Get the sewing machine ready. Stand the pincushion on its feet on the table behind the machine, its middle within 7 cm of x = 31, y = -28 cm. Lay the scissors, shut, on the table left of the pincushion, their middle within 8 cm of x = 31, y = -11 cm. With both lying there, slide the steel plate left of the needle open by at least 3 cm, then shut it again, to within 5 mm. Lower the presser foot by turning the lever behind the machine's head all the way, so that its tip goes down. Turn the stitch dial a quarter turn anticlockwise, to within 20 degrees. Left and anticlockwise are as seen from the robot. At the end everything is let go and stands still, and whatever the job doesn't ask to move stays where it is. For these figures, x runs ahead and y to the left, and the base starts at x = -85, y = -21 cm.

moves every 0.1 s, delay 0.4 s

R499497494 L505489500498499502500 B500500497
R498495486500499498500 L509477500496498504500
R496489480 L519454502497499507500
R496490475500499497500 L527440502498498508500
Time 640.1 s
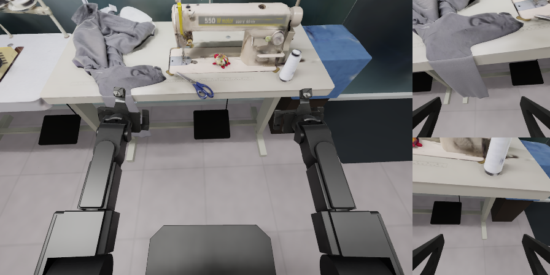C560 R575627352508551586599486499099e581606233 L435627352487552585598517504099e432606234

R495486473500498497500 L533435498499499508500
R492483470501498497500 L533437492499499508500
R491482468501498496500 L529441484501499509500
R491483467500497496500 L530445478502500509500
R491481468501497497500 L529453468504501508500
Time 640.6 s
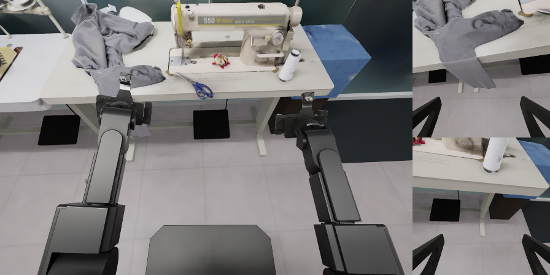C560 R574623343509552585599483499099e581606225 L441611349473561574594534506099e435606239

R493480468501498496500 L527457462506502508500
R493481467501498496500 L524469452506502507500e525510467
R492481468501497496500 L523478447507503505500e530511453
R492482467501497496500 L523488443508502501500
R493481468501497496500 L519488443510502503500
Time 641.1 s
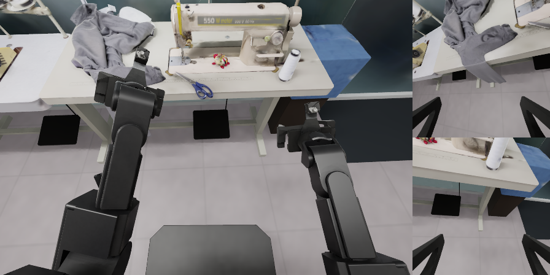C560 R571617330510552585598479501099e581606213 L451590338460555573586551509099e440606242

R493482467500497496500 L520499443509503500500
R493481468501497496500 L521506444510504497500e505490423
R492481467501497496500 L521519449509503494500e502485425
R492482467500497496500 L522528455509502490500
R491481467500497496500 L526539468507503488500
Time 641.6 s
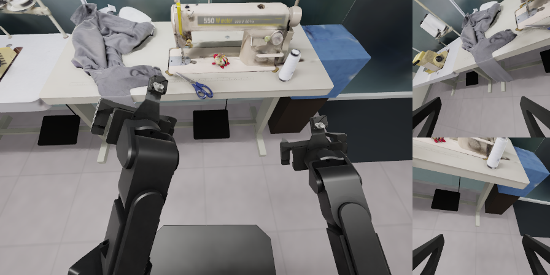C560 R568609314512551585596473503099e581603199 L461581313455538581579559515099e447609220

R491481467500497497500 L530551475504505486500
R491482467500497497500 L535554484503506485500
R492482467500498496500 L538555490501507485500
R490483468500498498500 L543551496499509487500e495506517
R490483469500497499500 L545545501498511489500e497509523
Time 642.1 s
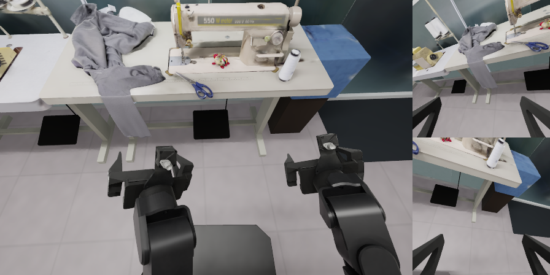C560 R565602299513551585594467505099e582597186 L471589292464525590589538525099e448603190

R491484473500498499500 L546536507497512490500
R492486475500498499500 L543533505495511491500
R493491486e501488487 L526519503498506495500e502506518
R495494487500499500500 L518512504498504498500
R496495493e502494494 L512506504499503499500e499504515
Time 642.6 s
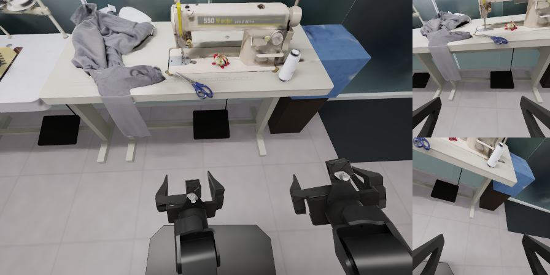C560 R562594283514551585592461508099e582589172 L492612289486531594599510512099e446604193

R495495488 L514510503498503498500
R496495493 L512507502499503498500
R497497495 L504505501
R498498499 L501502501
R498498499
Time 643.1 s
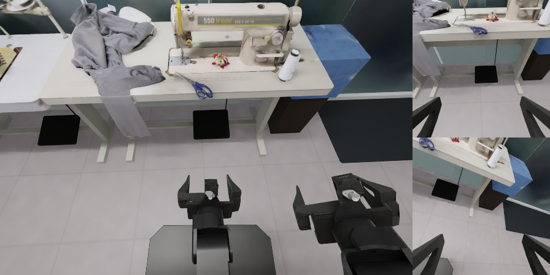C560 R560591277514550585591459509099e581583165 L503620291498535594600501501099e447606201

R498499499
R498499499
hold
hold
hold
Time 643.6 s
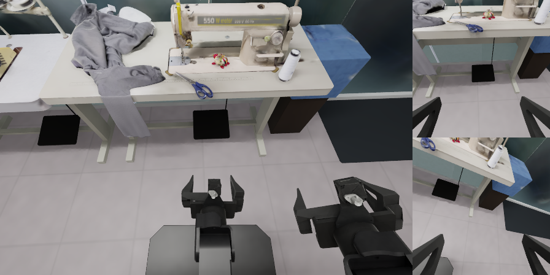C560 R560590276514550585591460509099e581582164 L505621291500536593600500500099e447607203

hold
B505500500
B510499500
B515499500
B518498500
B520498500
B520497500
B520497500
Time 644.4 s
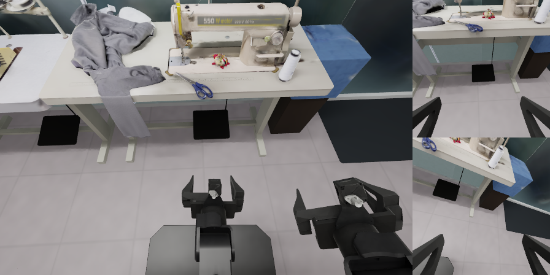C560 R560590276513550585591460510099e581582164 L505622291500536593600501500099e447607203

B520497500
B520497500
B520497500
B520497500
B520497500
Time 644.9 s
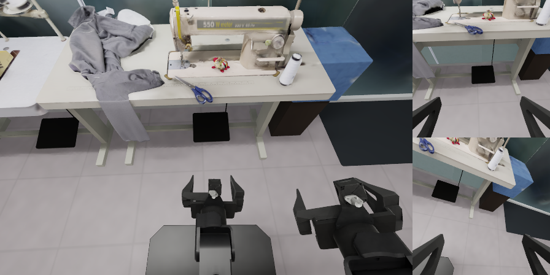C559 R562586276513550585591460509099e583577163 L507617291500536593600501499099e449602203

B520497500
B520497500
B520497500
B520497500
B520497500
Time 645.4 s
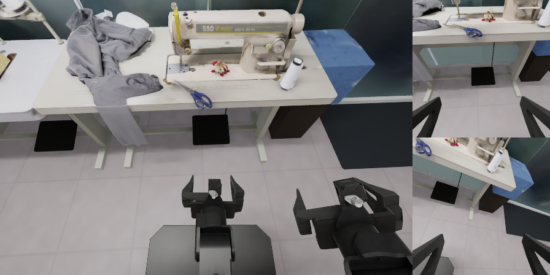C560 R559591275513550585591460509099e580583163 L504623291500536593600501499099e446608202

B520497500
B520497500
B520497500
B520497500
B520497500
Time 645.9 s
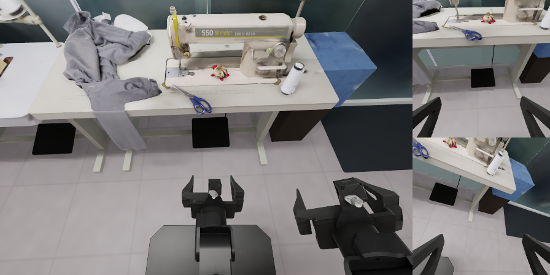C560 R559586280513550585591460510099e582577168 L504617295499536593600501500099e447602206

B520497500
B520497500
B520497500
B520497500
B520497500
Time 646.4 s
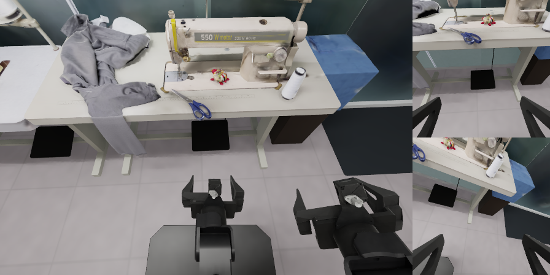C561 R558589272514550585591460509099e578580159 L503620288501536593600501499099e444605200

B520497500
B520497500
B520497500
B520497500
B520497500
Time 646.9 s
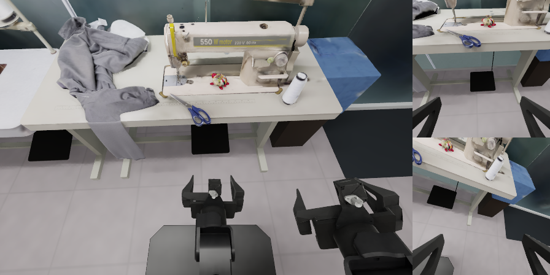C560 R555588277513550585591460510099e577579164 L500619291499536593600501500099e443604203

B520497500
B520497500
B520497500
B520497500
B520497500
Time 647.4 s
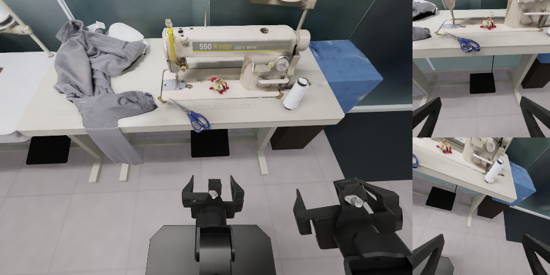C560 R560588278513550585591460510099e581579166 L505619293500536593600501500099e447604205

B520497500
B520497500
B520497500
B520497500
B520497500
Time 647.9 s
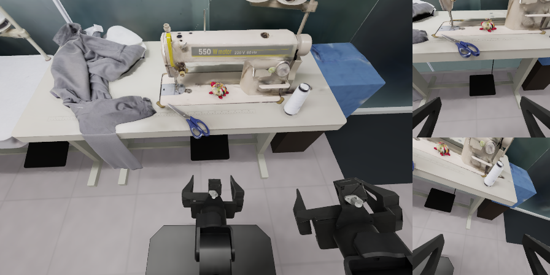C560 R558591276514550585591460509099e579582163 L503622291500536593600501499099e445607203

B520497500
B520497500
B520497500
B520497500
B520497500
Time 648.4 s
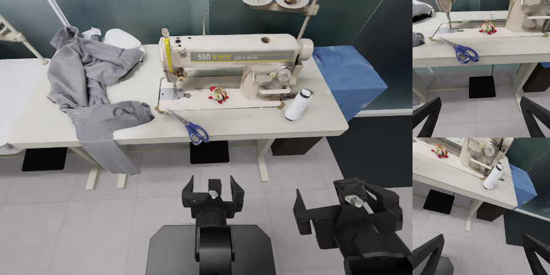C560 R556590277513550585591460510099e579582165 L501622292499536593600501500099e444607203

B520497500
B520497500
B520497500
B520497500
B520497500
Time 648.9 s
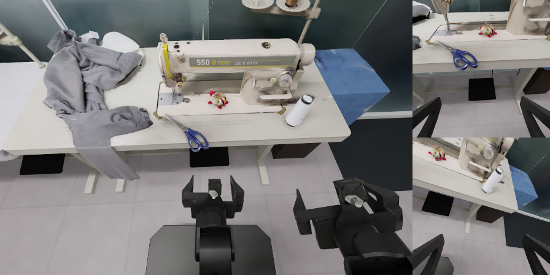C559 R562587280514550585591460509099e583579167 L508619295501536593600501499099e449604208

B520497500
B520497500
B520497500
B520497500
B520497500
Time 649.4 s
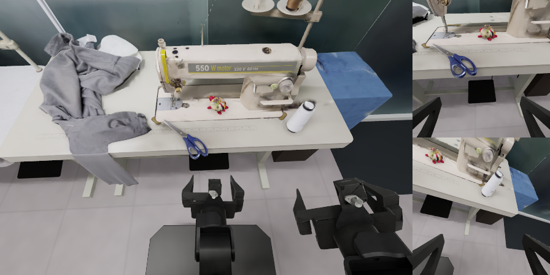C560 R562590277513550585591460510099e585582165 L507622292499536593600501500099e450607203

B520497500
B520497500
B520497500
B520497500
B520497500
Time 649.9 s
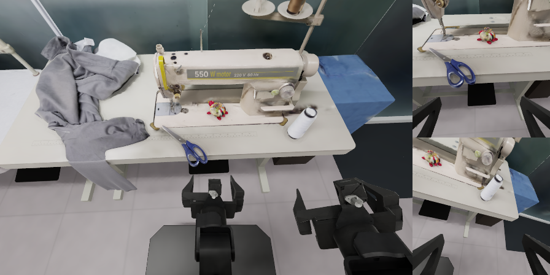C560 R563594276512550586591460511099e587586164 L508626290499536593600501501099e452611201

B520497500
B520497500
B520497500
B520497500
B520497500
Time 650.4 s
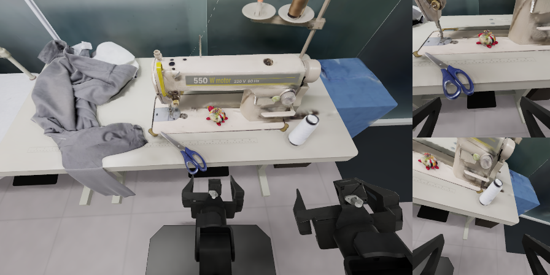C560 R560590275513550585591460510099e582582163 L505622290500536593600501500099e448607202

B520497500
B520497500
B520497500
B520497500
B520497500
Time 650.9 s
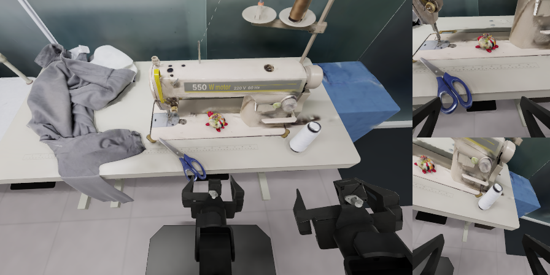C560 R558590275513550585591460510099e580581162 L503621289500536593600501500099e446606201

B520497500
B520497500
B520497500
B520497500
B520497500
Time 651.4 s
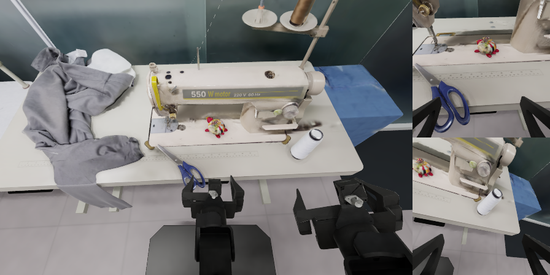C560 R560588271513550585591460510099e582579158 L505619286500536593600501500099e448605197

B520497500
B520497500
B520497500
B520497500
B520497500
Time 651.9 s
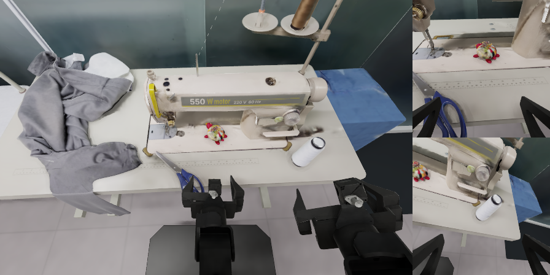C560 R560592279514550585591460509099e581583166 L506623294501536593600501499099e447608206

B520497500
B520497500
B520497500
B520497500
B520497500
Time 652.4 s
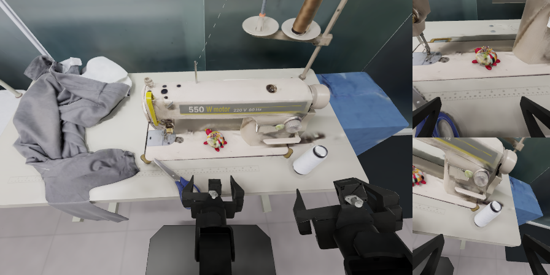C560 R555593271513550585591460510099e577584159 L501624286500536593600501500099e443609198

B520497500
B520497500
B520497500
B520497500
B520497500
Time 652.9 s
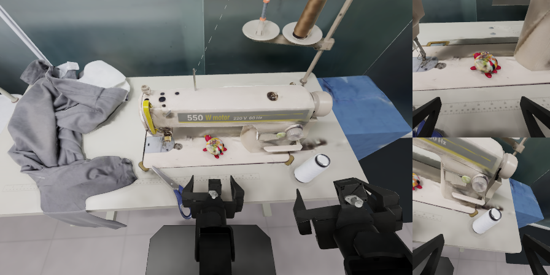C560 R560593278513550585591460510099e582585166 L505625293500536593600501500099e447610205

B520498500
B520498500
B520497500
B520497500
B520497500
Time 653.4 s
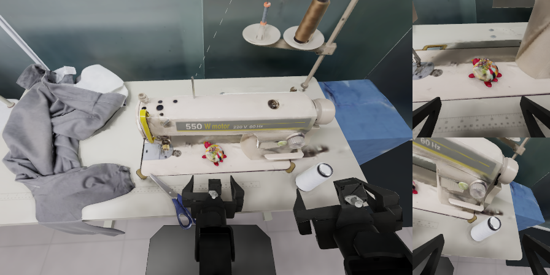C560 R559590274513550585591460510099e581581161 L504621288499536593600501500099e447606200

B520497500
B520497500
B515498500
B510498500
B506498500
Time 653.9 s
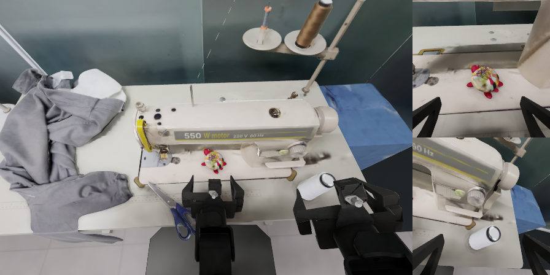C559 R557589276513550585591460510099e579581163 L503621290500536593600501500099e445606202

hold
hold
hold
hold
L501505505
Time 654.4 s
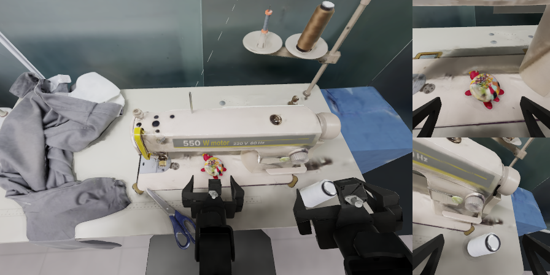C559 R559591277512550585591460511099e581582164 L504622291499536593600501501099e447607202

L502511510
L503516516500501501500
L502516519
L500515519
L501514518500501501500
L501510517
L499507517
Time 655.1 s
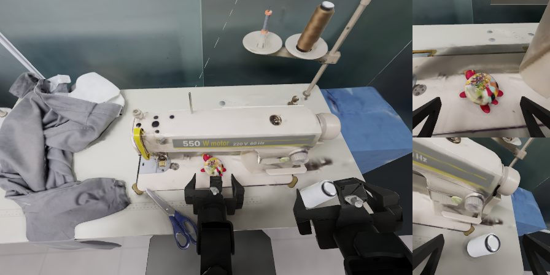C559 R561588276513550585591460510099e583579163 L508623294501536593600500499099e449605206

L500506516
L500505515
L500503510
L499501505
L500500502
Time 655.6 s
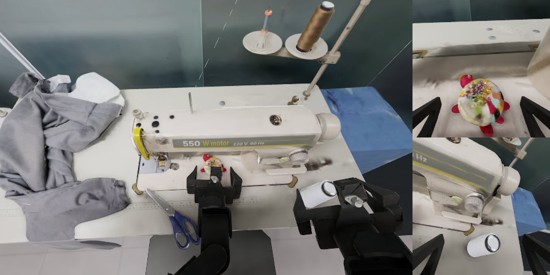C559 R561588276513550585591460510099e583579163 L508629302502536593600501497099e450606212

hold
L500500502
hold
hold
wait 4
L500500500499500500460
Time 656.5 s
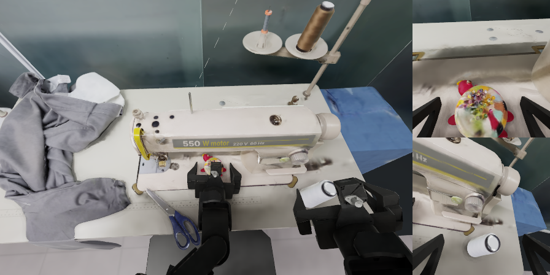C559 R561588276513550585591460510099e583579163 L508629305502536593600501498099e450606214

L499500500500500500460
L500498501501500500460
L499500500499500500460
L499500500500500500460
L500499500500500500460
L500500499500500500460
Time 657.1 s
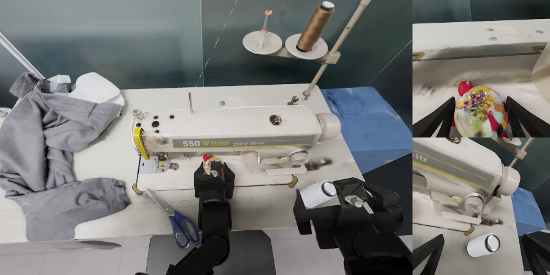C559 R561588276513550585591460510099e583579163 L508629305502536593600501498056e451606215

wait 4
L496495492500501500490
L492490484500503500490
L477484474501509500490
L465483469501514500490
L451482470501515500490
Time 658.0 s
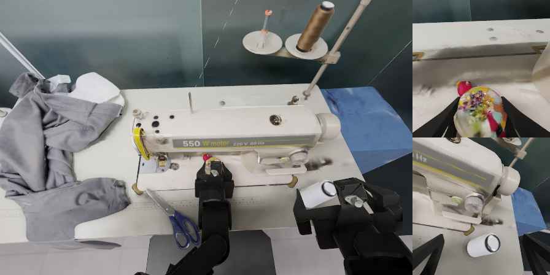C559 R561588276513550585591460510099e583579163 L508630305502537593600501498049e448606214

L450480473502516499490
L447480477502515500490
L443483480501513502490
L443486486501512502490
L444488489501512502490
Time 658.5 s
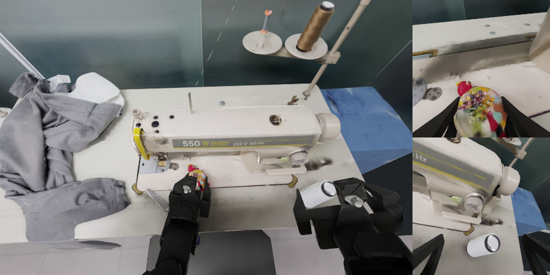C559 R561588276513550585591460510099e583579163 L494625292521538590597500477049e424598208

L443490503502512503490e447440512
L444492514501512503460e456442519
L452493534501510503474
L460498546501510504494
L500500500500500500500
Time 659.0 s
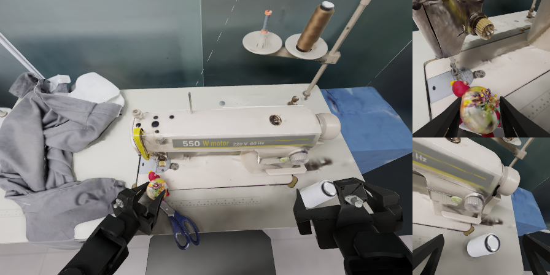C559 R561588276513550585591460510099e583579163 L467620284542537583589500454036e389573209

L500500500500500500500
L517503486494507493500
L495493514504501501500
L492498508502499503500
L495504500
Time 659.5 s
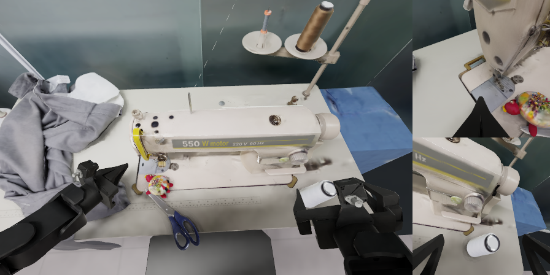C559 R561588276513550585591460510099e583579163 L452617294552537577583502444000e377556218

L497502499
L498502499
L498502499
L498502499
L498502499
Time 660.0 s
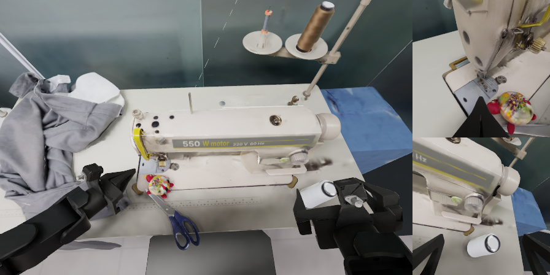C559 R561588276513550585591460510099e583579163 L454616294555536575581498441000e377557218

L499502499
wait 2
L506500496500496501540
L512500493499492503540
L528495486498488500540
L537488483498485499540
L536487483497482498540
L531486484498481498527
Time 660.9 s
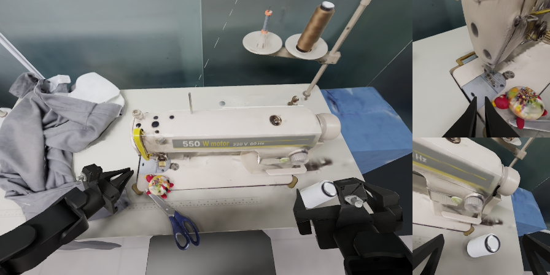C559 R561588276513550585591460510099e583579163 L451619294546541579585505448030e380560215

L526489488498481497510
L522494489497481497500
L518493490497480498500
L518493488496480498500
L517492486496481498500
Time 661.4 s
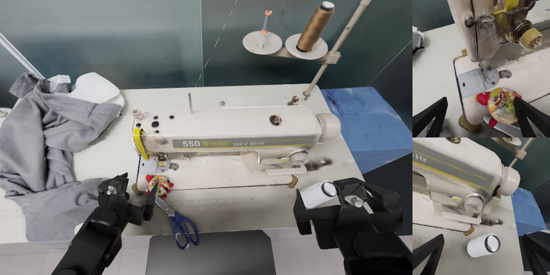C559 R561588276513550585591460510099e583579163 L462617287514547587597511478084e396578204

L516494486496481498500e562521472
L510502494496486498500e548515481
L504511502496489498500
L496506506499495501500
L498501506
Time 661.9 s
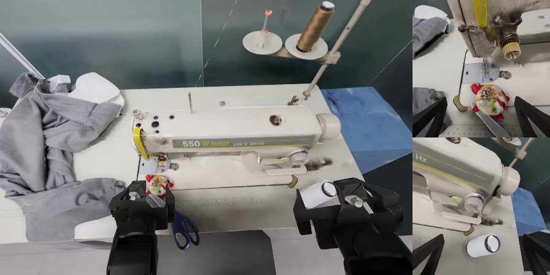C559 R561588276513550585591460510099e583579163 L467613282485550585599513509085e418592195

L500498505
L500498504
L500499504
L500498504
L500498504
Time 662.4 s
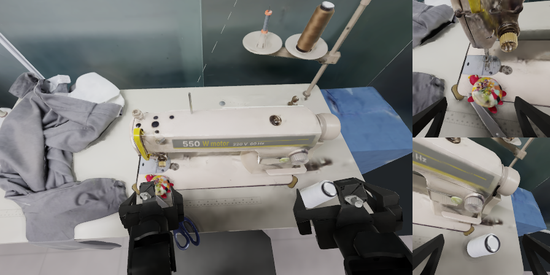C559 R561588276513550585591460510099e583579163 L469615281476554581597513520085e430596190

L500499502
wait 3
L500506505
L499512510499500499500
L498516514
L497518515500500500500
L497520512
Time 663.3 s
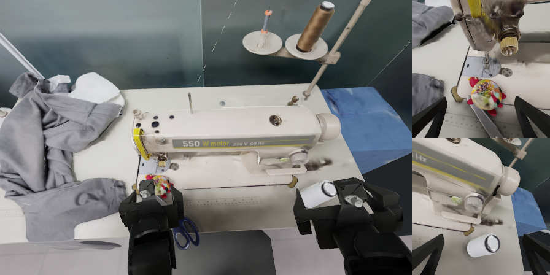C559 R561588276513550585591460510099e583579163 L469616282476553581597512520085e430596191

L496517510499500501500
L497515506
L496512505
L497513503
L497513503
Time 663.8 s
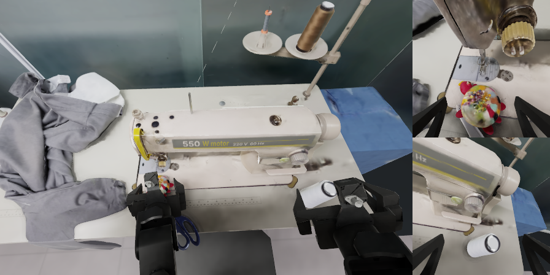C559 R561588276513550585591460510099e583579163 L469623288478555580597509521085e430598197

L497508502
L497503501
L498500500
hold
hold
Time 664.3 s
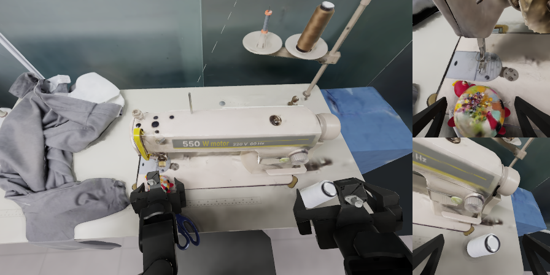C559 R561588276513550585591460510099e583579163 L468629290478555580597509521085e430599199

hold
L499501500500500501460
L500501500500500501460
L500501500500500500460
L500499500500500500460
L500499500500500500460
L500499500500500500460
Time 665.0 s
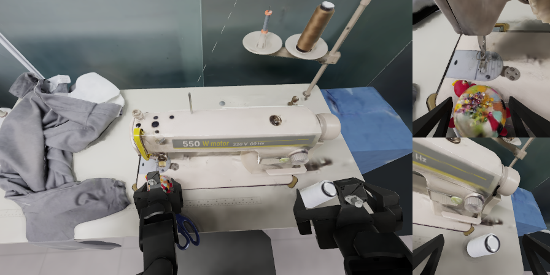C559 R561588276513550585591460510099e583579163 L468630290477556580597510521060e430599199

L500499500500500500460
hold
hold
hold
hold
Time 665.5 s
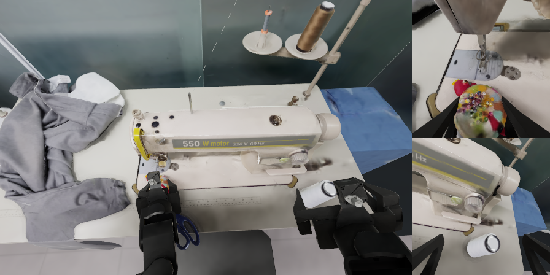C559 R561588276513550585591460510099e583579163 L468630290477556580597510521048e428598199

L498490498501502500490
L496482495502503500490
L481476494504510499490
L471477493505517498490
L455479504505521501490
L452482517503521501490
L457480537504520504490
L467483548502520503490
L479485558502519501490
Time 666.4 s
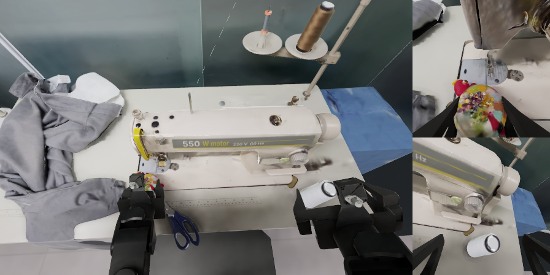C559 R561588276513550585591460510099e583579163 L461624289494553585600508503048e412590200

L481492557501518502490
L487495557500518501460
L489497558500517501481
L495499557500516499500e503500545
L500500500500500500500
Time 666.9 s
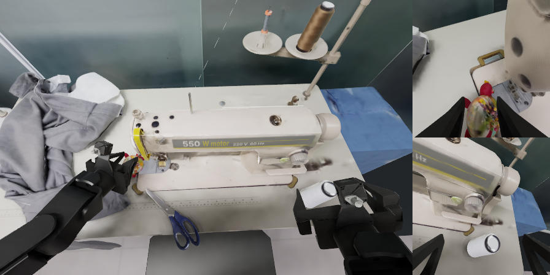C559 R561588276513550585591460510099e583579163 L449617308529551581593506463029e384568217

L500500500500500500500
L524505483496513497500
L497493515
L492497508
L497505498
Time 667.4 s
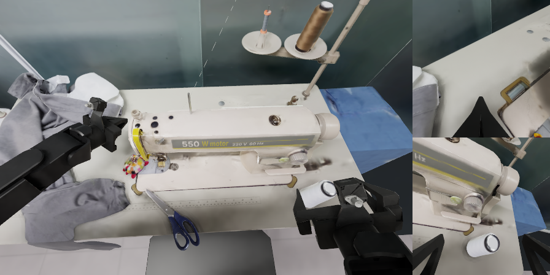C559 R561588276513550585591460510099e583579164 L450615323551551570579504439000e381564234

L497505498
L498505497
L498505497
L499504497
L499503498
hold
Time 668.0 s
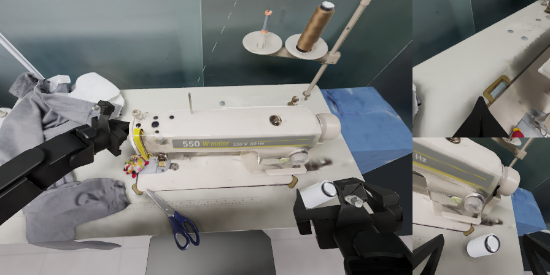C559 R561588276513550585591460510099e583579163 L450611328551548571579506439000e381564234

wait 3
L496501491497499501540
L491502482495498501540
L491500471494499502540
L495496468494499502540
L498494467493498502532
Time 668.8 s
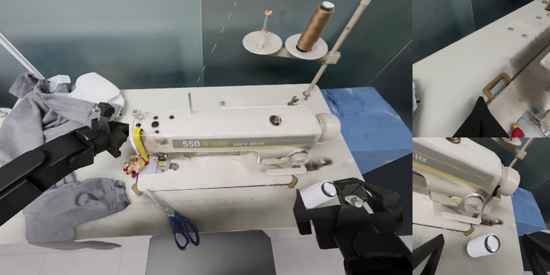C559 R561588276513550585591460510099e583579163 L449613327550550571579506439004e381563233

L501495466491498502517
L506495466490498501500
L507495467490497502500
L510495472492498501500
L513494477494499500500
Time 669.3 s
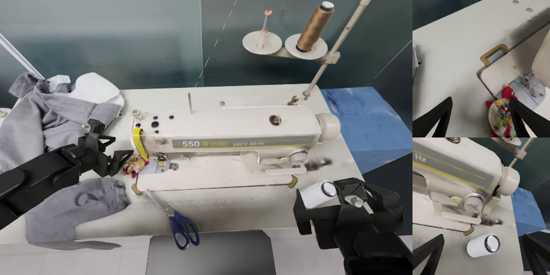C559 R561588276513550585591460510099e583579163 L441618310541566563583501445074e376556226

L510493489
L509492496
L506494500
L505495500
L505494500
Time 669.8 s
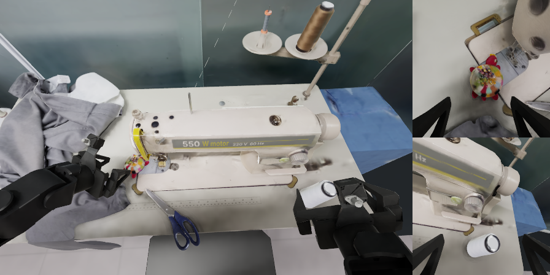C559 R561588276513550585591460510099e583579163 L442619298534576555587498450075e374552223

L505494500
L505496500
L503498500
L501498501
L501499501
hold
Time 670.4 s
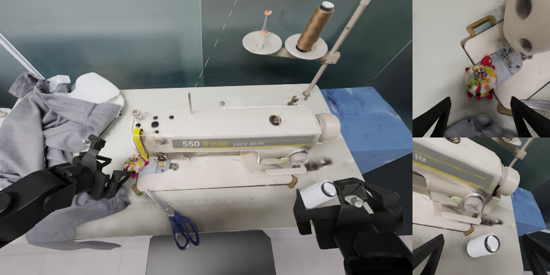C559 R561588276513550585591460510099e583579163 L443618297535576555586497450075e374552222

hold
L503505505
L506510509
L508516516
L506523516
L503523515
L502522512
L500520509
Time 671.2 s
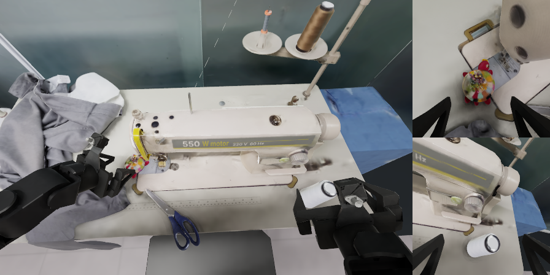C559 R561588276513550585591460510099e583579163 L446619299536575556586496449075e376554223

L499518507
L498516506
L499515506
L499511504
L498507502
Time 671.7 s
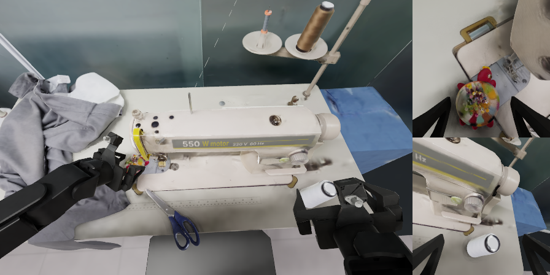C559 R561588276513550585591460510099e583579163 L449627304536575555586496449075e380563226

L497504502
L498504502
L497504502
L497504502
L499503502
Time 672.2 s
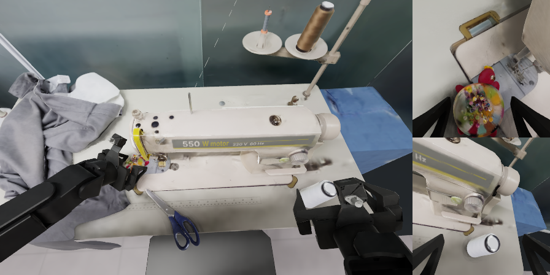C559 R561588276513550585591460510099e583579163 L449630305536575555586496449075e382566227

L500502502
L501501501
hold
hold
hold
L500500500500500501495
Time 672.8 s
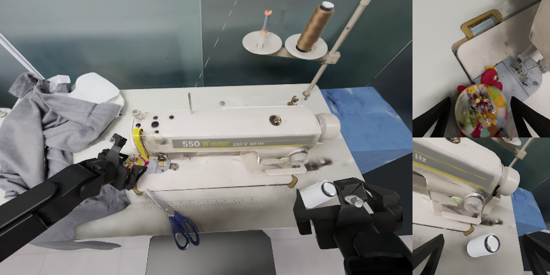C559 R561588276513550585591460510099e583579163 L448631306535575555586496450075e382566227

L500500500500500501495
L501499500500500499490
L500499500500500499490
L499499500500500500490
L499499500500500500490
L499499500500500500490
L499499500500500500490
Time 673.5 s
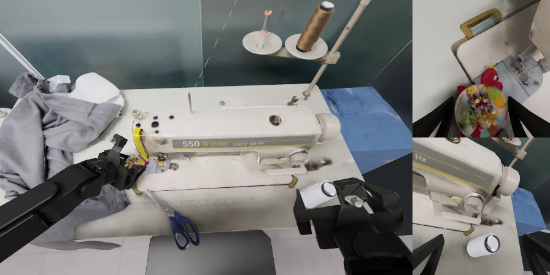C559 R561588276513550585591460510099e583579163 L448631306535576555586497449064e382566227

L499500500500500500490
L500500500500500500495
L500500500500500500495
L500500500500500500495
L500500499500500500505
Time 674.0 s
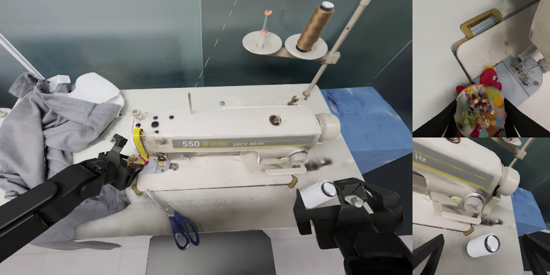C559 R561588276513550585591460510099e583579163 L448631306535576555586497449049e382566227

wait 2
L499499506500498500500
L496497512500496500500
L492497522500493500500
L488498529501491500500
L485498535502490500500
L483499536501490500500
L484500538501490500500
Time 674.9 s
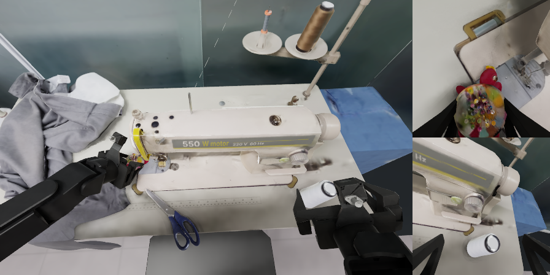C559 R561588276513550585591460510099e583579163 L448631308533576556588497452049e383567228

L486500539501490500500
L495500539500492500500
L501500539500494500500
L509499539
L512501535
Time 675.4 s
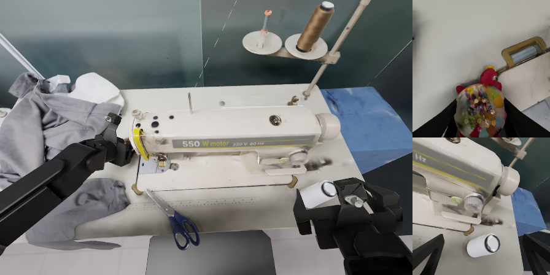C559 R561588276513550585591460510099e583579163 L441631324524576561594497466049e387571235

L518503531500504501500
L522502530500507501500
L523502527500511501500e516503528
L525502524500515501500e515500528
L525504520499517501500
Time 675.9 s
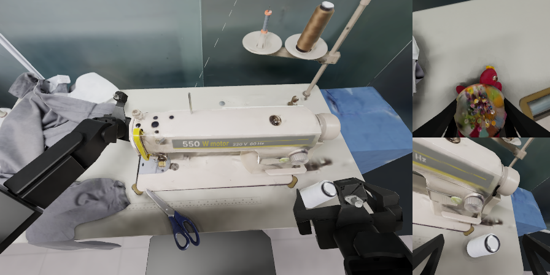C559 R561588276513550585591460510099e583579163 L444630342521575563596496472049e394577247

L526503519500519501500
L527502517500520501500
L528504514499521501500
L530504512499522501500
L530504511500521502500
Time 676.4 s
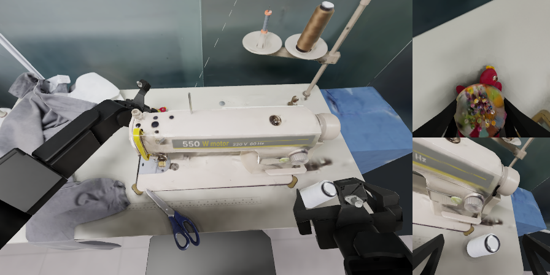C559 R561588276513550585591460510099e583579163 L458630353538575554584497446049e401576262

L531504510500520502500
L532504508499519502500
L530504509499517502500
L528503509500516501500
L522505508499512502500
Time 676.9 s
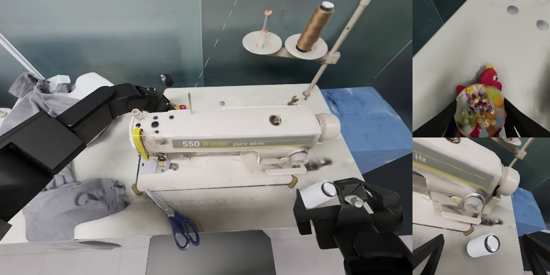C559 R561588276513550585591460510099e583579163 L475630357557575534554497416049e409570279

L518506507499509502500
L513506506500508502500
L510505505499506502500
L504503504499502502500
L500502503
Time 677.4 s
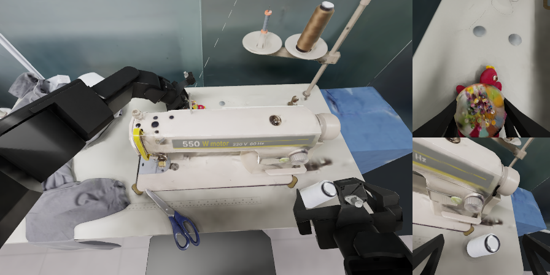C559 R561588276513550585591460510099e583579163 L492630360565575514524497403049e425562295

L498502500
hold
hold
hold
L499501500500500500540
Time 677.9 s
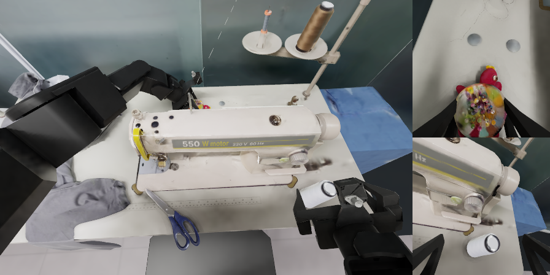C559 R561588276513550585591460510099e583579163 L495631361565575510519497402049e431559300

L499501500500500500540
L499501500500500500536
L500501500500500500516
L500501500500500501506
hold
hold
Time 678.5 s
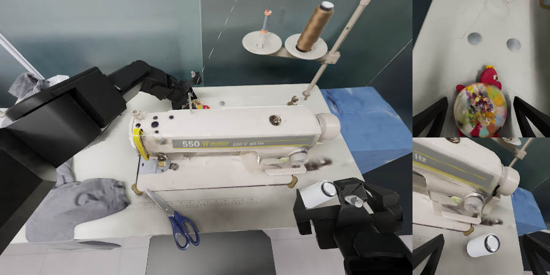C559 R561588276513550585591460510099e583579163 L495631361565576510519496402087e431559300

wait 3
L496490499501501500500
L491481497501502500500
L476472493502505498500
L458471491504507499500
L447475488505507501500
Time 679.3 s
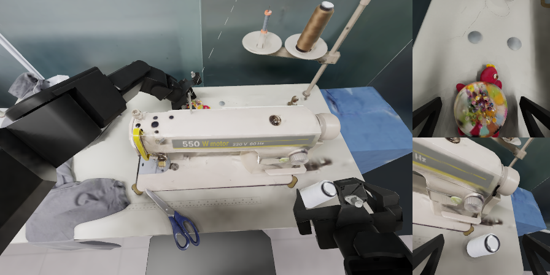C559 R561588276513550585591460510099e583579163 L494632361563577510519496402098e430559300

L447476486505509501500
L451479480505510501500
L451481479505508501500
L453485470504509502500
L455488465502508503500
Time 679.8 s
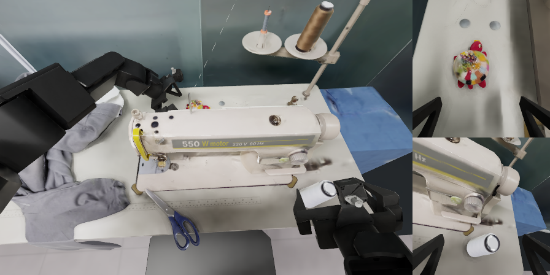C559 R561588276513550585591460510099e583579163 L478622355564577505509499400098e415555295

L462490457501508503500
L465493451501508503500
L472492446501508503500
L476491445501508504500
L485491442500509503500
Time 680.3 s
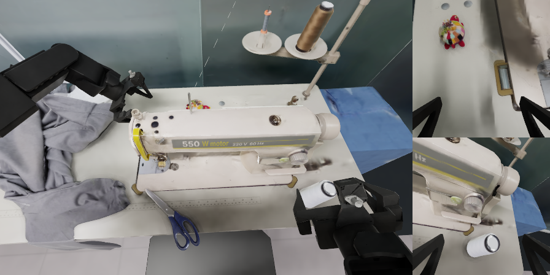C559 R561588276513550585591460510099e583579163 L454614343562578501495505400098e396547283

L490491441501509504500
L497493439501509504500
L502493437501510504500e481480469
L509495437501511505500e486482474
L512497435500512506500
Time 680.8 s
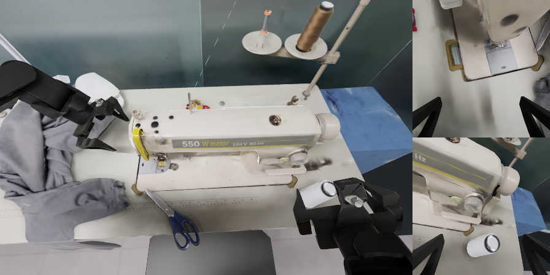C559 R561588276513550585591460510099e583579163 L440612317555583494482504402098e381541265

L522500435500513505500
L526500438501513504500
L535502443501514503500
L539504447501514504500
L550505455502514502500
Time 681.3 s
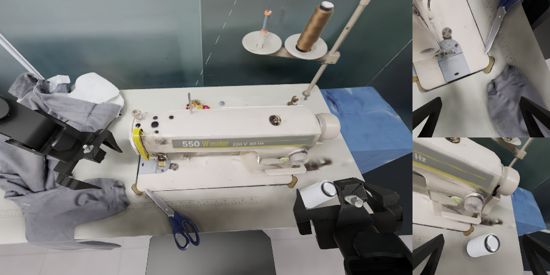C559 R561588276513550585591460510099e583579163 L441612290543590490468505405098e374534253

L557505460502515501500
L559504466501516502500
L559503471501516503500
L558501477502516503500e554550541
L555499483502516505500e562540545
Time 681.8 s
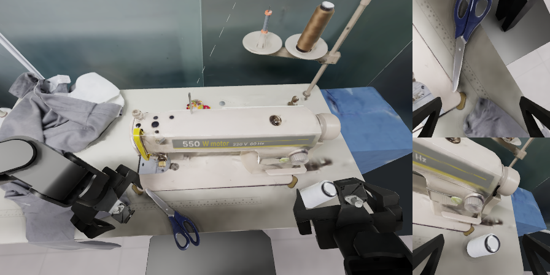C559 R561588276513550585591460510099e583579163 L460616267528595488447505415098e380545258

L541505488501512504500
L526514494501509502500
L505514501501502503500
L499507500e504497507
L499502498e502495506
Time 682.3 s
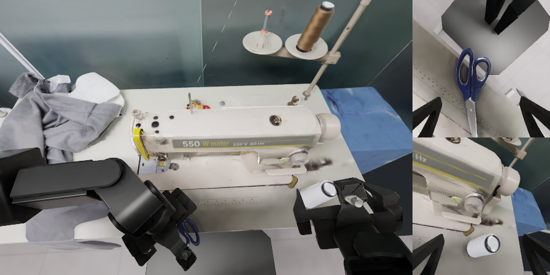C559 R561588276513550585591460510099e583579163 L488618256517597484426502433098e401566275

L498500502
L500499502
L500499502
hold
L501506500
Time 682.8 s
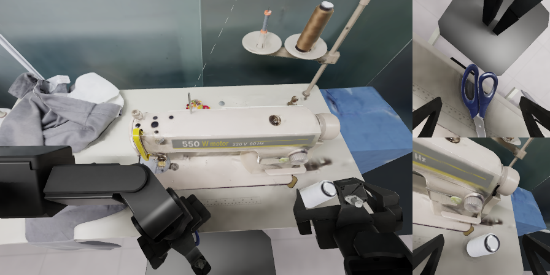C559 R561588276513550585591460510099e583579163 L489622256513598484425500434098e408568280

L501513500
L501517498
L501519496e506503502
L501517496e506501504
L498515499
L499514501
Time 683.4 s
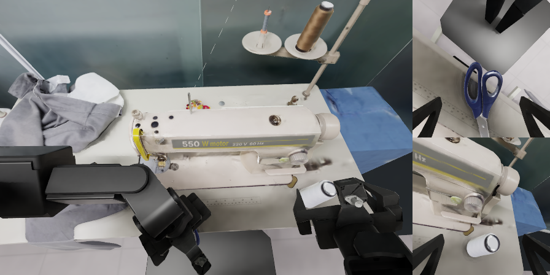C559 R561588276513550585591460510099e583579163 L489624257514598486425502434098e408568280

L499514499
L499513496
L499511495
L499507496
L499504496
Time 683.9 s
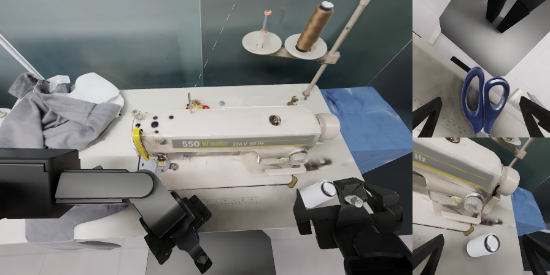C559 R561588276513550585591460510099e583579163 L490631257514598487425502434098e410570280

L500503495
L500503496
L500503495
L499503496
L499502497
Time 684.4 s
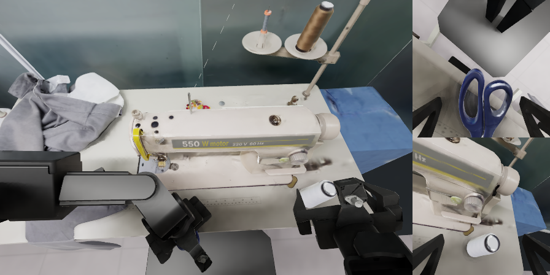C559 R561588276513550585591460510099e583579163 L490633257514598486425501434098e410571279

hold
hold
L500501499499500501460
L500501499499500501460
L498501499499501501460
L497501499500500501460
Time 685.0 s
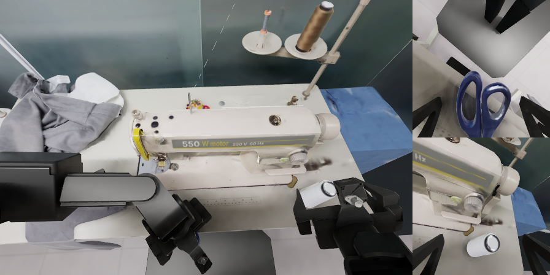C559 R561588276513550585591460510099e583579163 L489634256514598485425501434098e410571279

L498501499500500501460
L498501498499500500460
L498501499500500500460
L498501499
L498501498
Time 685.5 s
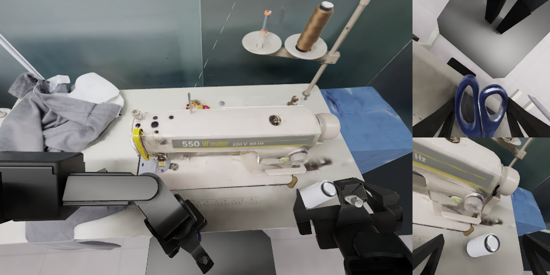C559 R561588276513550585591460510099e583579163 L490634256514598485425501434060e411571279

L498501498
L498501498
L498501498
L498501498
L498501498
L498501498
L493492500
L489484502
L474476509502500499490
L466470518506500496490
L457470524507499496490
L455471526507499496490
L455473529507499496490
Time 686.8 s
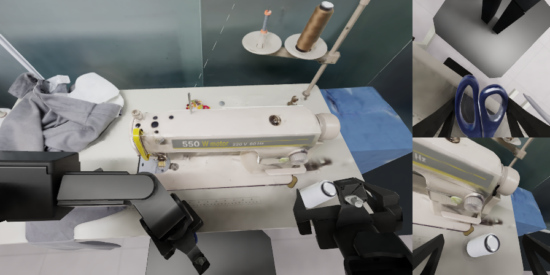C559 R561588276513550585591460510099e583579163 L487632255512598483425498434060e407568278

L454473529506498496490
L457473534504497497490
L459473538503497497490
L465476550504497498490
L467477554503495500490
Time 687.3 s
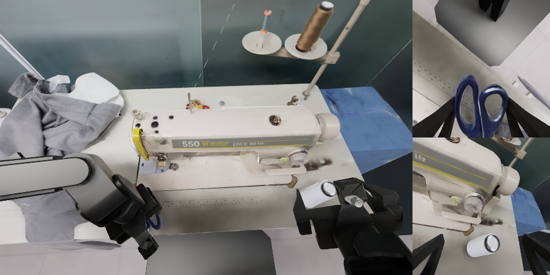C559 R561588276513550585591460510099e583579163 L464622264517598488425505434060e387549270

L473478561504495500490
L476478562503495499490
L481479564503495500490
L485478564504496500490
L496479565504498499490
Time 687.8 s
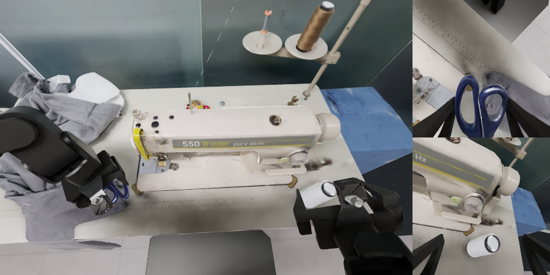C559 R561588276513550585591460510099e583579163 L446612281522596486427507432060e377532262

L499479563503498500490
L506484562503501502490
L513484561503502503490
L523488558503503504490e540479549
L528491557503505504490e546478549
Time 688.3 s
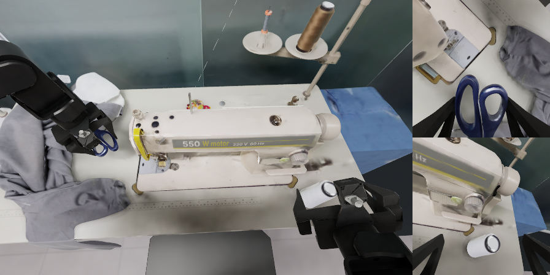C559 R561588276513550585591460510099e583579163 L437603309524596488431508428060e381525271

L533499551501506505490
L536507547502505505490
L538521535501504503490
L534529528500503502490
L528541517
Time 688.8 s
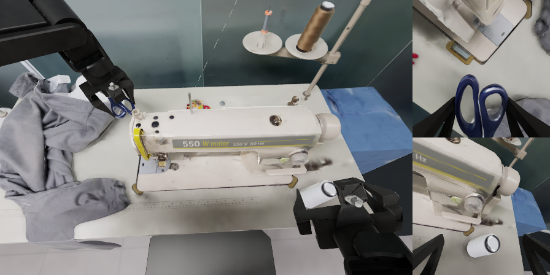C559 R561588276513550585591460510099e583579163 L446600335517598487426504433060e398519292

L524550508498500502490
L517545503e532526509
L513537504499499500490
L507524504
L505520504
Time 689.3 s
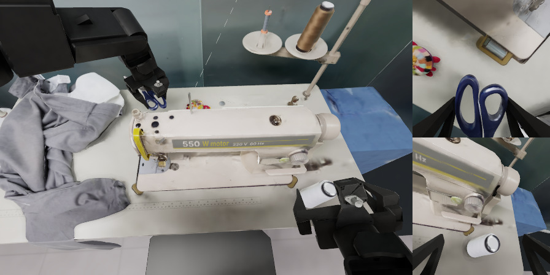C559 R561588276513550585591460510099e583579163 L463614349512598485421501438060e422524308

L504516502
L504513502
L504505503
L503500503
L504500501
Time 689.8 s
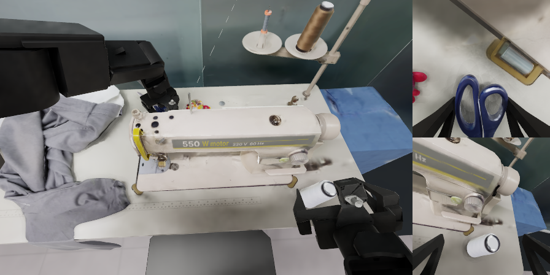C559 R561588276513550585591460510099e583579163 L467631349512598483422499437060e432535310

L504500501
L504500501
L504500501
L504500501
L503500500
L503499500
L503499500500501499526
L502500499500501499526
L501500500500500500523
L500500500500500500506
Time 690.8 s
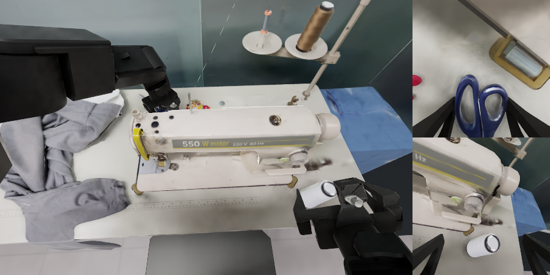C559 R561588276513550585591460510099e583579163 L468633349512598484422499437060e434537310

hold
L500499500
L500498500
L500498500
L500487501500498499500
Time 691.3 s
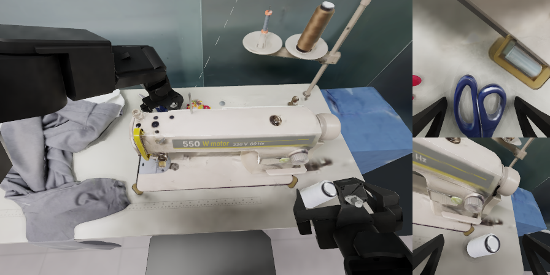C559 R561588276513550585591460510099e583579163 L468633349512598484422499438084e434537310

L500476501500496498500
L500467503499490494500
L496462507500483491500
L491471504499479490500
L490480498498479489500
L484492486495479490500
L479496478493480489500
L473497474492480490500
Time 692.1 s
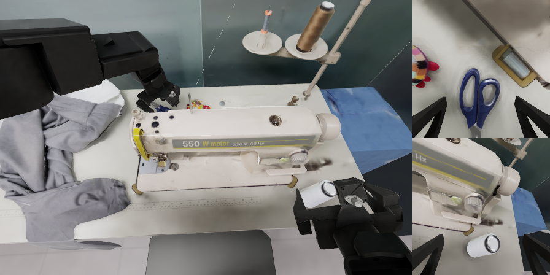C559 R561588276513550585591460510099e583579163 L467624350521597485435502424085e426535307

L471496473492480491500
L475496476494482492500e461503468
L478494478495483493500e466495472
L478493480495484496500
L485492480494483494500
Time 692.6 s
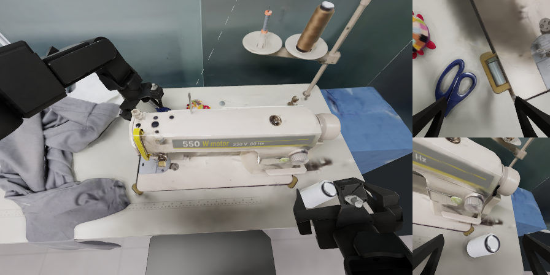C559 R561588276513550585591460510099e583579163 L459621340542590486469499405085e407543294

L489492478492483494500
L490489479493482494500
L490491475492482496500
L492493469489482496500
L495495468489483497500
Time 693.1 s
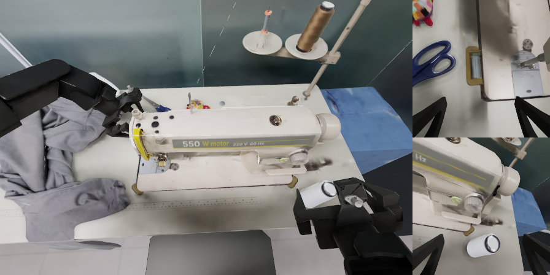C559 R561588276513550585591460510099e583579163 L451618330559580494507487401085e390544278

L496494470489483497500
L496495470489484496500
L495496472490483496500
L494497474489483497500
L494497474489483497500
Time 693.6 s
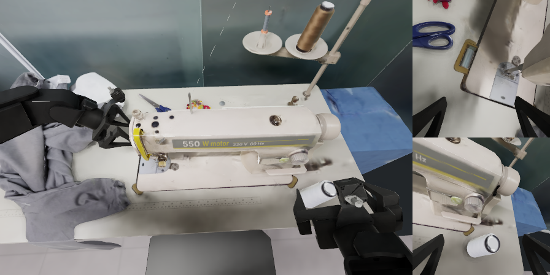C559 R561588276513550585591460510099e583579163 L447616321565576504540470413085e381542266

L496497481493487497500
L498497483495491497500
L500496491497495498500
L501495494
L501495498
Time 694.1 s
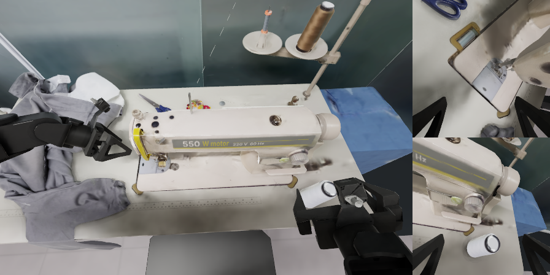C559 R561588276513550585591460510099e583579163 L444617311566574512564453439085e375538255

L501495498
L500495498
L499496499
L499497500
L501498500
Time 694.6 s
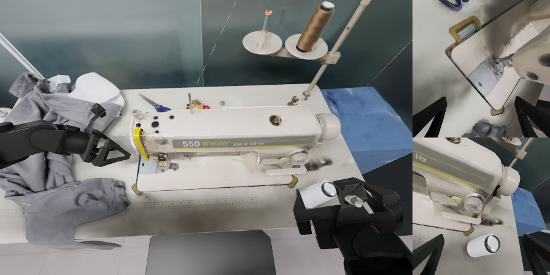C559 R561588276513550585591460510099e583579163 L443617308566574513566450445085e374537252

hold
hold
hold
hold
hold
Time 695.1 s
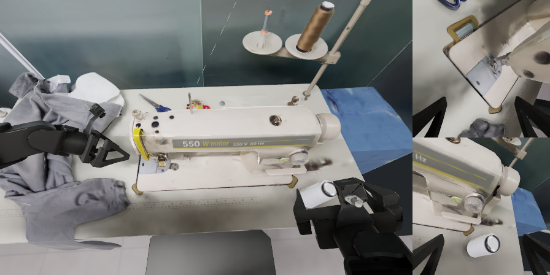C559 R561588276513550585591460510099e583579163 L443616308567573513566449445085e374536252

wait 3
L506505501500500500460
L512509501500500500460
L518513500500501500460
L524515499500502499460
L524515498500502499466
L521517496499501500482
L520518495
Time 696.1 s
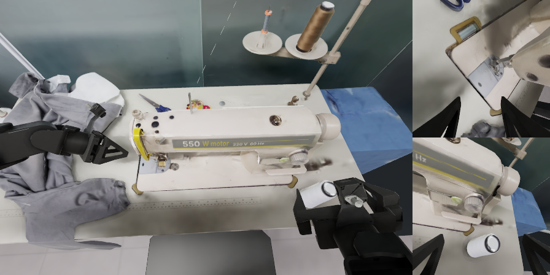C559 R561588276513550585591460510099e583579163 L444618309566574514568450446042e374537253

L519518495
L513517496
L506518497
L499520498
L498521498
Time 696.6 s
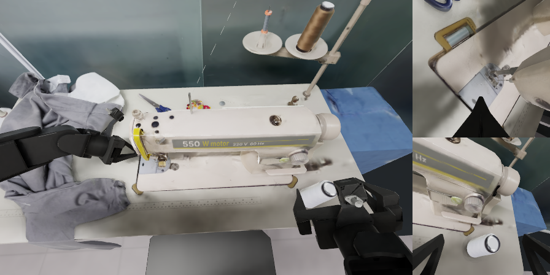C559 R561588276513550585591460510099e583579163 L453623310566574514567451445000e377543257

L499521498
L499521498
L499520498
L498521497
L499516497
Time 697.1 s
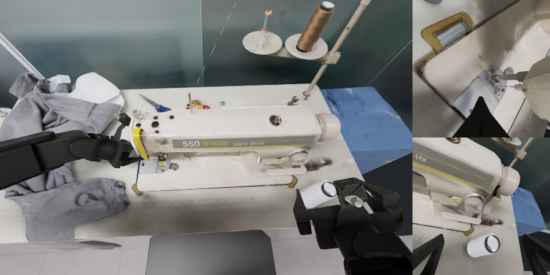C559 R561588276513550585591460510099e583579163 L456628309567573514566450444000e380547259

L499511498
L494510497
L488510497
L482510497
L480510497e497502492
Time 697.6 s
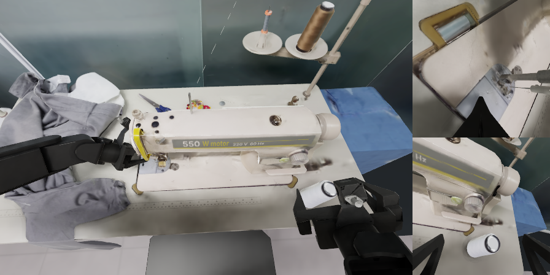C559 R561588276513550585591460510099e583579163 L456633309567573514566450444000e381550260

L476510497499498502500e496500490
L475511496499498502500
L475510498498499503500
L475510498498498503500
L476510498499498503500
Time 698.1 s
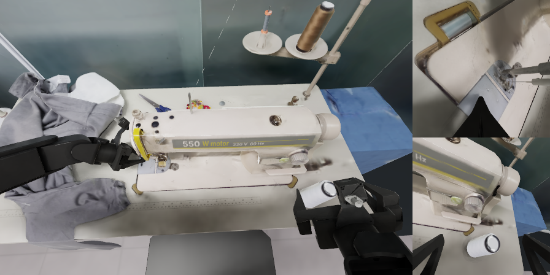C559 R561588276513550585591460510099e583579163 L454633309569571513564449443000e381550259

L475510497499498503500
L481510497498498503500
L487510497498498503500
L491510498498498502500
L491510498498498502500
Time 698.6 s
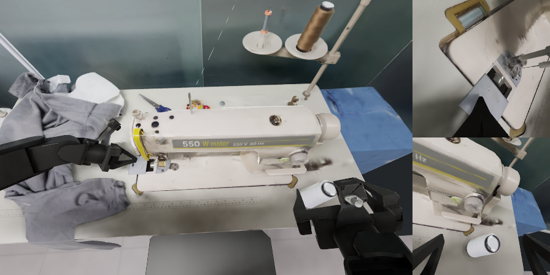C559 R561588276513550585591460510099e583579163 L446633309569571513564449442000e379548257

L491510498499499503500
L491510498499499503500
L491509498498498502500
L492509498498499502500
L503508499499499503500
L514507501499499503500
L517506500
L520506500
L520506499
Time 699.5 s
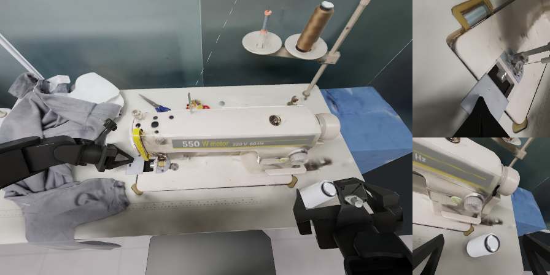C559 R561588276513550585591460510099e583579163 L445633309569571513564449443000e379548256

L519506499
L519506499
L519506499
L512506498
L510506498
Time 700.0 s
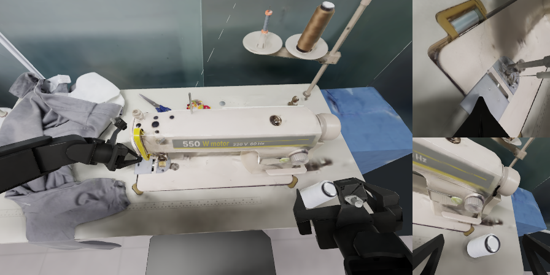C559 R561588276513550585591460510099e583579163 L453633309568572514565449444000e380550257

L510507498
L510507498
L510507498
L510507497
L509507498
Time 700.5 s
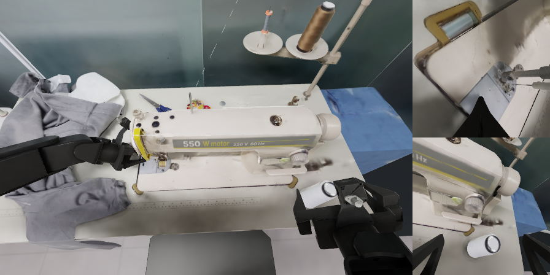C559 R561588276513550585591460510099e583579163 L455633309567573514566450444000e381551258

L510507498
L508500497
L507493498
L507487498
L505482498
L502474502501503496500
L498469508502505494500
L495464517503509491500
L492462523503512488500
L488461529504512489500
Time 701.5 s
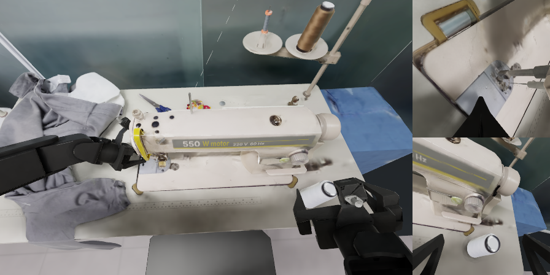C559 R561588276513550585591460510099e583579163 L455630307567574511566448445000e380549258

L490459527505513489500
L500458524506514486500
L503460523505513486500
L499466519506513488500e513504521
L495470515507513488500e513502521
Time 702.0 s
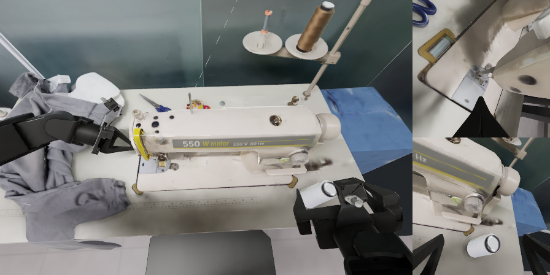C559 R561588276513550585591460510099e583579163 L451611312581558494539439431000e380544262

L502479513505508490500
L508486512504505496500
L510491504502504497500
L507495502502502499500
L504496502
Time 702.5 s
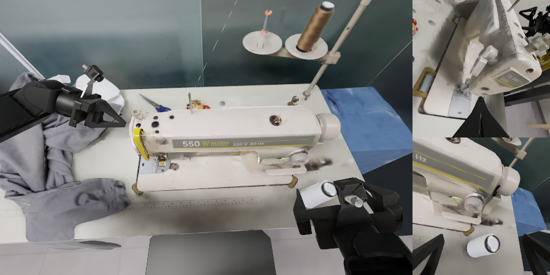C559 R561588276513550585591460510099e583579163 L450594318589540479509439421000e384544269

L504496501
L504496501
L504496500
L504496501
L503497501
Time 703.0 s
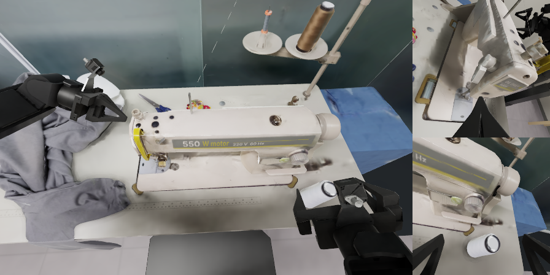C559 R561588276513550585591460510099e583579163 L451593320589539477505440420000e386544273

L503497501
L502498500
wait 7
L508502500
L516504500
L522505499499501498500
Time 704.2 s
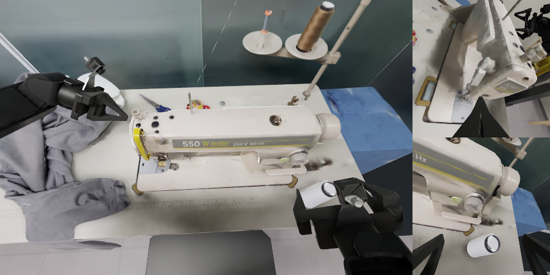C559 R561588276513550585591460510099e583579163 L452592320589539477505441420000e386544273

L521508496498502498500
L516510495
L513508496
L512507496
L514507496
L516507495
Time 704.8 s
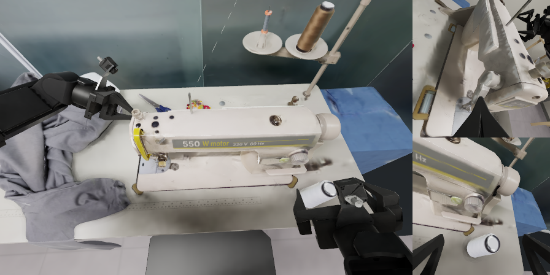C559 R561588276513550585591460510099e583579163 L460593321589539476504441419000e388546275

L517507494
L514506493
L510504492
L510504492
L510504492
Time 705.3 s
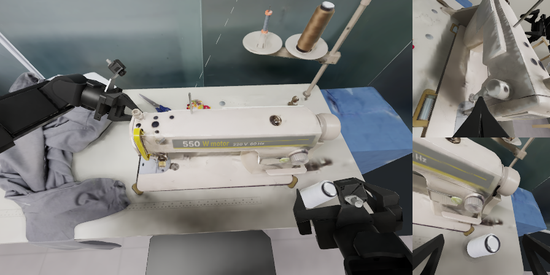C559 R561588276513550585591460510099e583579163 L463595322589539478506442419000e390548275

L510504492
L510504492
L510504492
L510504492498502499500
R500506505499501497460 L500501492498502499500
R499512511499501495460 L489498492499502498500
R496520520499501495470 L476495493
R495528523498501493490 L468494495
R495528524498502493500 L461496501499499503500
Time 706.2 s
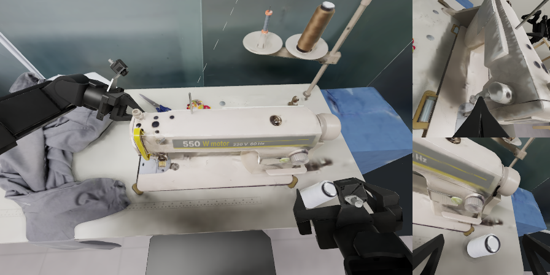C559 R561588276514550585591459510092e582580164 L464595322589539478506442419000e390548275

R494528523497502494500 L458497504499497503500
R495521521498501497500e497517525 L463499503498497503500
R497515518e504513522 L466501502498497503500
R498510516 L479503502499498502500
R500508514 L488505502499497502500
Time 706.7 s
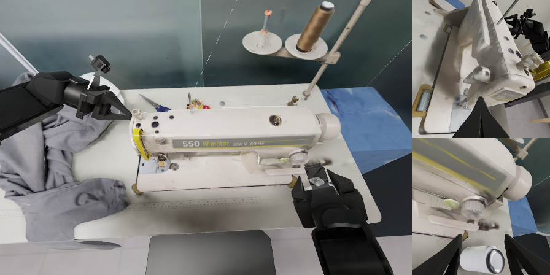C559 R561596285523549584585447508054e578588173 L454590320590536474500442419000e387544274

R502508514 L493505501499498502500
R503507514 L494504500e500493503
R503506509 L494504500e500493503
R504503505 L491504501498499502500
R503503502 L493502501
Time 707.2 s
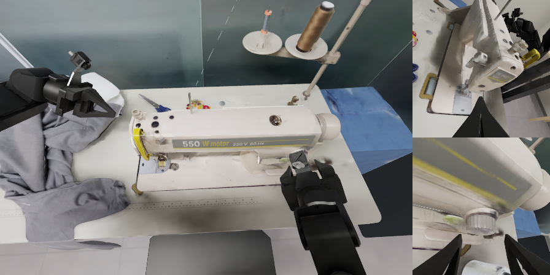C559 R560601293524549584584447508054e577594181 L446589320590537475501441419000e386540274

R503502502 L497504499
R503502502
R503502502
R502502501
hold
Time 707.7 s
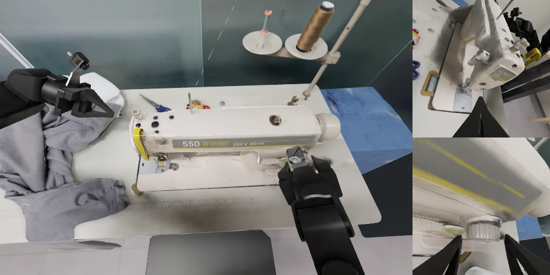C559 R560602295523550584584447508054e577595184 L444590320589537475503440420000e386539275

hold
hold
hold
R500500500500499500478
R500500500500500500478
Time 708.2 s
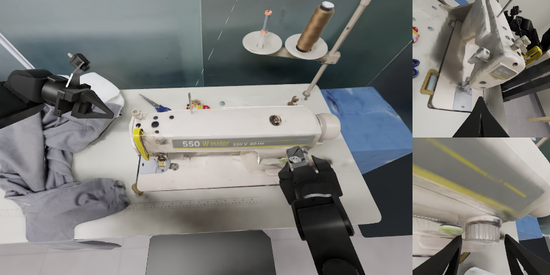C559 R560602296524550583584446508054e578596184 L444590320589538475503440420000e386538275

R501499500500500500489
R500499500500500500492
R501499500500500500492
R500499501500500500491
hold
hold
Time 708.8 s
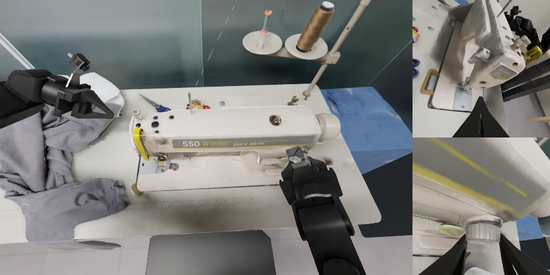C559 R560603296523550583584446509040e578595184 L444590320589538475503440420000e386538275

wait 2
R501499501501500495490
R501498501501500490490
R501499500502501483490
R501499501503501479490
R501499500504502478490
R501499500504502475490
R501499500504502476490
R501499501504502476490
R501499501504502475490
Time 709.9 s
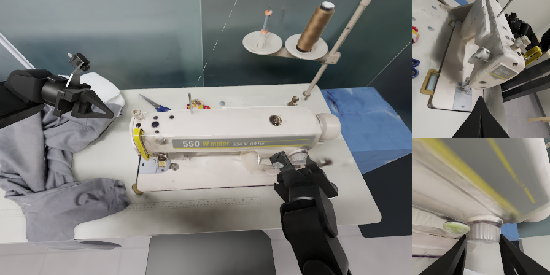C559 R561602296536539585565424508040e578596185 L444590320589538475503440420000e386538275

R500498501504502475490
R500498501504501475490
R500498501504500475490
R500499501504500474490
R500499501504500474490
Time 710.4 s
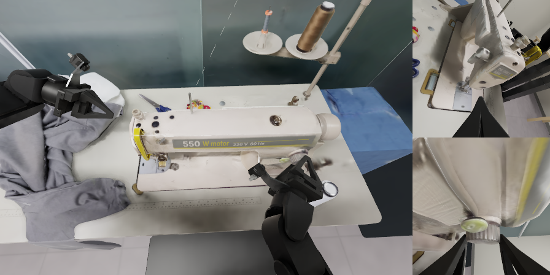C559 R561602296551508586516401500040e578597187 L444590320589538475503440420000e386538275

R500499501504500477490
R500498501503500479490
R500498501503500484490
R500498501502500488490
R500498501501500494490
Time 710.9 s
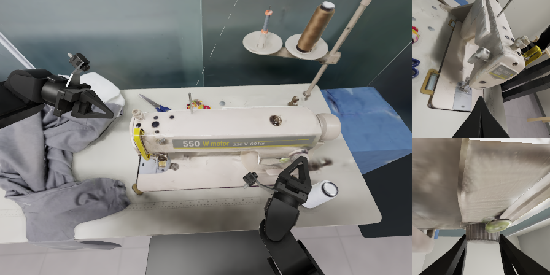C559 R561601296548479585469405494040e581597190 L444590320589538475503440420000e386538275

Re508500506
R500498501e507500506
R499497501
R499498501
R499498501
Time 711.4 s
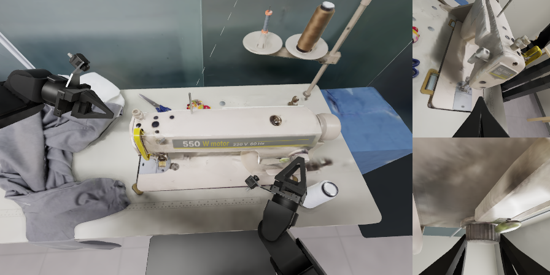C559 R561601295544469584452412492040e584597192 L444590320589538475503440420000e386538275

R499498501
R499498501
R500498501
R500498501501500500514 L500500500500500500540
R500499501501500500511 L500500500500500500540
R499499500501500500508 L500500500500500500540
R499501498 L500500500500500500520
R499502498 L500500500500500500506
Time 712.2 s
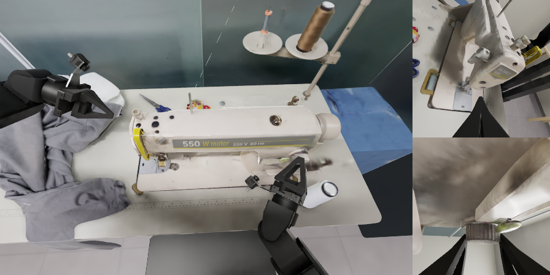C559 R561601296544468584452413492041e585597193 L444590320589538475503440420004e386538275

R499502498
R499502498
hold
hold
hold
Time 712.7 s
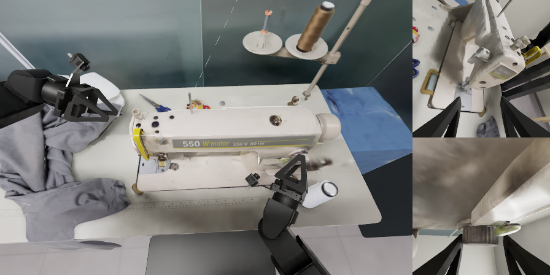C559 R561600296544467583452413491050e586597194 L444590320589538475503440420049e386538275

R498502492
R496503485
R490503478
R486500475e505493489
R484494476498497502500e510492490
R483488479498493502500
R488486479496490505500
R489488480493486507500
R492488481494486508500e532480491
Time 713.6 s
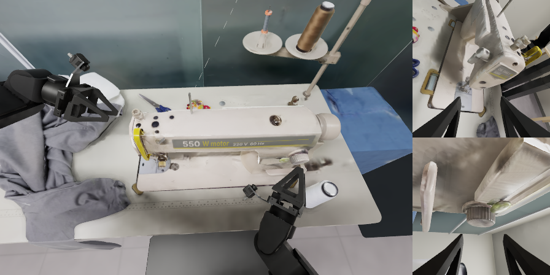C559 R558602288545468584452413492050e587595190 L444590320589537475503440420049e386538275

R492487483495487507500e531481496 Le500494503
R492488487496488506500 Le501493503
R495490488497492505500 L498502500
R497492493499496503500
R499494497
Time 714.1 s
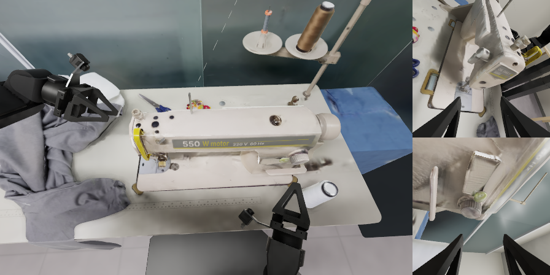C559 R552599279529481594460408493050e595589184 L444590320590537475502440420049e386538275

R499495499
R499496499
R499496499
R499496499
R499497499
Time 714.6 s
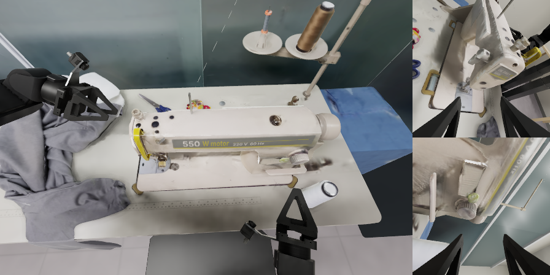C559 R551597276521485597465407493050e601585183 L444590320590537475503440420049e386537276

R499498499
hold
hold
hold
hold
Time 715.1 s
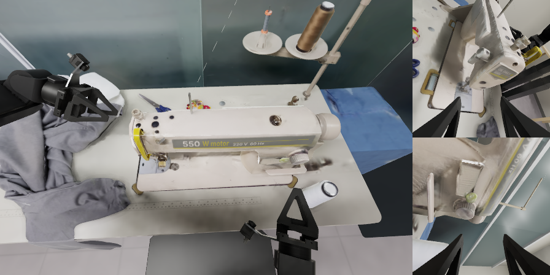C559 R551597276521485597466406493050e601585183 L444590320590537475503440420049e386537276

hold
hold
hold
hold
hold
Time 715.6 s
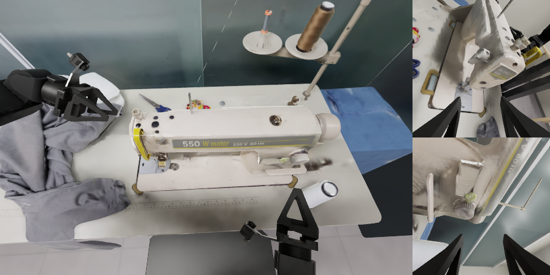C559 R550596276521485597466406493050e602584183 L444590320590537475503440420049e386537277

hold
hold
hold
hold
hold
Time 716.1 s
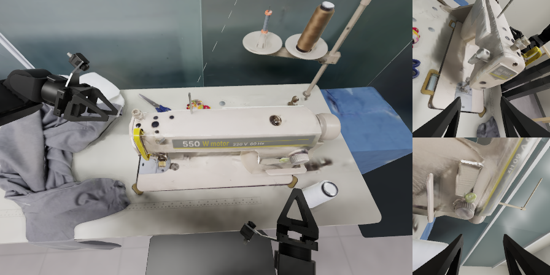C559 R550596276521485597466406493050e602584183 L444590320589537475503440420049e386537277

done
